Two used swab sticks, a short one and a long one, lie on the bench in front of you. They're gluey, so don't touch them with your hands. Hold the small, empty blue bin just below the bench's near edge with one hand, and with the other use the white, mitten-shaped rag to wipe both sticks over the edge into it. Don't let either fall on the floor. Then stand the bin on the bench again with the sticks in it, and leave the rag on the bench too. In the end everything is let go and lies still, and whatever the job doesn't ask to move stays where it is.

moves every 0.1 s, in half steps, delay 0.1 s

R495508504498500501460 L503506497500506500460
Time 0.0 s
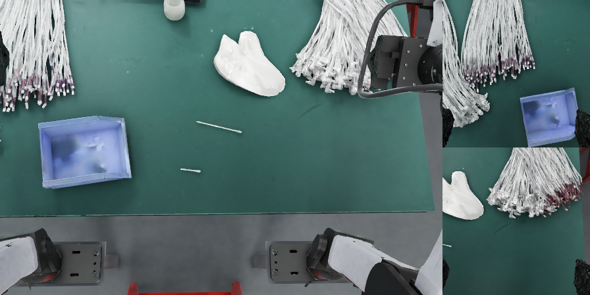C575 R576631318500586550600501498094 L426634315502589546600499498094

R488514508496498499460 L506514492498510501460
R480526515493496498460 L511528483499522503475
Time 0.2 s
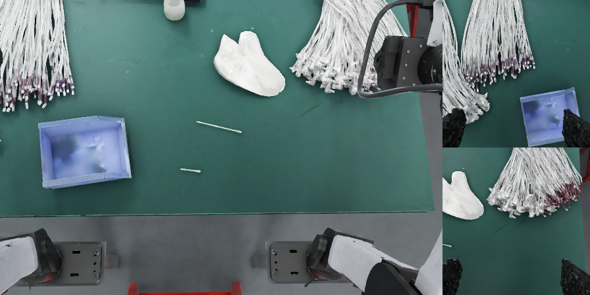C575 R576632318500587550600501499055 L427636315502590544600499497055

R474536524491496499473 L517532477501532504495
R467552534487496498483 L523534473503542503500
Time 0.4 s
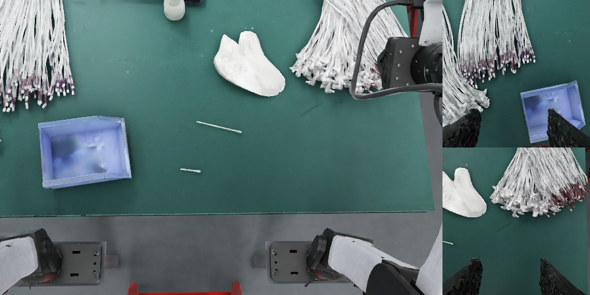C575 R573634319499588548600500502032 L427640313504591540600500491051

R461560541487498498500 L525532474507548502500
R470548536489500498500 L522520484509540501500
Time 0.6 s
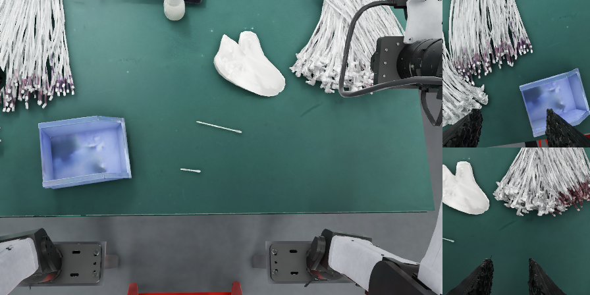C575 R570639322498590543600500505029 L429644310507592539598500482051

R470548536490500497500 L522522484507542502500
R467550541490500497500 L525524485509546501500
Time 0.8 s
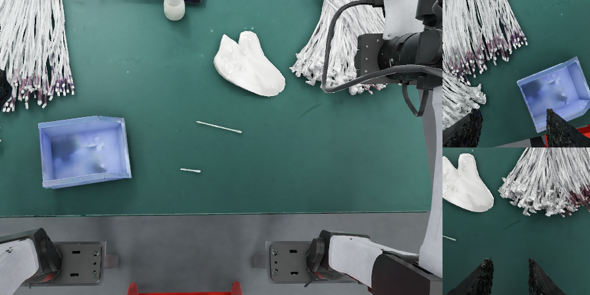C575 R567643324498591540600499506029 L430647308510592537596501473051

R469546534490500497500 L522522484506540500500
R466554537489500498500 L523526481506542500500
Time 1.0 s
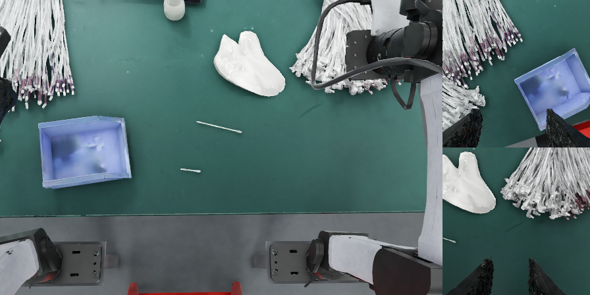C575 R563647327498593537600499509029 L431650306513593535593501464051

R464556538487500498500 L525528481506544500500
R469548532489500498500 L523524481506538500500
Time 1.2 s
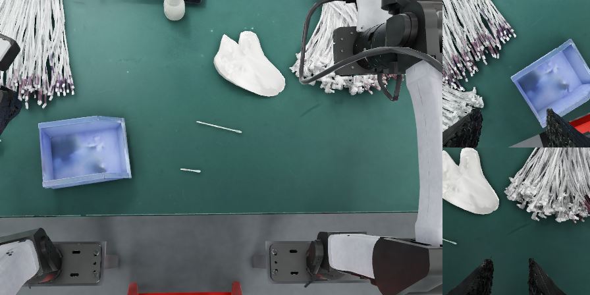C575 R560652330498594533599499510029 L433654304516593532588501453051

R465554533487498498500 L524526479506540500500
R464558536486498496500 L524530479506544500500
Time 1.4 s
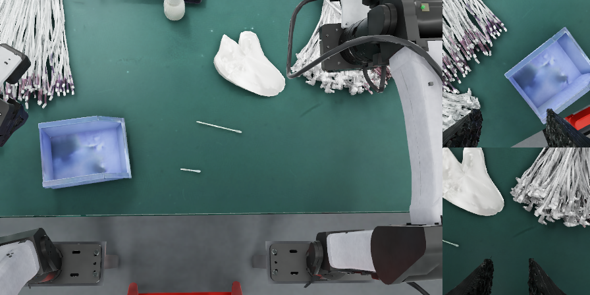C575 R558654331498595531599499511029 L433656302518594531585501448051

R468548530489498498500 L523526481506538498500
R463554534488498496500 L525528481506540498500
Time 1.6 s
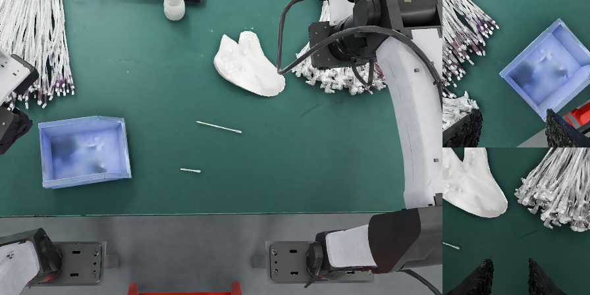C575 R554660334498597526599498514029 L435660300520594527580501440051

R462550536489498498500 L526530478506544498500
R465540533490498497500 L524526479506538498500
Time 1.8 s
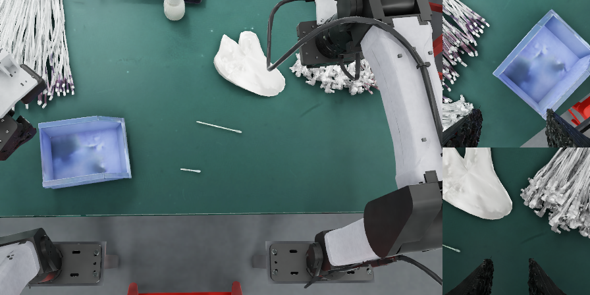C575 R552664336499597522599498515029 L435663299521594525574501433051

R462544538490498497500 L526528478504540499500
R459544540490498497500 L528532478506544498500
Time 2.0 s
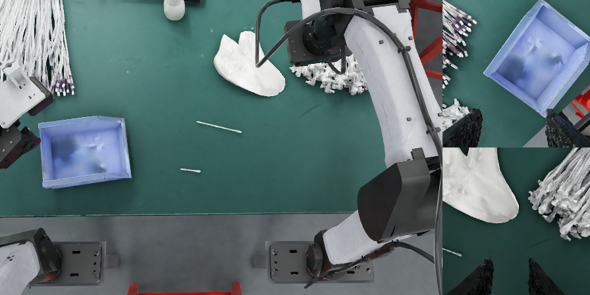C575 R549668338499598519598498517029 L436666297523595523569501427051

R464536536491498499500 L526528478503538497500
R462544536489498498500 L529532475503542497500
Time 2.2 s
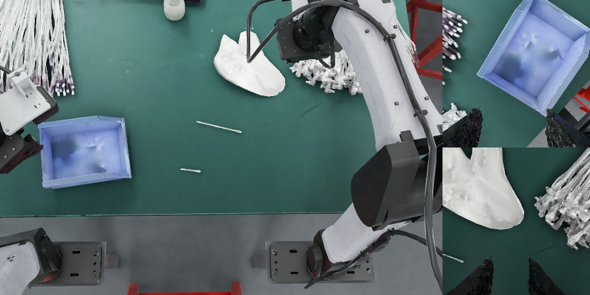C575 R545672341499599516598498519029 L437670294524595519562500421051

R459548535486498496500 L532532476503546497500
R464538529489498498500 L530528477503540497500
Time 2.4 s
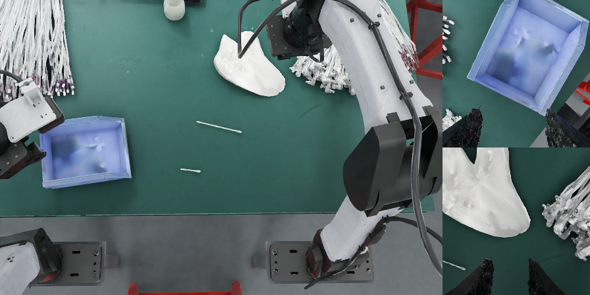C575 R542677345499599513598498521029 L438674292525596515552500415051

R464544523486496496500 L530528477503540497500
R470540519486498496500 L528526478503538497500
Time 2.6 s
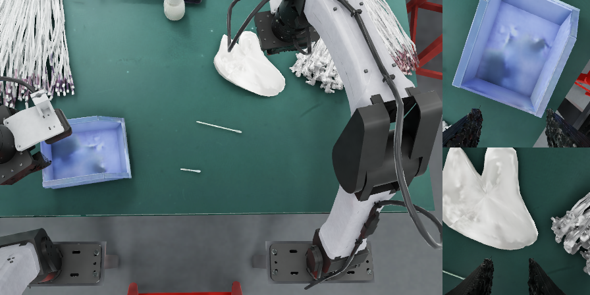C575 R539680347500599511597498522029 L439675291526596514547500412051

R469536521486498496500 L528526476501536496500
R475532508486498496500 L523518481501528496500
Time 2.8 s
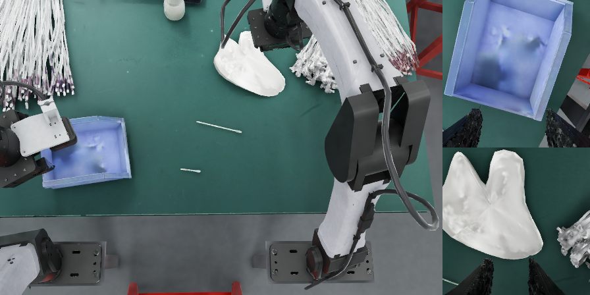C575 R537682351500599511597498524029 L441678290526596511539500408051

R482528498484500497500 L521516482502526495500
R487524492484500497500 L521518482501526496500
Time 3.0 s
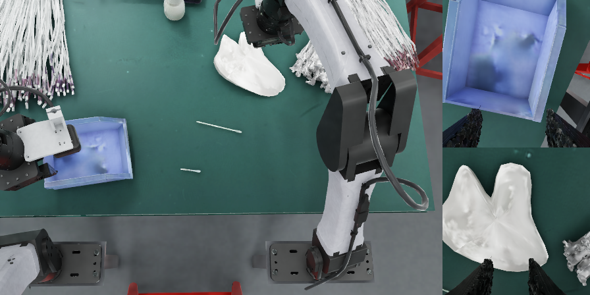C575 R535685352500600509597498525029 L441680289527596510534500406051

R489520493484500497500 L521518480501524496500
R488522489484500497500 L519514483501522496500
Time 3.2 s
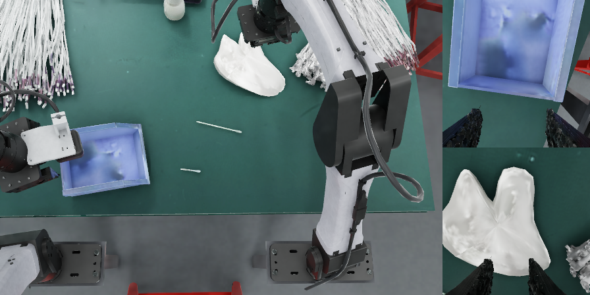C575 R534686354500600509597498525029 L442682288527596507528500404051

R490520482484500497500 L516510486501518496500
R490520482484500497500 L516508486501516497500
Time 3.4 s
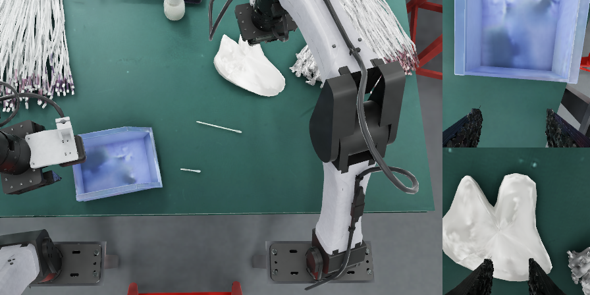C575 R533687354500600508597498526029 L443683287527596507525500403051

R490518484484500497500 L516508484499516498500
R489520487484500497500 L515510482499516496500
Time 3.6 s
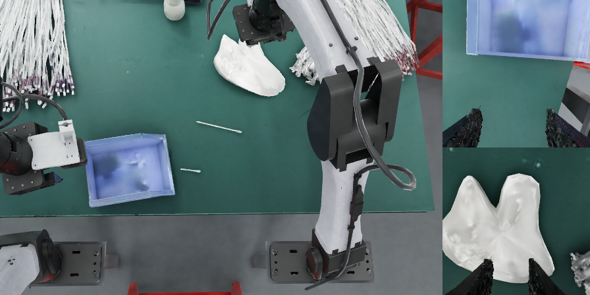C575 R532688355500600508596498526029 L443684287527596506522500402051

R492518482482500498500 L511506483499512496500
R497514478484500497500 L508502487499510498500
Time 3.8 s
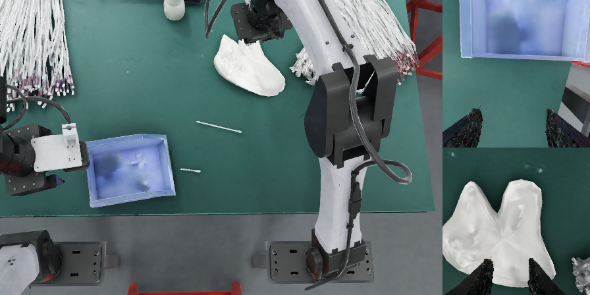C575 R531689356500600507596498527029 L444685286528596505519500402051

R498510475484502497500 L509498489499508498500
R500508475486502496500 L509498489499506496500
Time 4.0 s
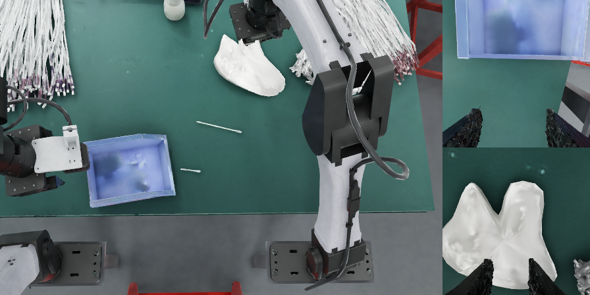C575 R531689356501600507596498527029 L444685286528596505518500402051

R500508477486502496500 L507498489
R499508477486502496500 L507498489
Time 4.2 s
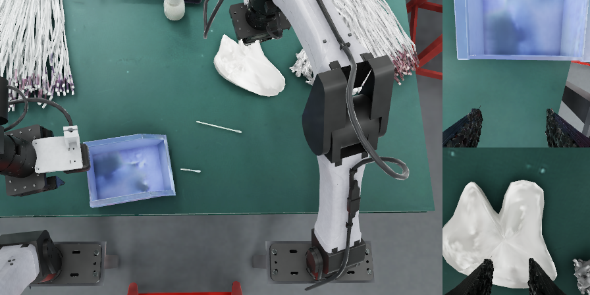C575 R531689355501600506596498527029 L444685286528596505518500402051

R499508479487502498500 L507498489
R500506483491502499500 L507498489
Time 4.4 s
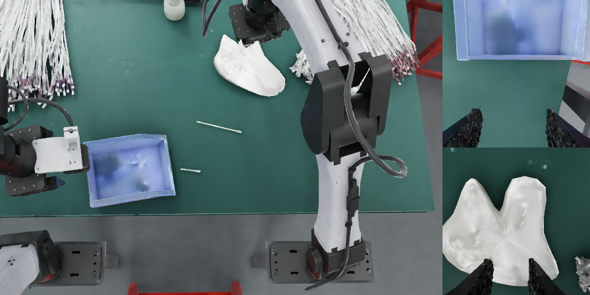C575 R531690354502600503596498526029 L444685286528596505517501401051

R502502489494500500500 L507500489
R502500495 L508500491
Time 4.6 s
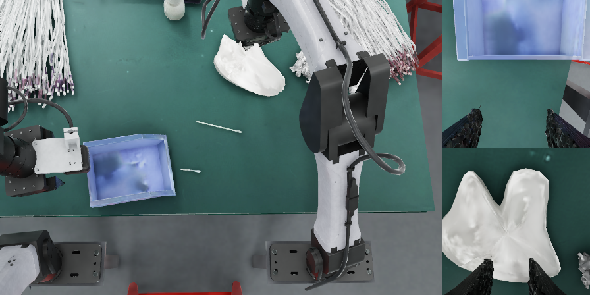C575 R531690353502600501597498526029 L444685286528596506516501401051

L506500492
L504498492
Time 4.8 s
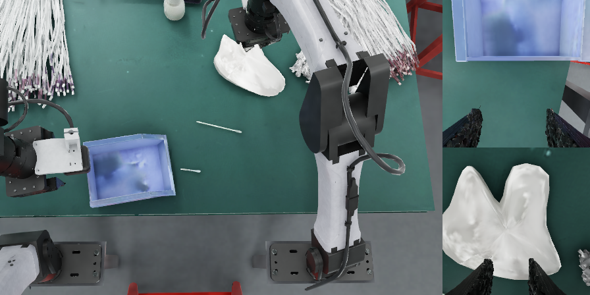C575 R532690353503600500597497526029 L444685286528596505516501401051

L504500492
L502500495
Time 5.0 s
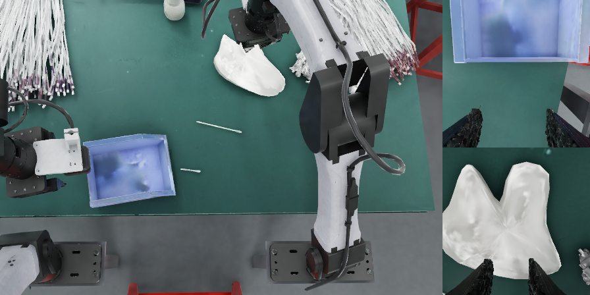C575 R532690353503600500597497526029 L445685285529596504516500401051

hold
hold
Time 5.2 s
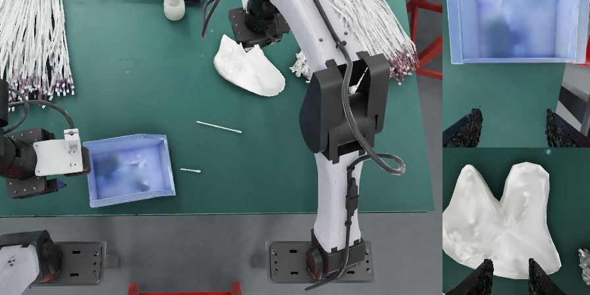C575 R531690353503600500597498526029 L445685285529596504516499401051

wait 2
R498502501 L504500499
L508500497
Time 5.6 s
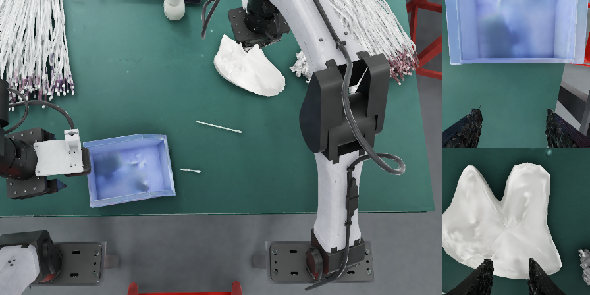C575 R531690353502600500597498526029 L445685285529596504515499401051

R500504500 L511500496
R501506502 L513502494
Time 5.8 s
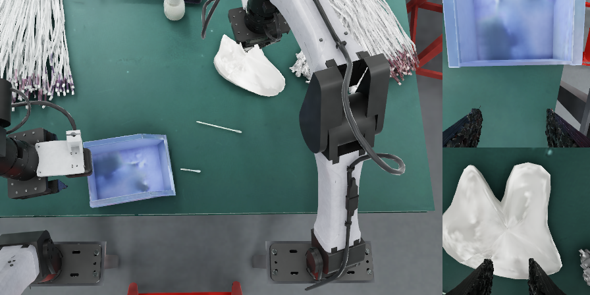C575 R531690353502600500597498526029 L446685285529596503514499401051

R501508502 L513502494501494502500
R499508503 L513502495501492502500
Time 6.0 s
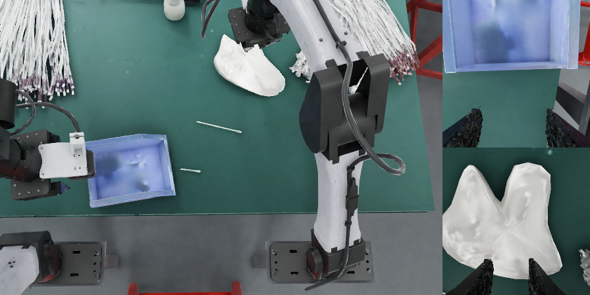C575 R531690353502600500597498526029 L448685283529596503513499401051

R498510501 L512500498501492502500
R498510501 L509502501501492502500
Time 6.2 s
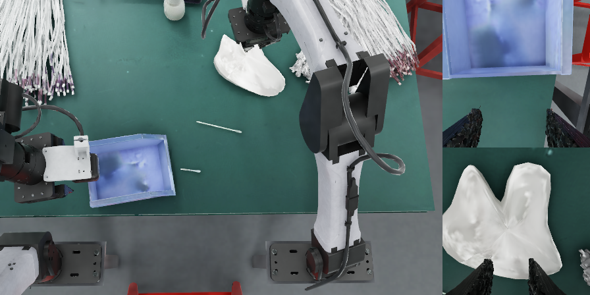C575 R531690353502600500597498526029 L449685283530596503513499401051

R501512502 L509502501501492502500
R501514502 L511502501501492502500
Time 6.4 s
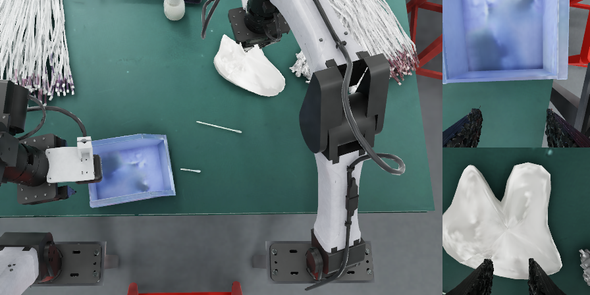C575 R531690353502600500597498526029 L450685282530596502513498401051

R501514502 L510502503503492501500
R501516502 L510502503503492501500
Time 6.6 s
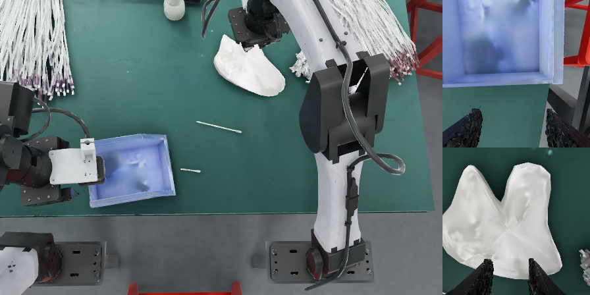C575 R531690353502600500597498526029 L451685281530595501513497401051

R501518502 L510502505503492503500
R500518500 L511502507505492502500
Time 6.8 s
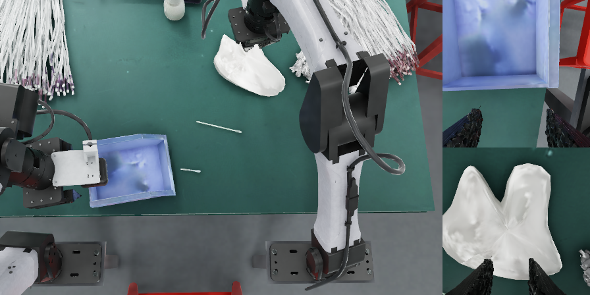C575 R531690353502600500597498526029 L452685280530595501513497401051

R498518501 L509502508505492502500
R498518501502498499500 L508502510505490502500
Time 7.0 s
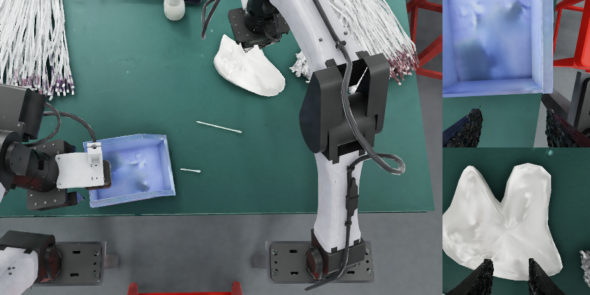C575 R531690353502600500597498526029 L454685279530595500513496401051

R501518502 L508502512507492502500
R501518502 L509502514507492502500
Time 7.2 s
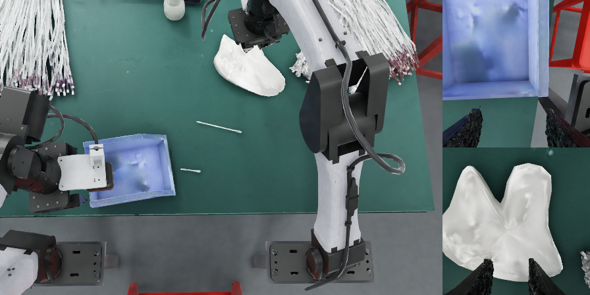C575 R531691352502600500597498526029 L455685278530595500514495401051

R501514504 L511502513510492503500
R501512504 L510502518510492503500
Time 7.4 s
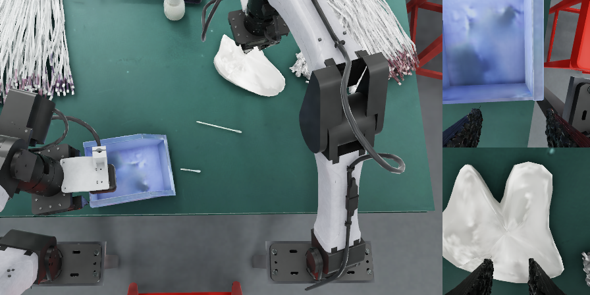C575 R531692353502600500597498526029 L456685277530595499513495401051

R501514502502496499500 L511502520510492503500
R501514502 L510502522510490503500
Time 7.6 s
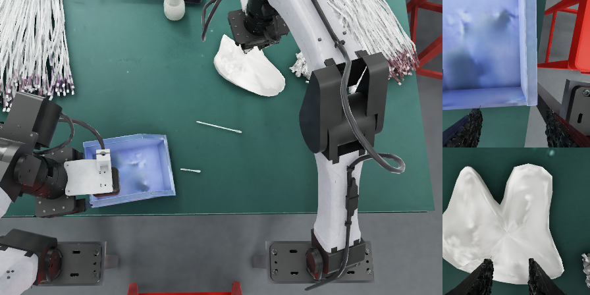C575 R531692353502600500596498526029 L457685277530595498513494401051

R501514502 L510502522511490502500
R501516502 L510502522512490504500
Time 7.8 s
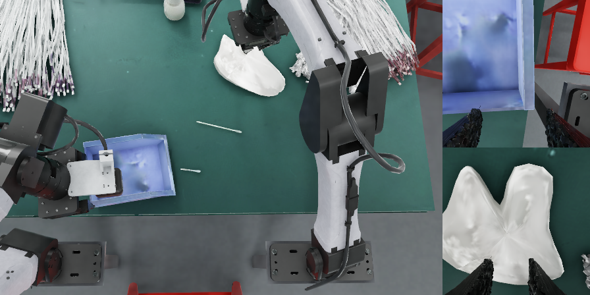C575 R531692353502600500596498527029 L458685276530595498513494401051

R501516502 L510502522512490504500
R501516502 L508502525512492504500
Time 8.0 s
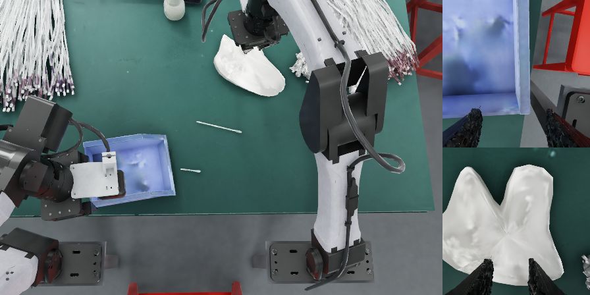C575 R531692353502600500596498527029 L460685275530595497513493401051

R501516502 L508502525512490504500
R503518501 L511502526514490504500
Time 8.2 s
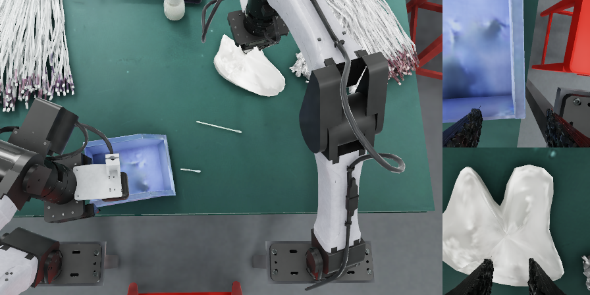C575 R531692353502600501596498527029 L460686274530595497514493401051

R503518501 L511502526514490504500
R503518501 L509502526514490504500
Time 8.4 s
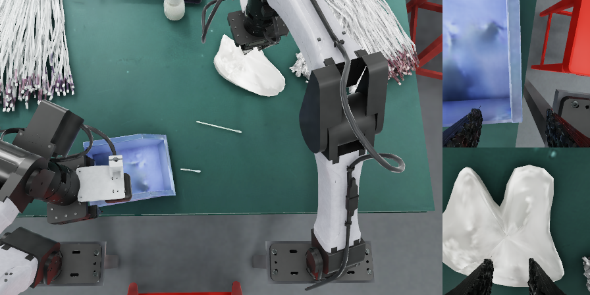C575 R531693353502600500596498527029 L462686273529596497514493401051

R501516502 L512502528514490504500
R501518502 L512502528513490502500
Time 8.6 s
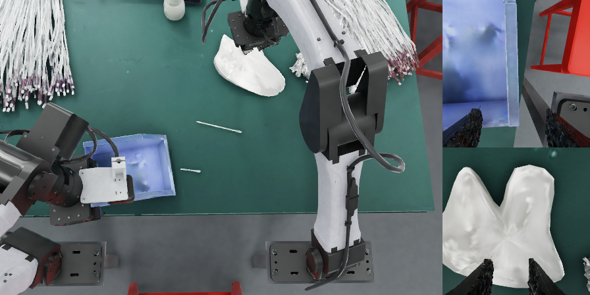C575 R531693353502600500596498527029 L462686273529596497514492401051

R501518502 L512502528515490501500
R503518501 L514504527515490501500
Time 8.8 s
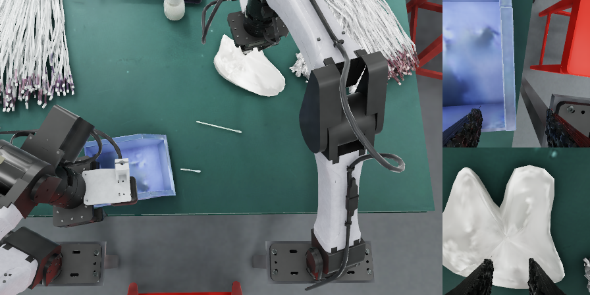C575 R531693353502600501596498527029 L463686273529596496514492401051

R502518499 L514504527515492501500
R502518499 L514506529515492501500
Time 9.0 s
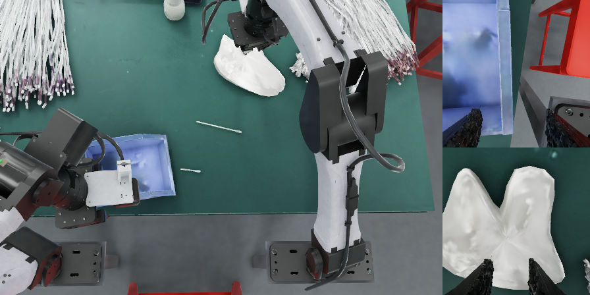C575 R531694353502600500596498527029 L465687272529596496514492401051

R500518500 L515506531515490501500
R501518502 L513506532515490501500
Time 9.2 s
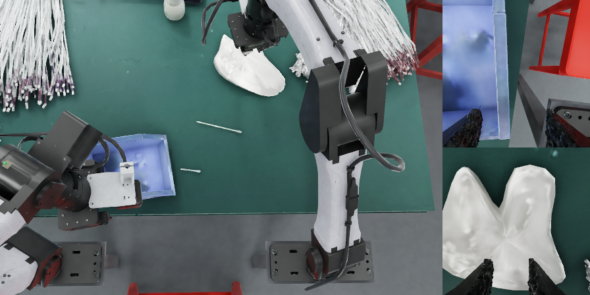C575 R531695353502600500596498527029 L465687271528596496514492401051

R501514502 L513510532515490501500
R501512504 L511512532515490501500
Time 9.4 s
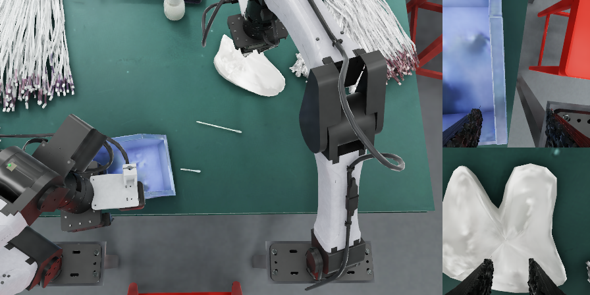C575 R531695353502600501596498527029 L466688271528596496514492401051

R501512502 L511512532515492501500
R502514499 L512512534517492500500
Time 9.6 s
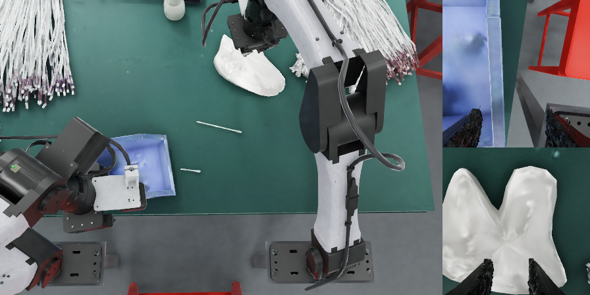C575 R531695353502600501596498527029 L466689270528596496515492401051

R502514499 L512514536516492499500
R502514499 L510514535516492499500
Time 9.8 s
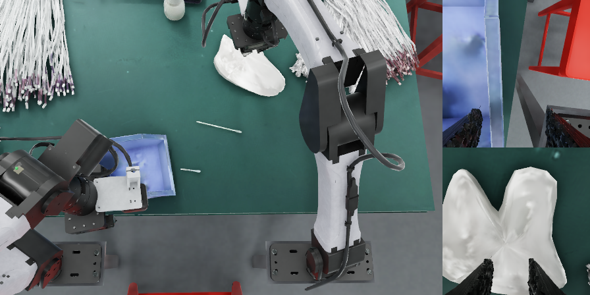C575 R531696353502600500596498527029 L467690270527596496515492401051

R501510502 L509514537516492499500
R501512502 L509514537516492499500
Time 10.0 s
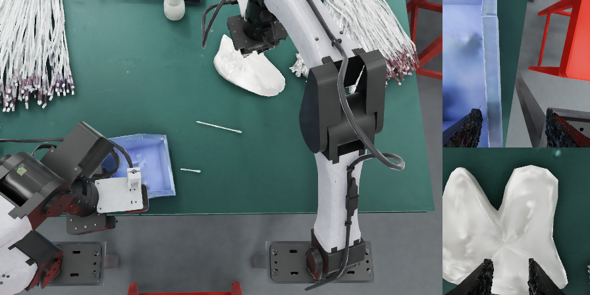C575 R531696353502600501596498527029 L467692270528596497515492401051

R500512500 L509512537516494499500
R502514499 L509514537516494499500
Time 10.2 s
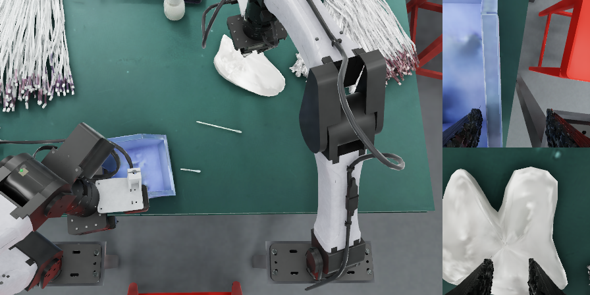C575 R531696353502600501596498527029 L467693270528596497516492402051

R502514499 L509514537516494499500
R502514499 L508514535515494499500
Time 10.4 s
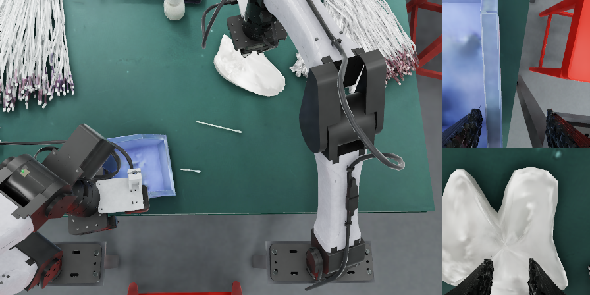C575 R531697353502600501596498527029 L467695270528596497516493401051

R501514502 L508514535515494501500
R500514500 L508516535515494501500
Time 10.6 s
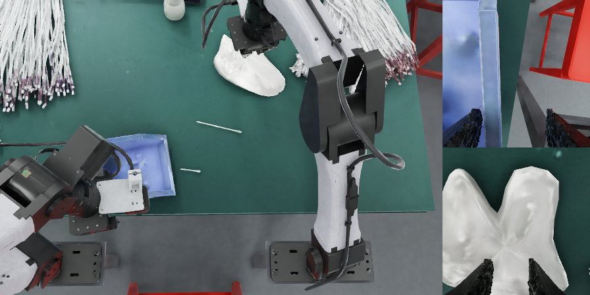C575 R531697353502600501596498527029 L467695270528596498515493401051

R502514499 L508516535515494499500
R502512499 L506516536515494499500
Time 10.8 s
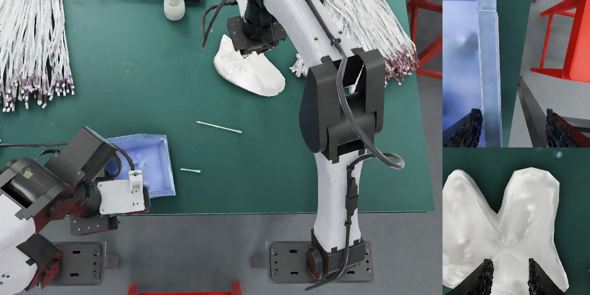C575 R531697353502600501596498527029 L467696270528596498515493401051

R502512499 L509516537516494499500
R500510500 L508512535515494499500
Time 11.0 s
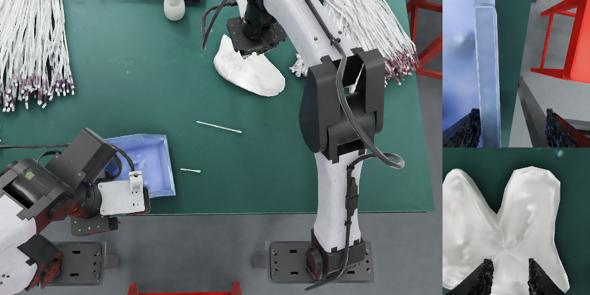C575 R531698353502600501596498527029 L467698270528596498515493401051

R500516500 L506508536515494499500
R502520499 L507502538515494499500
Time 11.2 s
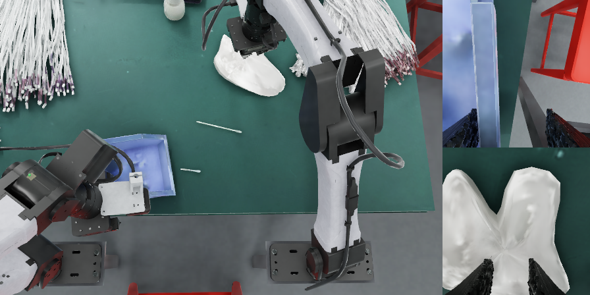C575 R531698353502600501596498527029 L467698270528596498515493401051

R502524499 L506502536515494499500
R500524500 L505502534515494499500
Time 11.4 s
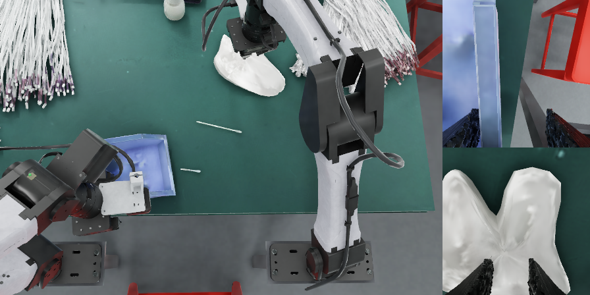C575 R531699353502600501596498527029 L467698271529596498515494401051

R501524502 L505502534515494499500
R501526502 L506500530513494500500
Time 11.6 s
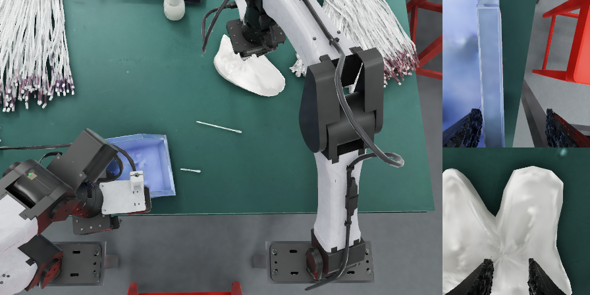C575 R531700353502600501596498527029 L467699272529596500515496401051

R501528502 L503500522509496501500
R500500500 L500500500500500500500
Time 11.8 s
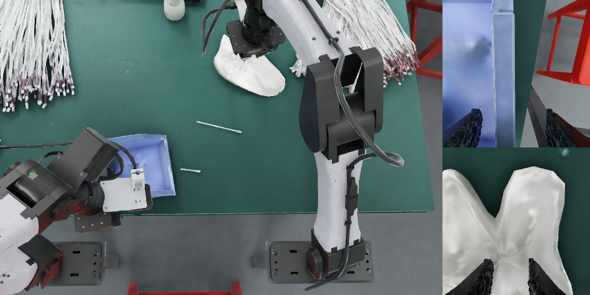C575 R531700353502600501596498527029 L468699274528596503517498401051

R500500500 L500500500500500500500
R500498500
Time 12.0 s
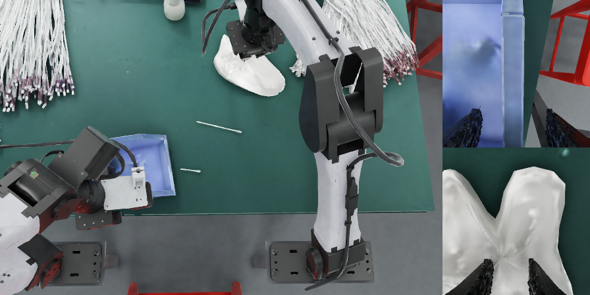C575 R531700353502600501596498527029 L468699274528596503517498401051

hold
hold
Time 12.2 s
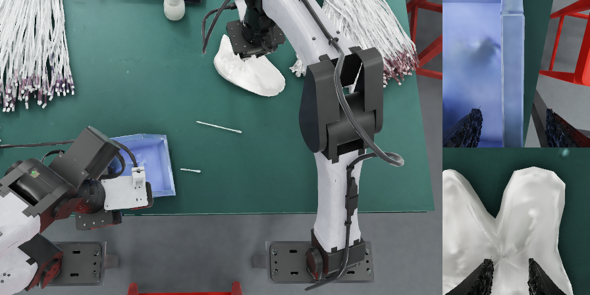C575 R531700353502600501596498527029 L468699274528596503517498401051

hold
hold
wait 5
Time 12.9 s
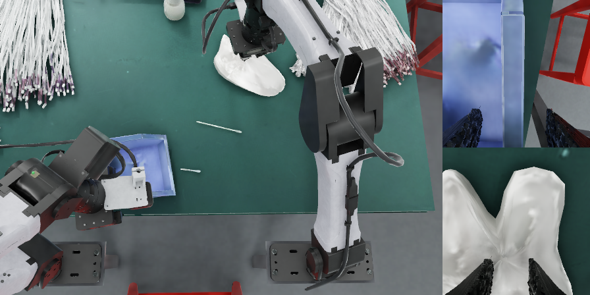C575 R531700353502600501596498527029 L468699274528596503517498401051

hold
hold
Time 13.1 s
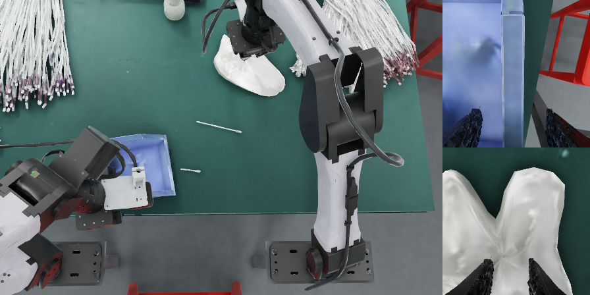C575 R531700353502600501596498527029 L468699274528596503517498401051

hold
hold
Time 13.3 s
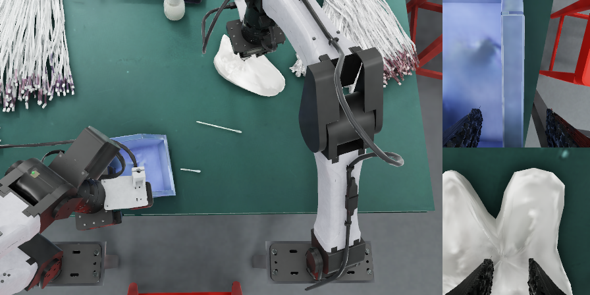C575 R531700353502600501596498528029 L468699274528596503517498401051

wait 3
R500500500501500502471 L499500498500500500460
R500500500501500502471 L500500500500500500460
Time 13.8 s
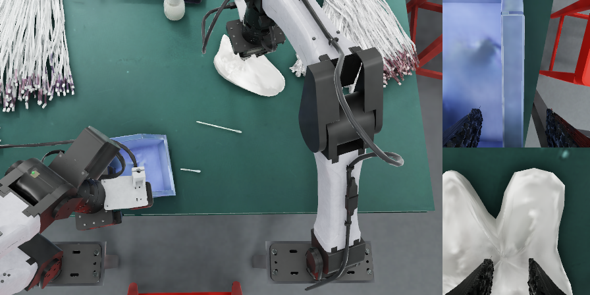C575 R531700353502600501596498528011 L468699274528596503517498401031

R502502499500502500489 L500500500500500500469
R502502499500502500492 L500500500500500500489
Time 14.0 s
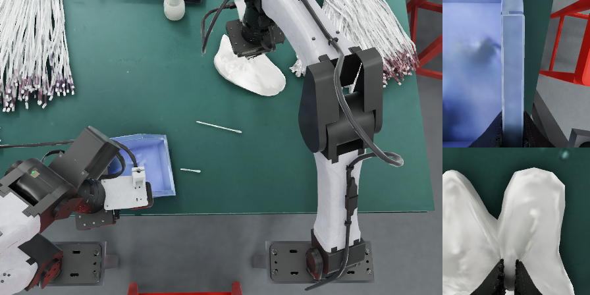C575 R531700353502600501596498528009 L468699274528596503517498401003

R502502499501502502492
R502502499501502502492
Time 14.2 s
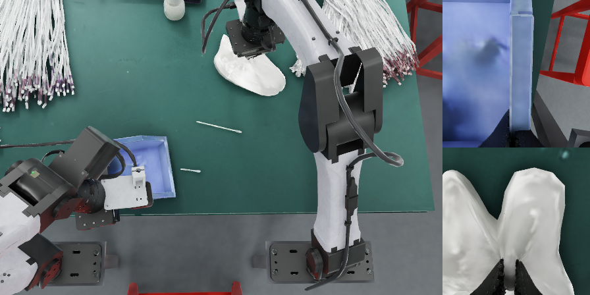C575 R531700353502600501596498528009 L468699274528596503517498402003

hold
hold
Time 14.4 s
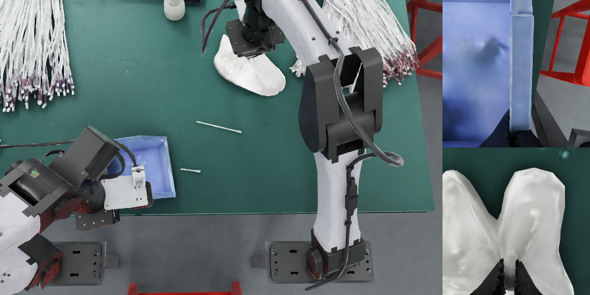C575 R531700353502600501596498528009 L468699274528596503517498402003

hold
hold
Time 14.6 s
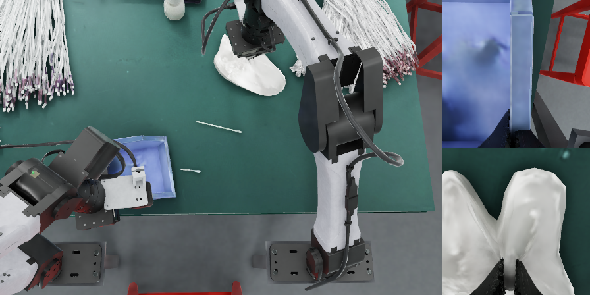C575 R531700353502600501596498528009 L468699274528596503517498402003

hold
R497496499 L502486499
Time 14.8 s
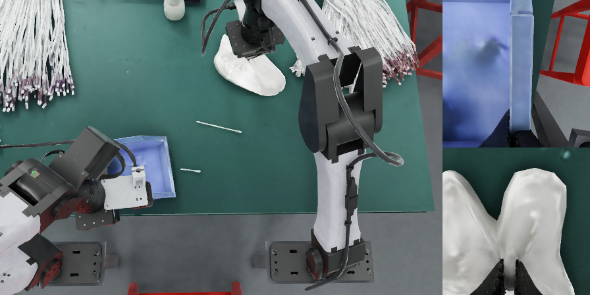C575 R531701353502600501596498528009 L468699274528596503517498402003

R497496499 L502472499
R497496499 L513450483500502500498
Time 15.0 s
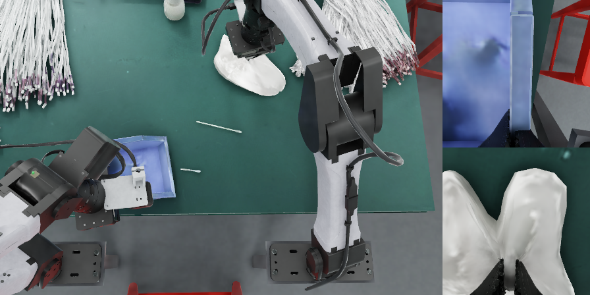C575 R531701353502600501596498528009 L468699274528596503517498402003

R497496499 L524430466499504498498
R497496499 L527430467
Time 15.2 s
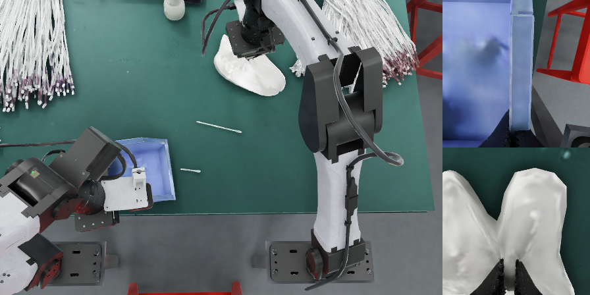C575 R531701353502600501596498528009 L469696271527596500513497401003

L533448459504498499498
L535470448503496501498
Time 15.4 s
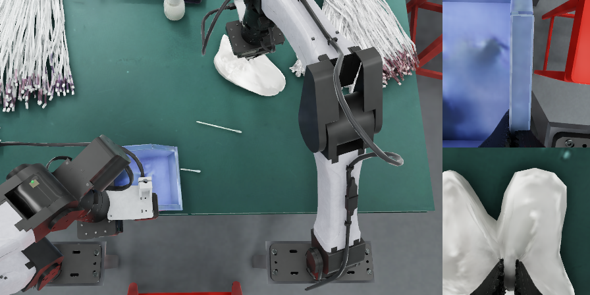C575 R531701353502600501596498528009 L472692267529596500510497401003

L542480439503498501498
L533480467506488498498
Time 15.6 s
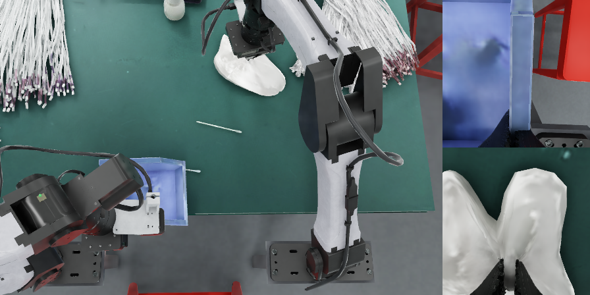C575 R531701353502600501596498528009 L475692260526596496503495400003

L539480472509484495498
L548478467509486495498
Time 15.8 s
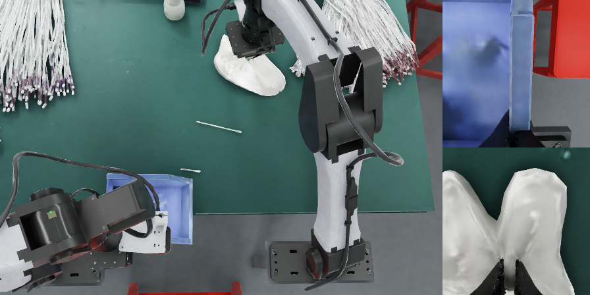C575 R531701353502600501596498528009 L476692254524597495503495400003

L562478453510492492498
L561474475509488489498
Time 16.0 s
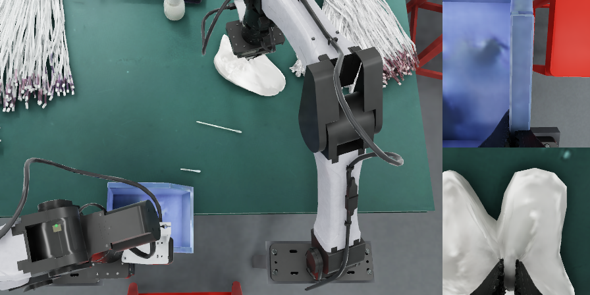C575 R531701353502600501596498528009 L478692248521598494498494400003

L571474478509484484498
L578474469511486482498
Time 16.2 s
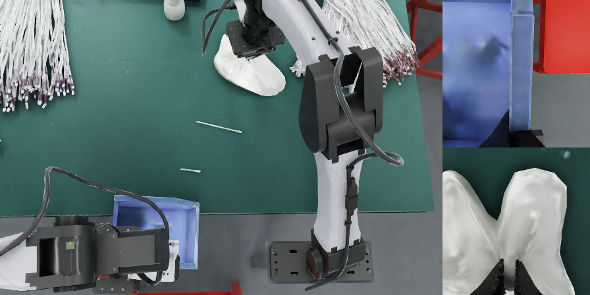C575 R531701353502600501596498527009 L479693246519598495501495400003

L589474450510494480498
L581472466508492480498
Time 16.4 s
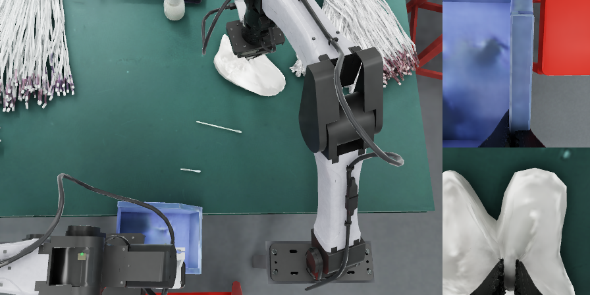C575 R531701353502600501596498527009 L482693241518598495497496400003

L577498478507488478498
L570522482507488478498
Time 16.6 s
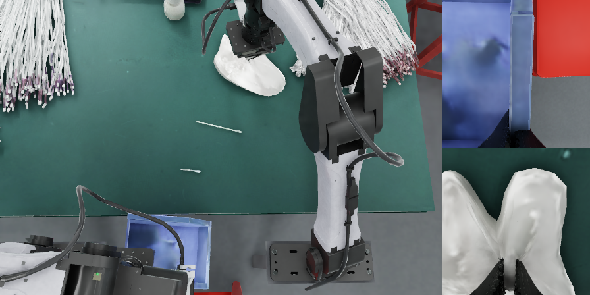C575 R531700353501600501596498527009 L485694238519598496497496400003

L568544477507492478498
L554564484506492481498
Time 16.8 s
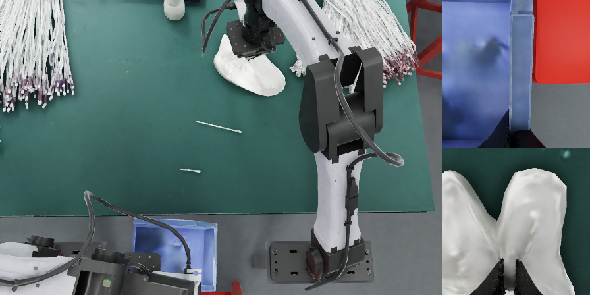C575 R531700353501600501596498527009 L487698236519598497497497400003

L547570496504490482498
L548570505504490480498
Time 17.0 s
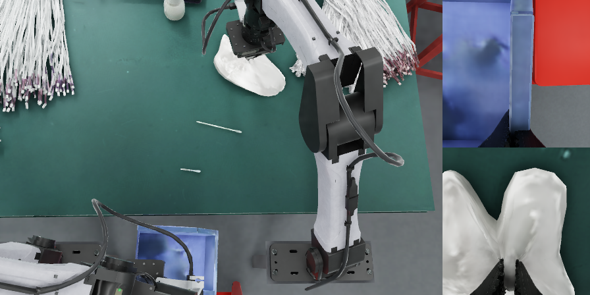C575 R531700353501600501596498527009 L487705235518598497497498400003

L550546504505492477498
L551546508504492475498
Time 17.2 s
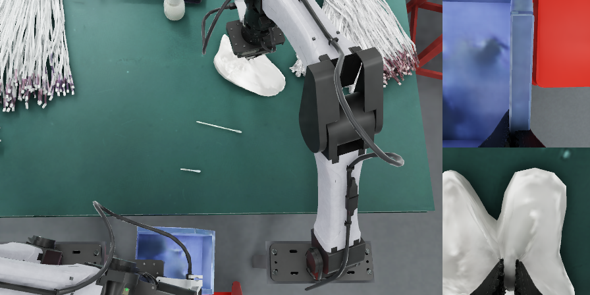C575 R531700353501600501596498527009 L487712235517599497498498400003

L554552509504492475498
L547564513505494479498
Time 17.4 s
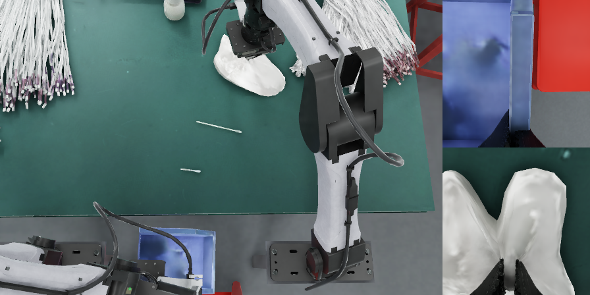C575 R531700353501600501596498527009 L488716234519598497498497400003

L544546512505494479498
L551520527504496475498
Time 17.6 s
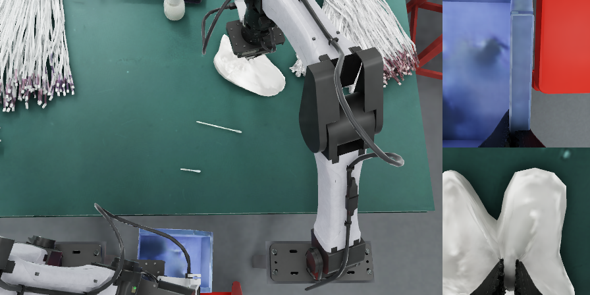C575 R531700353501600501596498527009 L486723235516599497498498400003

L558504539504496475498
L550502546505496479498
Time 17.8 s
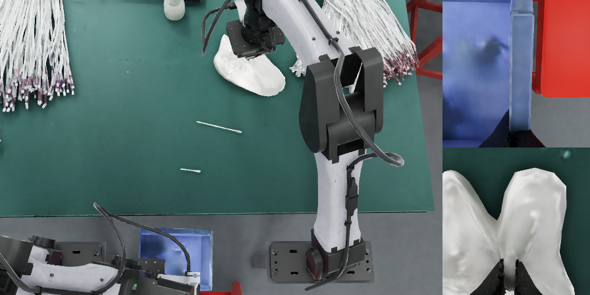C575 R531700353501600501596498527009 L489724238521598498501497400003

L535506541506500485498
L528504533504504488498
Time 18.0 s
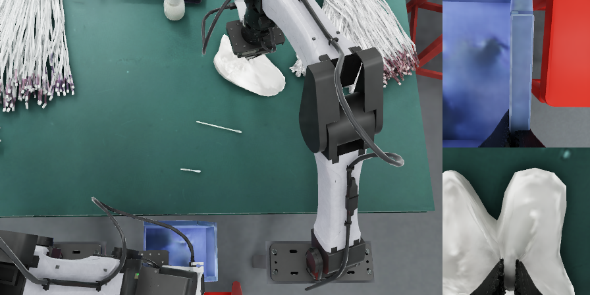C575 R531700353501600501596498527009 L490725240522597499502498400003

L526502525504504488498
L526498521502504489498
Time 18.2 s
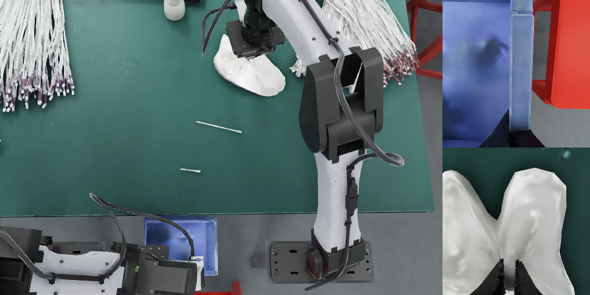C575 R531700353501600501596498527009 L490725243523597499502499400003

L525496519502504489498
L524496521503502490498
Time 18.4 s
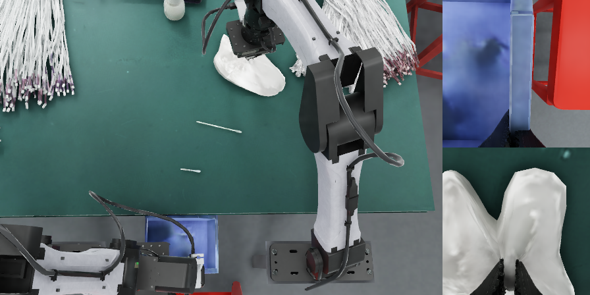C575 R531700353501600501596498527009 L490725244523597499501499400003

L522496522503502490498
L522496520501502491498
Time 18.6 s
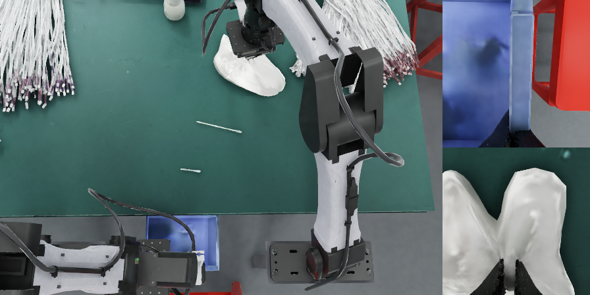C575 R531700353501600501596498527009 L490725245524597499501499400003

L522496514501502491498
L520496508501502491498
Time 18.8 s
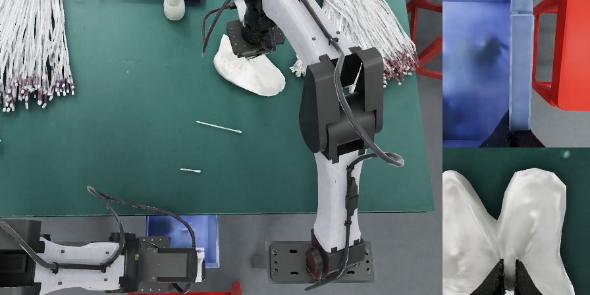C575 R531700353501600501596498527009 L490725246524597499501499400003

L521496505503502490498
L521496505503502490498
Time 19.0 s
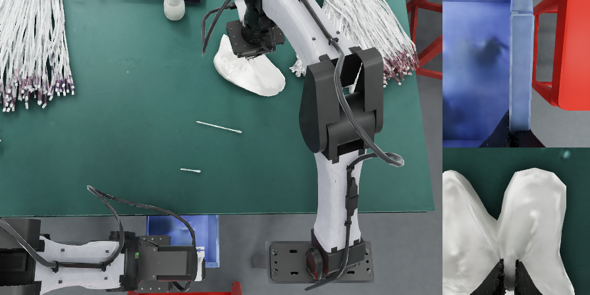C575 R531700353501600501596498527009 L491725246524597499501499400003

L521496505503500490498
L519496506502500493498
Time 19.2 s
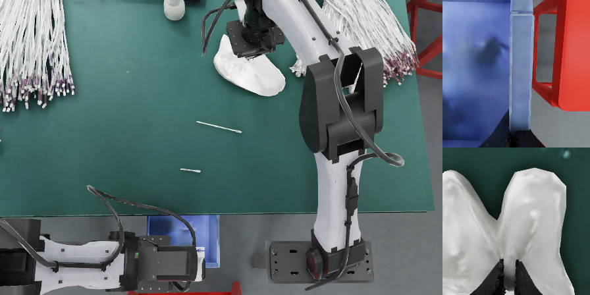C575 R531700353501600501596498527009 L491725246525597499500499400003

L513498506
L508498506
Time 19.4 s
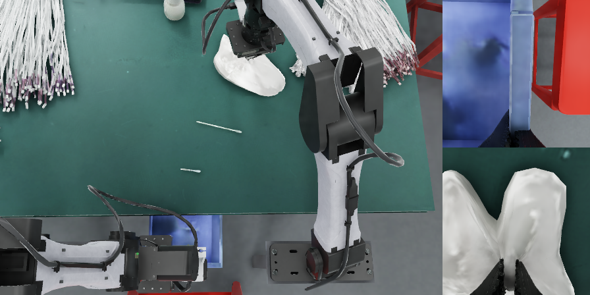C575 R531700353501600501596498527009 L492725246526596499500499400003

L507498502
L504498501
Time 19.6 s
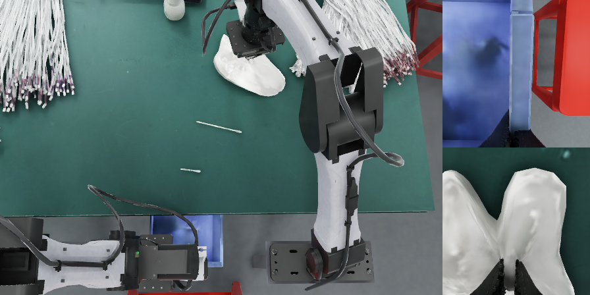C575 R531700353501600501596498527009 L492725246527596499500499400003

L504498501
hold
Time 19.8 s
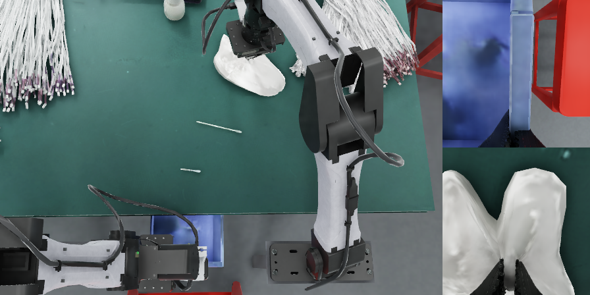C575 R531700353501600501596498527009 L493725246527596499500499400003

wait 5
L504498501
L503498501
hold
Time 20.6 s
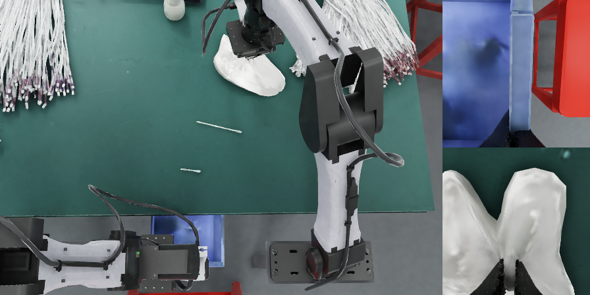C575 R531700353501600501596498527009 L493725246527596499500499400003

hold
hold
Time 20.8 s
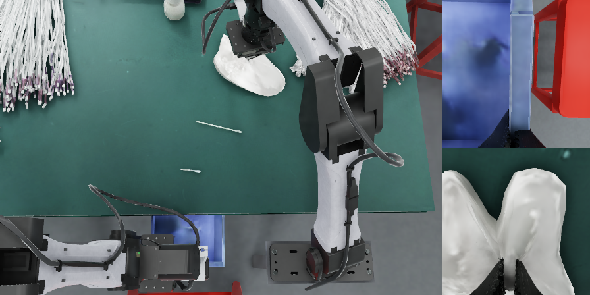C575 R531700353501600501596498527009 L493725246527596499500499400003

R496500489
R490502478499498498492
R477504451
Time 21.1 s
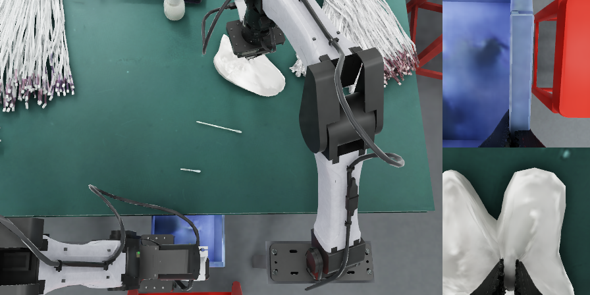C575 R531700352501600501596498527009 L493725246527596499500499400003

R463506435
R465506448
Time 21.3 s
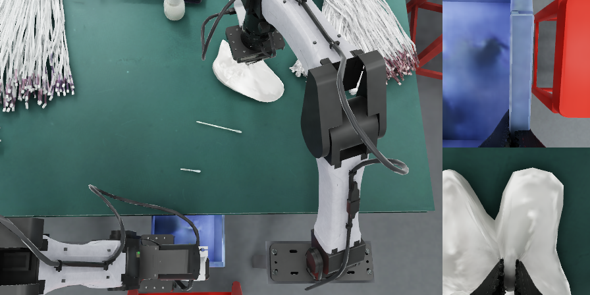C575 R530700346502600499596498528009 L493725246527596499500499400003

R462510450
R462516450504500501492
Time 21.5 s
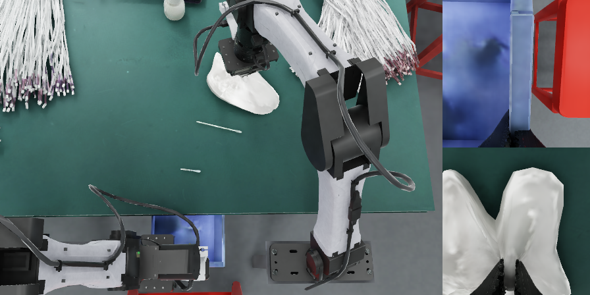C575 R527700341502600499596498530009 L493725246527596499500499400003

R471516457
R463516449
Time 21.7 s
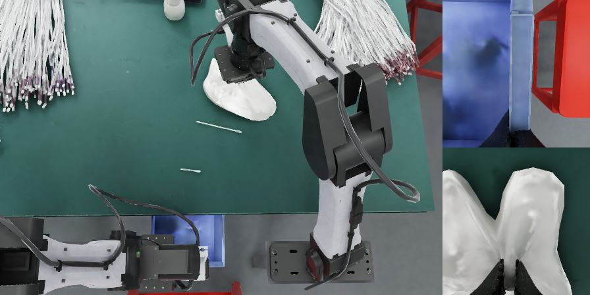C575 R525700336503600499595498530009 L493725246527596499500499400003

R460518444
R469518452
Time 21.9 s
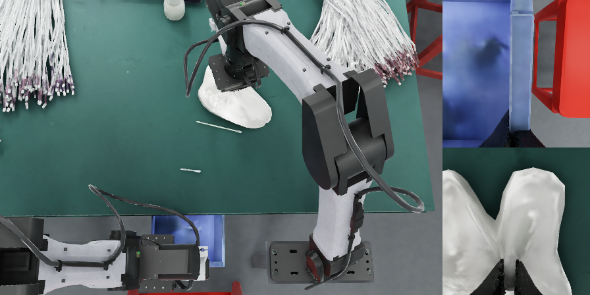C575 R522700332503600500595497530009 L493725246527596499500499400003

R463514443
R462514439
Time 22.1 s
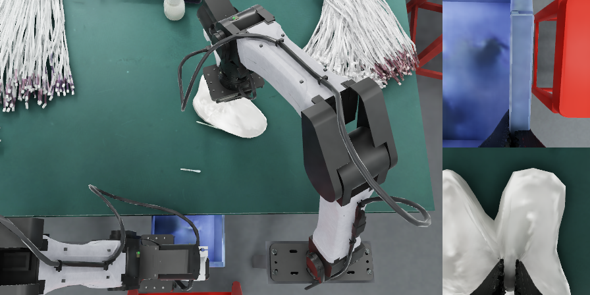C575 R520700328503600501595497530009 L493725246527596499500499400003

R469514447
R463516441500496500492
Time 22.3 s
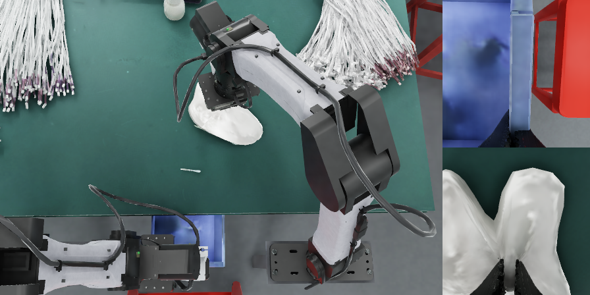C575 R517700323503600501595497531009 L493725246527596499500499400003

R456520439501490502492
R467520452501490502492
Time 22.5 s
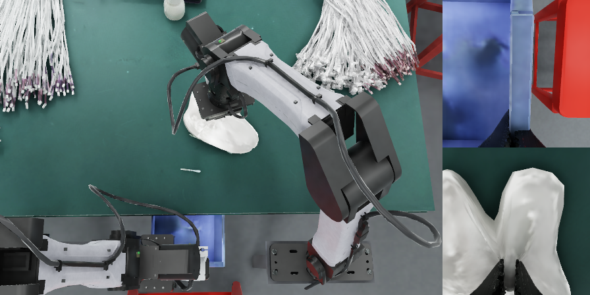C575 R515701319503600502595497532009 L493725246527596499500499400003

R462518450500478500492
R460518450498468501492
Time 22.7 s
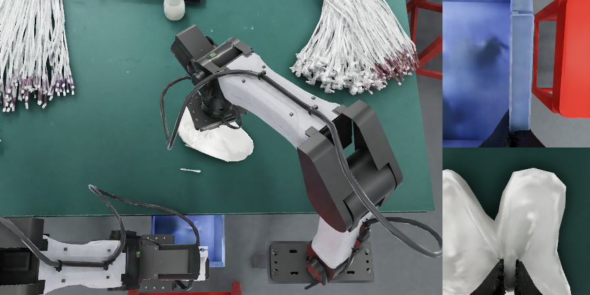C575 R512701314503600502593497538009 L493725246527596499500499400003

R456516439498458501492
R458516434498452501492
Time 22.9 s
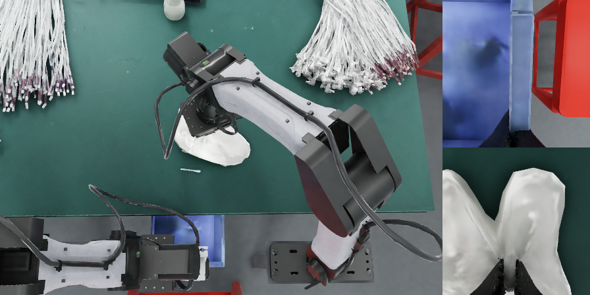C575 R509701311503600503590496543009 L493725246527596499500499400003

R470516449498460501492
R479518457496466501492
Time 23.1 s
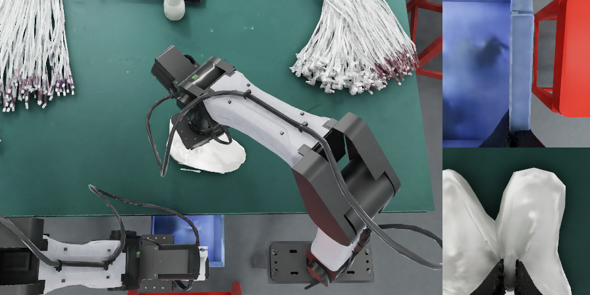C575 R506701307502600503585496553009 L493725246527596499500499400003

R484518461496472501492
R486518458496472499492
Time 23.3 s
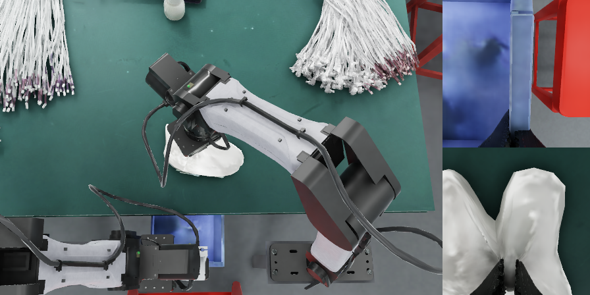C575 R505701305502600504582496557009 L493725247527596499500499400003

R486518458496474499492
R488518464496478499492
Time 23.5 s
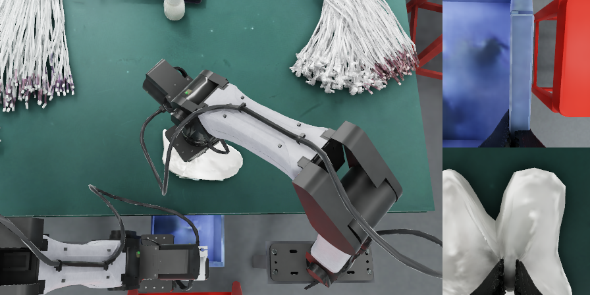C575 R504701303501600504579497561009 L493725247527596499500499400003

R493518468496482499492
R495518468496486499492
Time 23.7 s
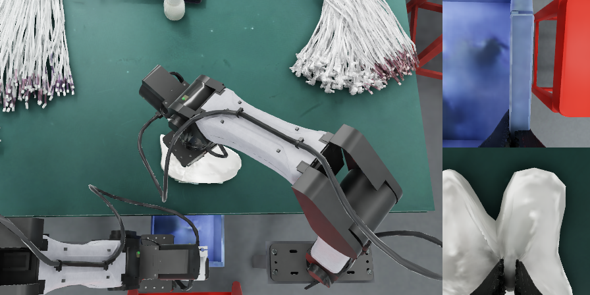C575 R504701301501600504577497564009 L493725247527596499500499400003

R497518467496488499492
R498518465495488498492
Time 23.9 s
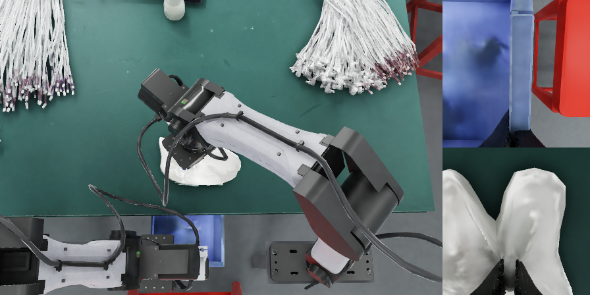C575 R503701300501600504576497565009 L493725247527596499500499400003

R498518471495490498492
R500518477495492498492
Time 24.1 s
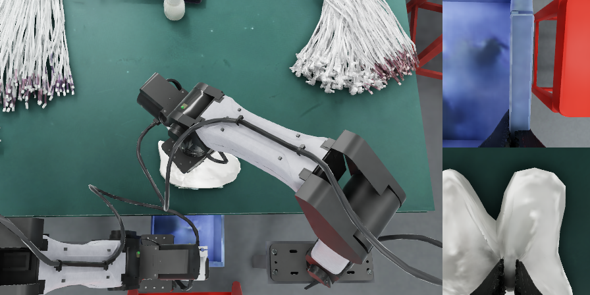C575 R503701298501600504575497566009 L493725247527596499500499400003

R502518480495494498492
R502518482495494498492
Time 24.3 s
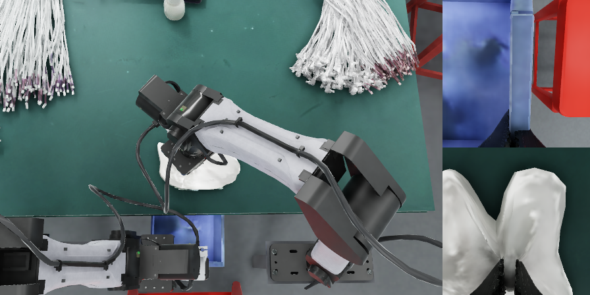C575 R503701298500600504575497566009 L493725247527596499500499400003

R502518482495494498492
R500500500500500500492
R500500500
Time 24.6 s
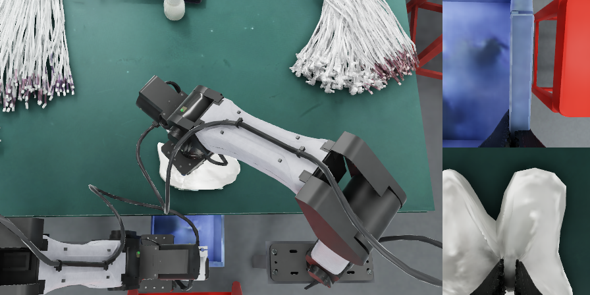C575 R503701298500600504575497566009 L493725247527596499500499400003

hold
hold
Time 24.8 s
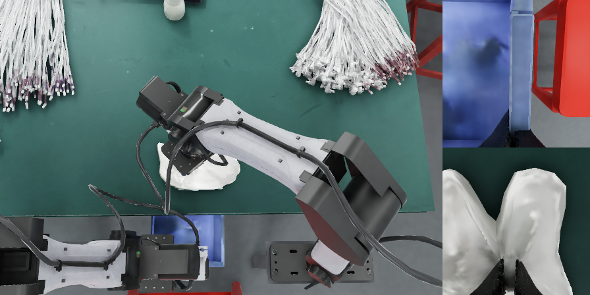C575 R503701298500600504575497566009 L493725247527596499500499400003

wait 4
R500500487
R500500475
R501500447
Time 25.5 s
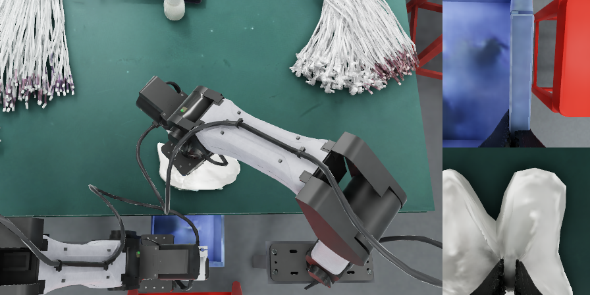C575 R503701297500600505574497567009 L493725247527596499500499400003

R503502429
R505502439
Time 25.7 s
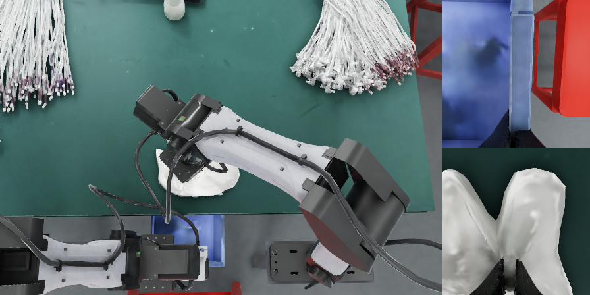C575 R503701291501600504573497568009 L493725247527596499500499400003

R504502450500506500492
R504502463501508502492
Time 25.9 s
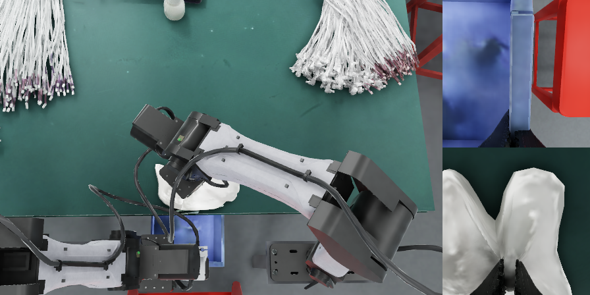C575 R503701287501600504572497569009 L493725247527596499500499400003

R505502465501508502492
R502502470501508502492
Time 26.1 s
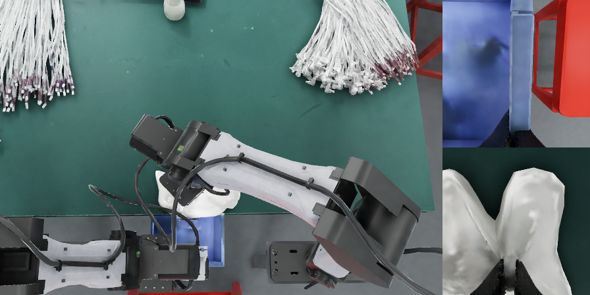C575 R503701283501600504572497569009 L493725247527596499500499400003

R500506477503508501492
R499506485503506501492
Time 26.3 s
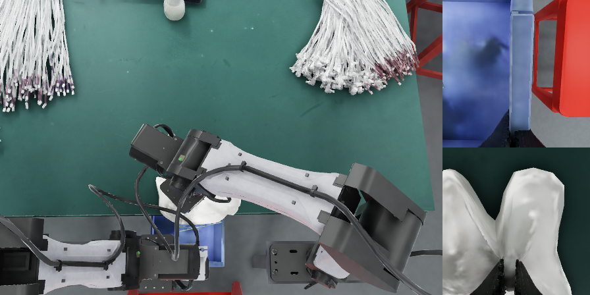C575 R503701281501600503573497568009 L493725247527596499500499400003

R500504487503506501492
R501508489503506501492
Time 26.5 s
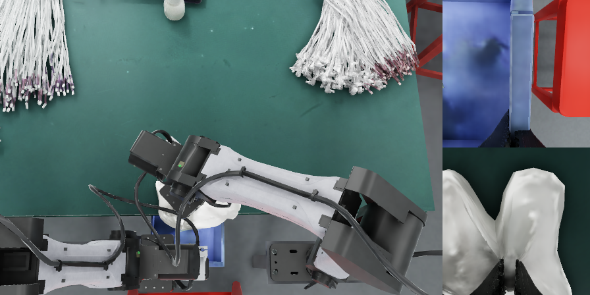C575 R503701279501600503573497568009 L493725247527596499500499400003

R500508487
R499506485
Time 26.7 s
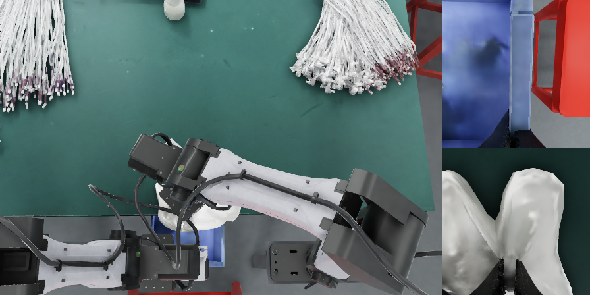C575 R503701278500600504574497568009 L493725247527596499500499400003

R501506489
R501506496
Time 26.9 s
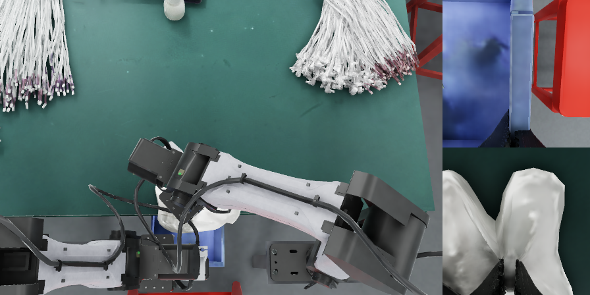C575 R503701277500600504574497568009 L493725247527596499500499400003

R502506499
R503504501
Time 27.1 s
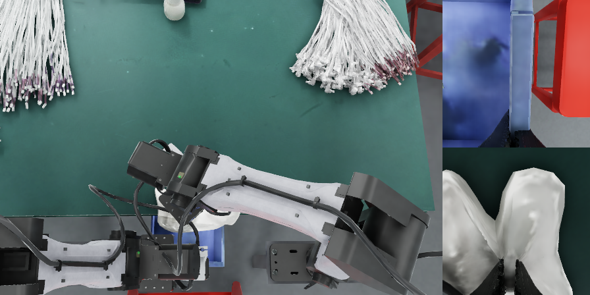C575 R503701276500600504574497567009 L493725247527596499500499400003

R501504502
R500500500500500500492
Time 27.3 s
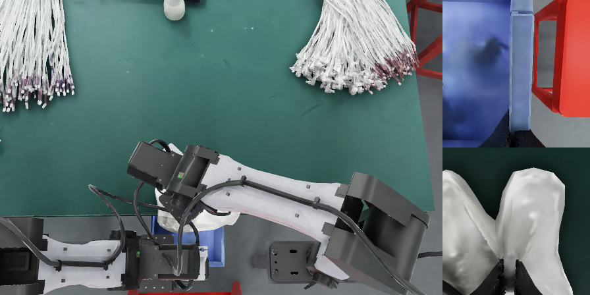C575 R503701276500600504574497567009 L493725247527596499500499400003

hold
hold
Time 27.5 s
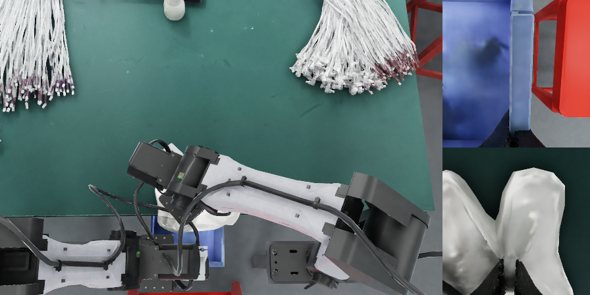C575 R503701276500600504574497567009 L493725247527596499500499400003

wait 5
R503500509 L500500487
R508498518 L500500475
R517496538 L500488449
R525494555 L499476430
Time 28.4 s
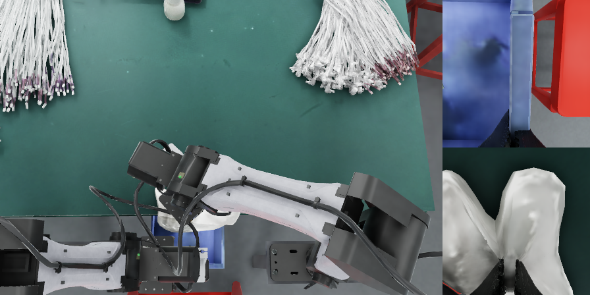C575 R503701277499600501574500567009 L493724241527596498497498400003

R526494559 L501474441
R535494571509498497492 L502452470502490499498
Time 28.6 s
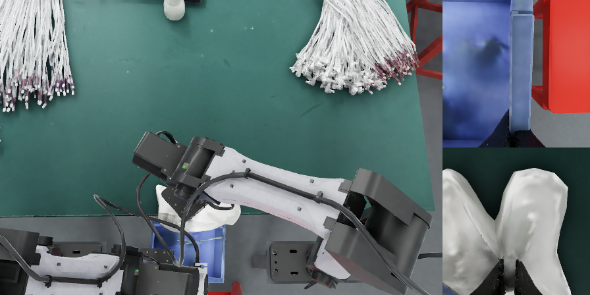C575 R504701279498600498574503567009 L493722236528596496495498400003

R539492576511498494492 L498436494505488502498
R543492582511498494492 L494418502505490502498
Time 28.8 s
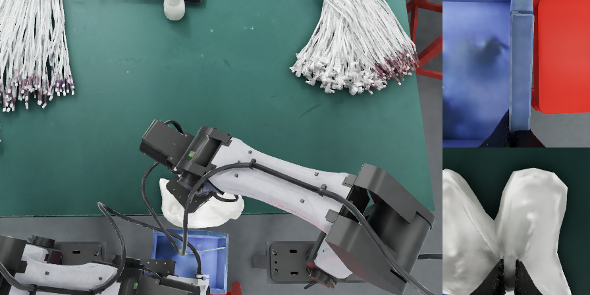C575 R506701282497600498574503567009 L494718235529596496497497400003

R535492566511498494492 L491442505506492504498
R535492564513496494492 L481448506506496511498
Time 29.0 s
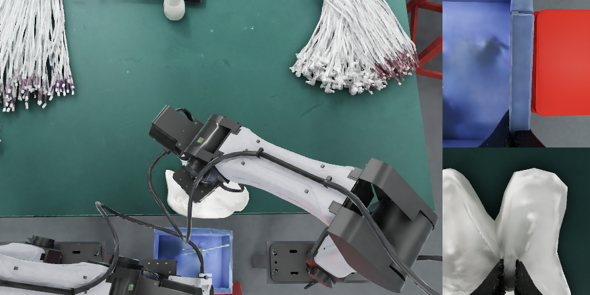C575 R509701287497600498575503566009 L497709234533594496499496400003

R538492561511494494492 L471448508507496514498
R545492569511496494492 L479426507508498510498
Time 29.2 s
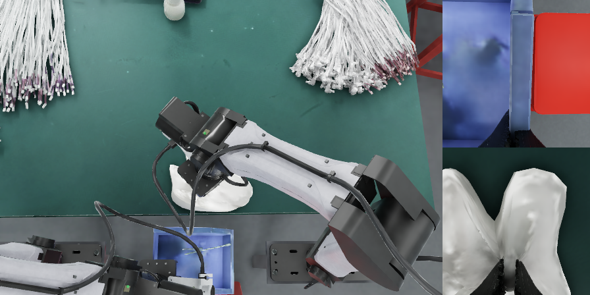C575 R511701289497600498574503567009 L495707235529596497500497400003

R537492559511498494492 L489440504506498504498
R536492555511496494492 L481446519506496506498
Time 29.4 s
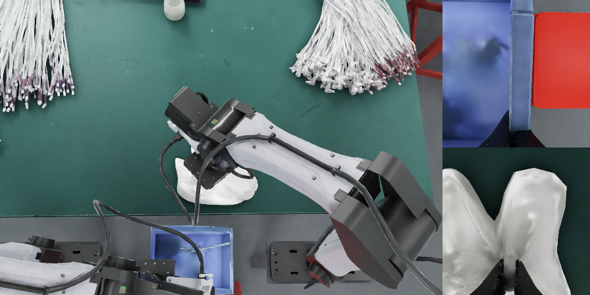C575 R514701292497600498575503566009 L496699235532595497500497400003

R538492557511496494492 L467452534506494511498
R544492561511498494492 L468440543506494511498
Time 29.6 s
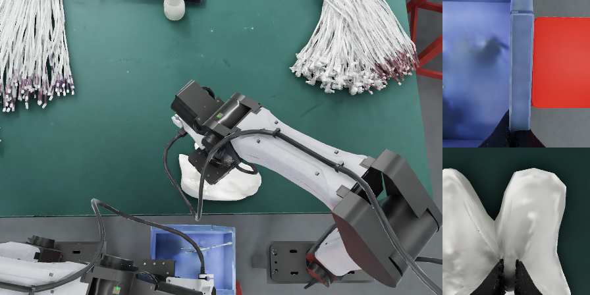C575 R516701295497600498574503567009 L494694237530595498502498400003

R544492559511498494492 L470450561504494507498
R539492552510496492492 L463474572504496507498
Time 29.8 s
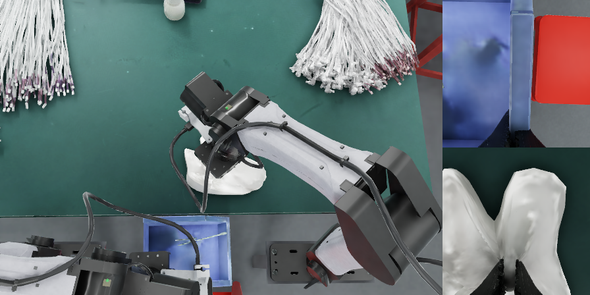C575 R518701297497600499575503566009 L494690241531595500505498400003

R536492549510496492492 L453498579503498509498
R527492541510498492492 L461506547501506508498
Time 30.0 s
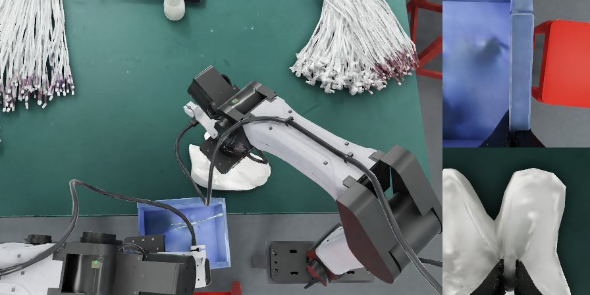C575 R520701299497600499574503567009 L491688249531595504511500401003

R524492540510498492492 L461512541499508509498
R524492538510498492492 L458518544497508510498
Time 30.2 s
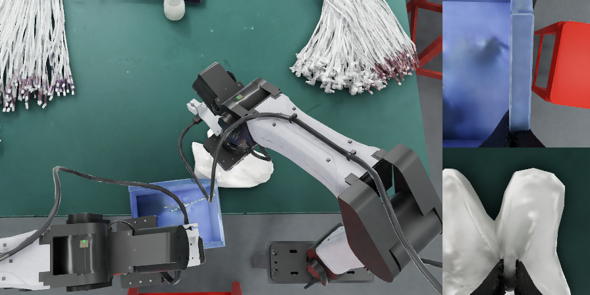C575 R521701299497600499574503567009 L489687253531595504512501401003

R527492541510500492492 L453518561496504508498
R524492538510500492492 L463518540496506508498
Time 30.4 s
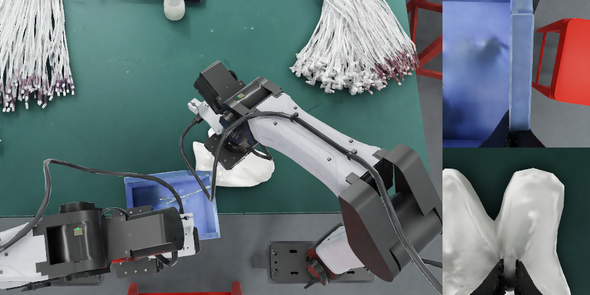C575 R522701301497600499574503568009 L485687262529595506518501402003

R521492537508500493492 L463518534496510506498
R519494536508500493492 L460518537493510504498
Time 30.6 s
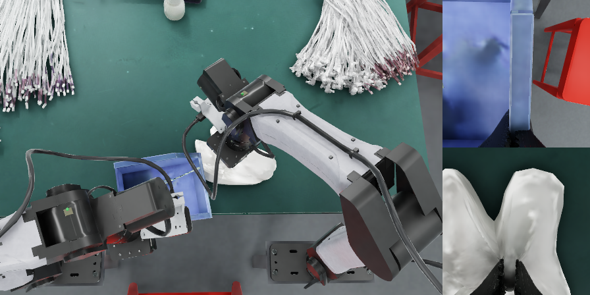C575 R522701301497600499573503568009 L484688264529596506517502401003

R521494535508500493492 L451518553493504504498
R518494534508500493492 L464516531495508504498
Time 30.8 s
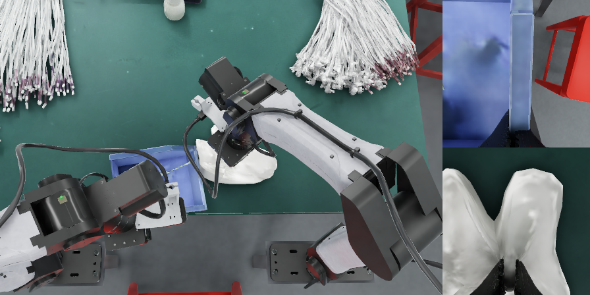C575 R523700302497600499573503568009 L479688272528596508523502403003

R515496533508500493492 L466518524494514502498
R515496531508502493492 L465520529492512503498
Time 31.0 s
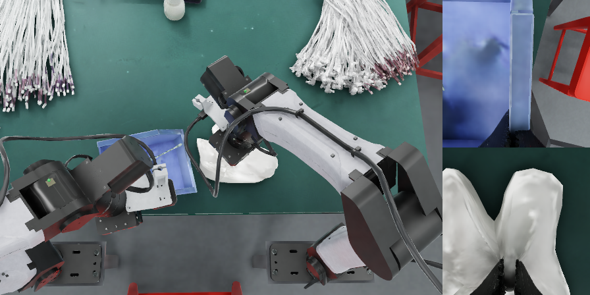C575 R523700302497600499573503568009 L477688274528596508521502402003

R515496531508502493492 L457522542492506501498
R515496531508502493492 L469522527491508503498
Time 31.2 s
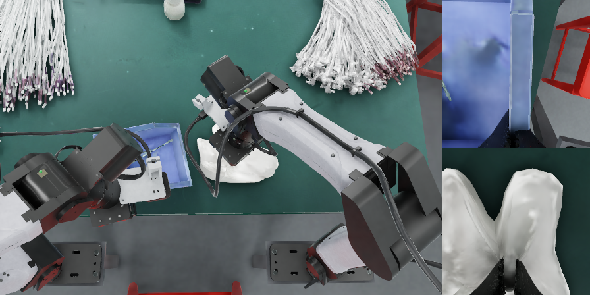C575 R523700302497600499573503568009 L473689279527596510525503403003

R515496531508502493492 L481528513490512501498
R513498525506500494492 L492532507491514499498
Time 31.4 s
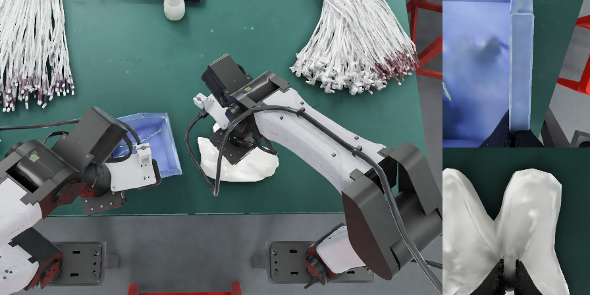C575 R524700304498600501574501567009 L470690282526596509524502403003

R507500514505500496492 L492534509492510496498
R503500508 L497536510494508496498
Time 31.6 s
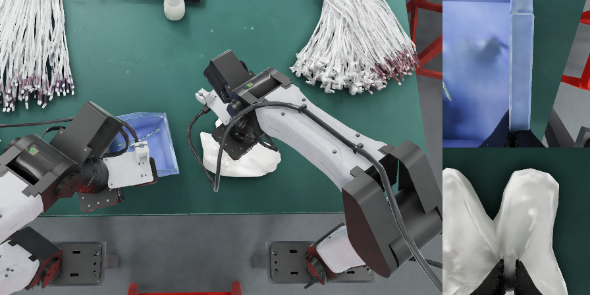C575 R525700305500600503574498567009 L468691283525597507524501403003

L503532508496508495498
L509526508496508493498
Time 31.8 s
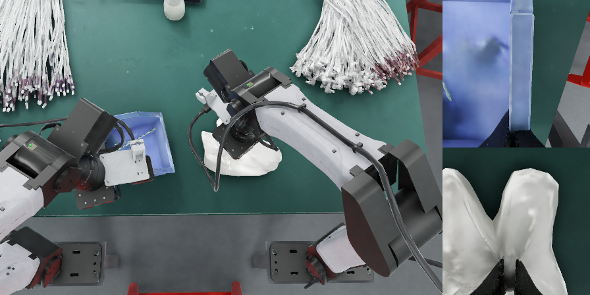C575 R525700305500600503574498568009 L467693283524597507524501403003

L511526502496506493498
L513528500496506493498
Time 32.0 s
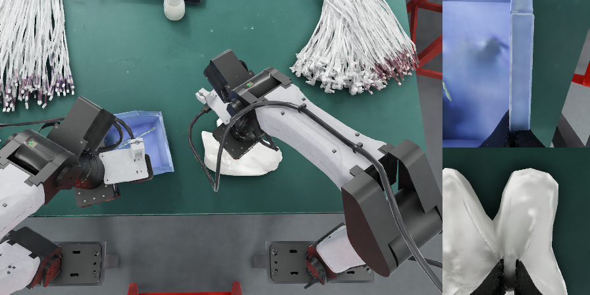C575 R525700306500600503574498568009 L467694284525597507524501403003

L513532495496506493498
L511532496496506493498
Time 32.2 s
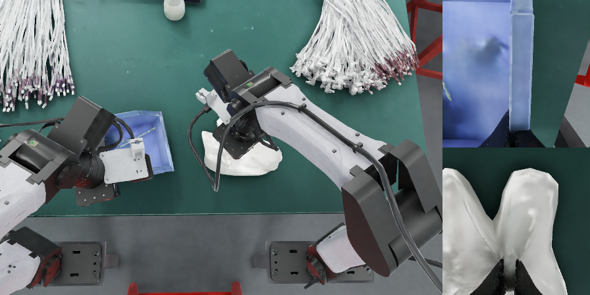C575 R525700306500600503574498567009 L467695284525597507523501403003

L512528498496504493498
L512520498496504493498
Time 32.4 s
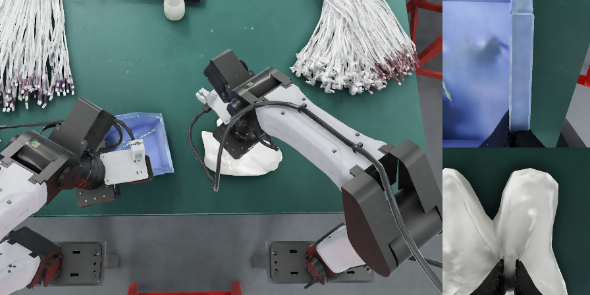C575 R525700306500600503574498567009 L466697284525597506523501403003

L514516497496504493498
L513514495496504495498
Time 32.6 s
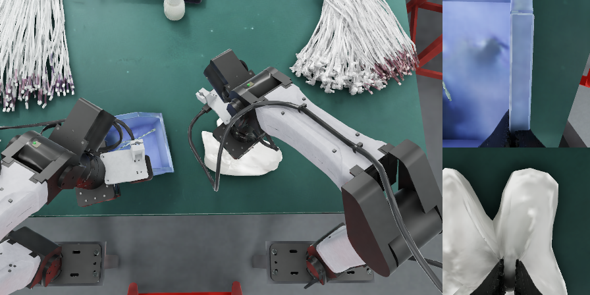C575 R525700306500600503574498567009 L467697285525597507523501403003

L513514494496504495498
L513514494494504496498
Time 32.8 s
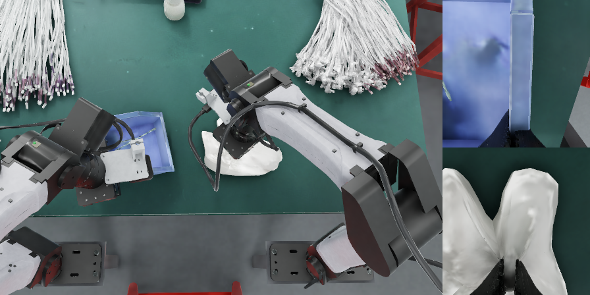C575 R525700306500600503574498567009 L467697285526596507523501403003

L511512494494504496498
L509506495497504497498
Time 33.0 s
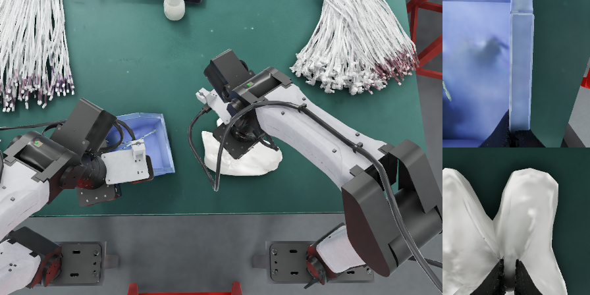C575 R525700306500600503574498567009 L467699284526596505523499403003

L506502498
L503502497
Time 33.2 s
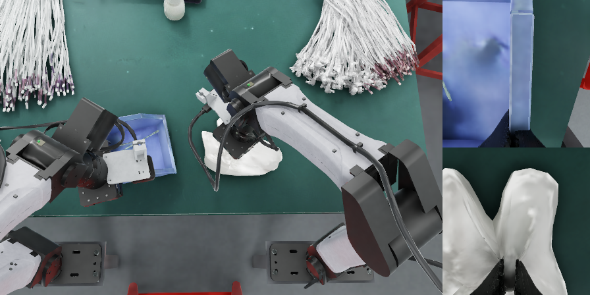C575 R525700306500600503574498567009 L468699284527596505522499402003

hold
hold
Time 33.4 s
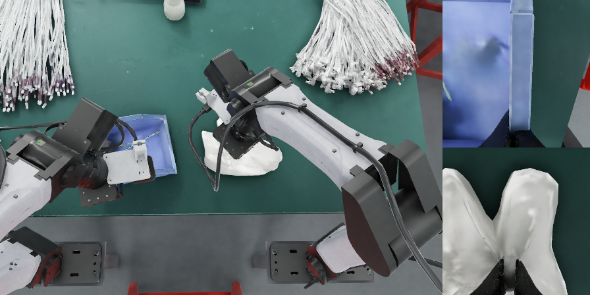C575 R525700306500600503574498567009 L468699284528596505522498402003

hold
R498500501500500500532 L497500499500500500540
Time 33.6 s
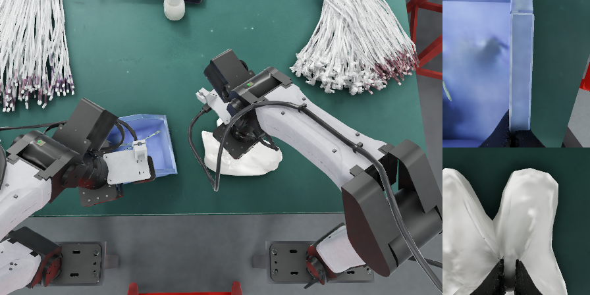C575 R525700306500600503574498567009 L468699284528596505522498402003

R500500500500500500532 L497500499500500500540
R500500500500500500523 L497500499500500500529
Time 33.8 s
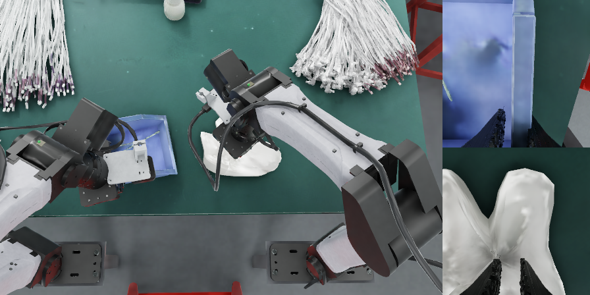C575 R525699306500600504574497567039 L468699284528596505521499402041

R501502497
R503502497
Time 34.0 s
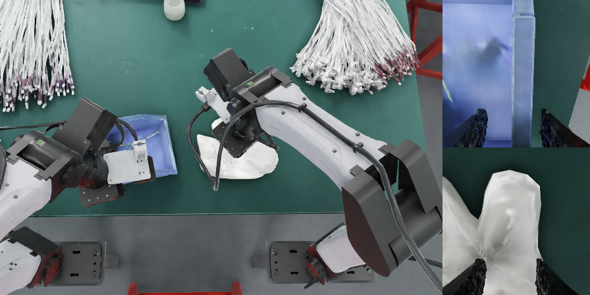C575 R525699306500600504574497567039 L468699284528596505521499402044

R503502497
R501502497
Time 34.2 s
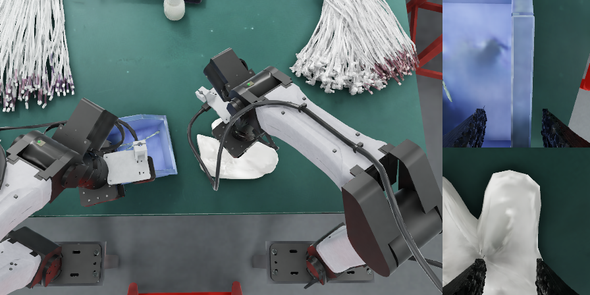C575 R525700306500600504574497567039 L468699284528596505521499402044

R501502497
R501502497
R503502497
R501490497 L499486498
R501478497 L499474498
R501446497 L500438500
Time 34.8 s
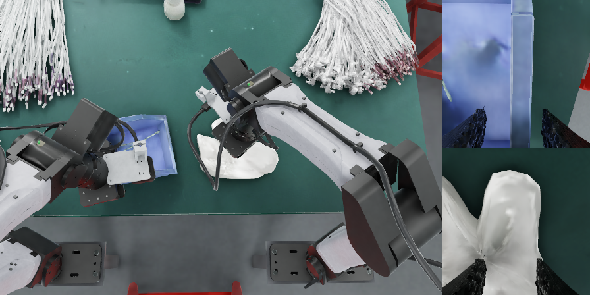C575 R525699306500600504574497567039 L468699284528596505521499402044

R502414495 L501402502
R506392492 L501376504
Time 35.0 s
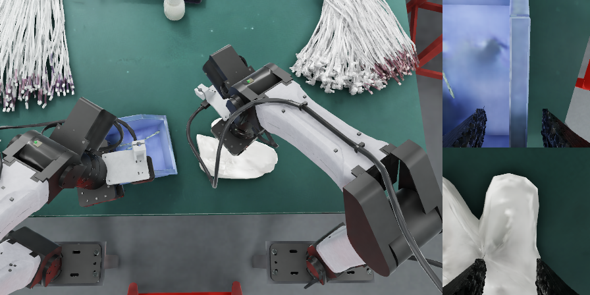C575 R524695308499600505574497567039 L469693285529596506521500402044

R511382483 L496376493
R519402475495500498500 L489410480489498506500
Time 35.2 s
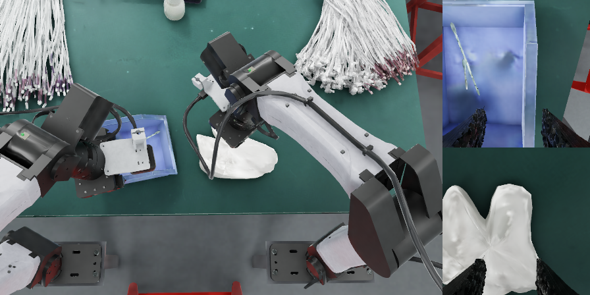C575 R522687310498600506574497567039 L470682288531595510521503402044

R521424469494500496500 L485438474487498506500
R522456467492500494500 L485468474487498506500
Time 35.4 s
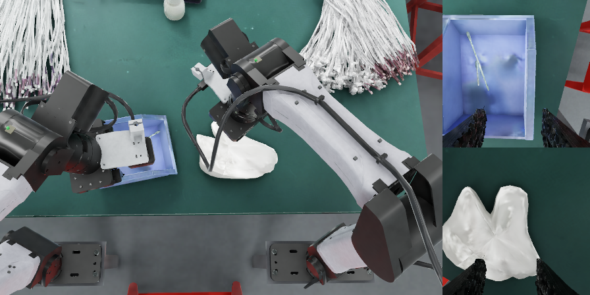C575 R523680309498600506574497567039 L469676287530595509521502402044

R520472472492500494500 L488484479489498506500
R516478478 L494488487493498504500
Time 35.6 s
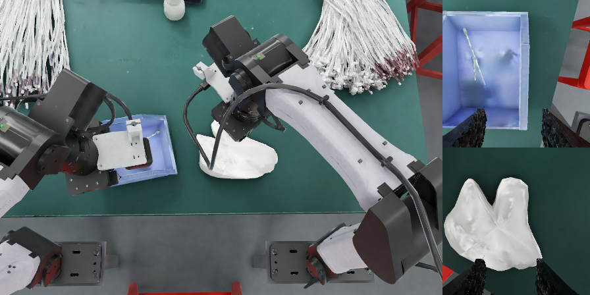C575 R524680308500600504574498567039 L469675286529596506521500402044

R511480483 L496488493
R510480486 L499486496
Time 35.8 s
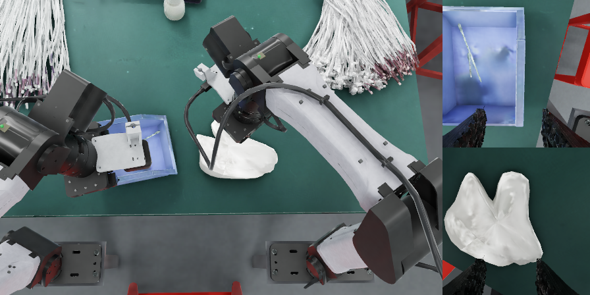C575 R524680307500600503574498567039 L468676285528596506521500402044

R508482487 L499486498
R507482489 L500490500
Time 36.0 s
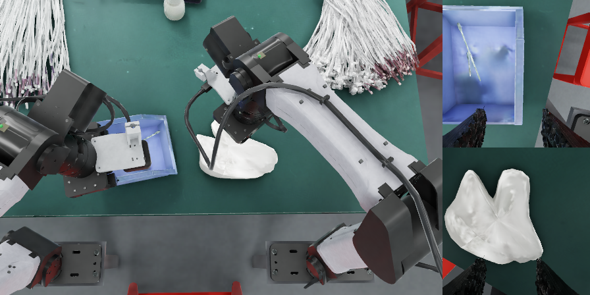C575 R525679307501600502574498567039 L468674285528596506521500402044

R504486492 L499496498
R501490497
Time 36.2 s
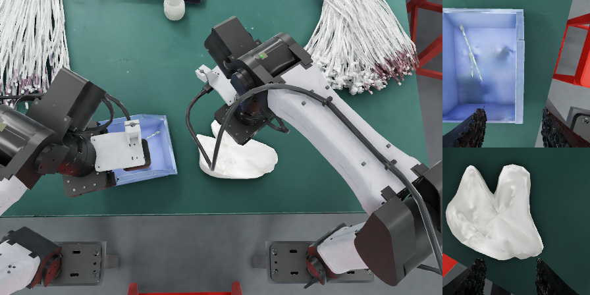C575 R525678306501600502574498567039 L468674285528596506521500402044

hold
hold
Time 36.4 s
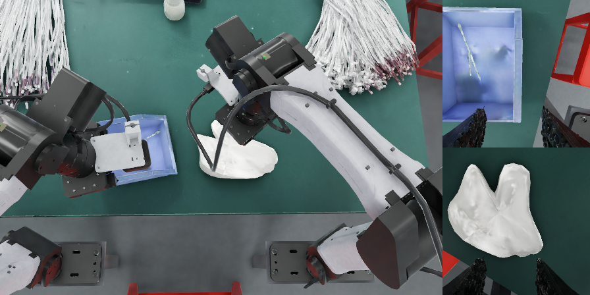C575 R525677306500600503574498567039 L468674285528596505521499402044

hold
hold
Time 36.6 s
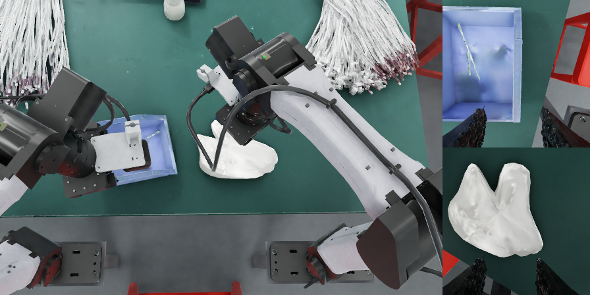C575 R525677306500600503574498567039 L468674285528596505522498402044

hold
hold
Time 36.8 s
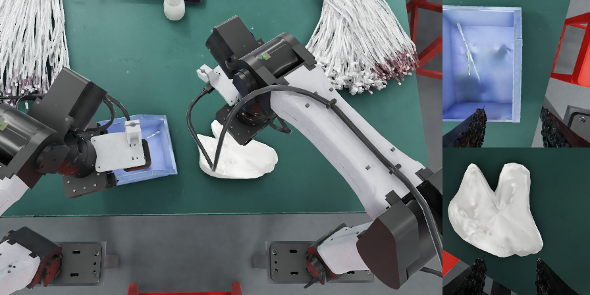C575 R525677306500600503574498567039 L468674285528596505522498402044

hold
hold
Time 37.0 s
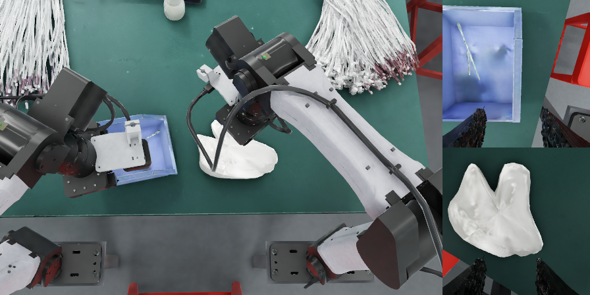C575 R525677306500600503574498567039 L468674285528596505522498402044

hold
hold
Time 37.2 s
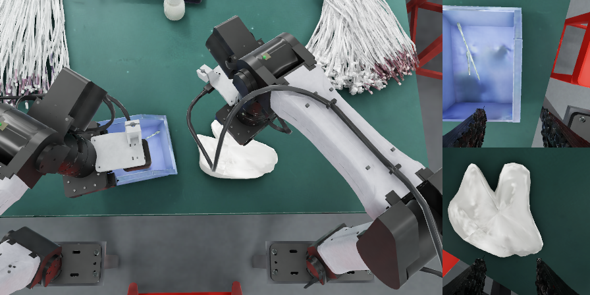C575 R525677306500600503574498567039 L468674285528596505522498402044

hold
hold
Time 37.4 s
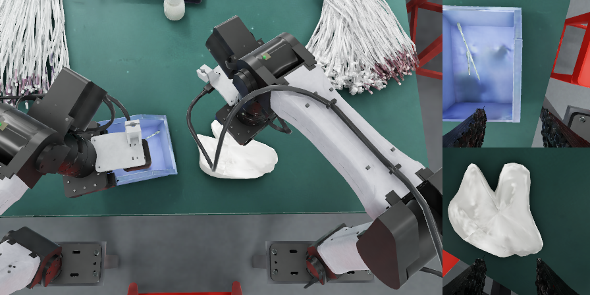C575 R525677306500600503574498567039 L468674285528596505522498402044

hold
hold
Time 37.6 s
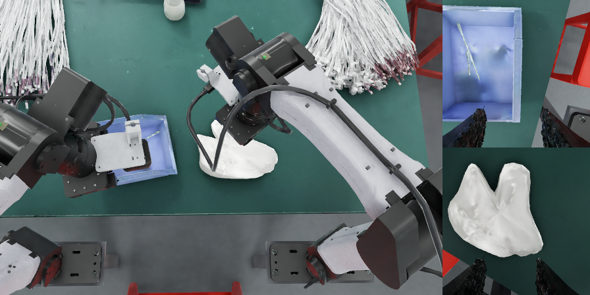C575 R525677306500600503574498567039 L468674285528596505522498402044

hold
hold
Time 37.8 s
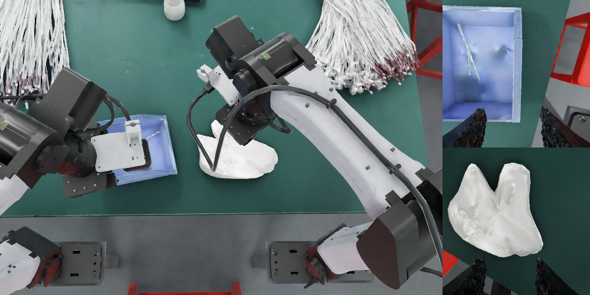C575 R525677306500600503574498567039 L468674285528596505522498402044

done
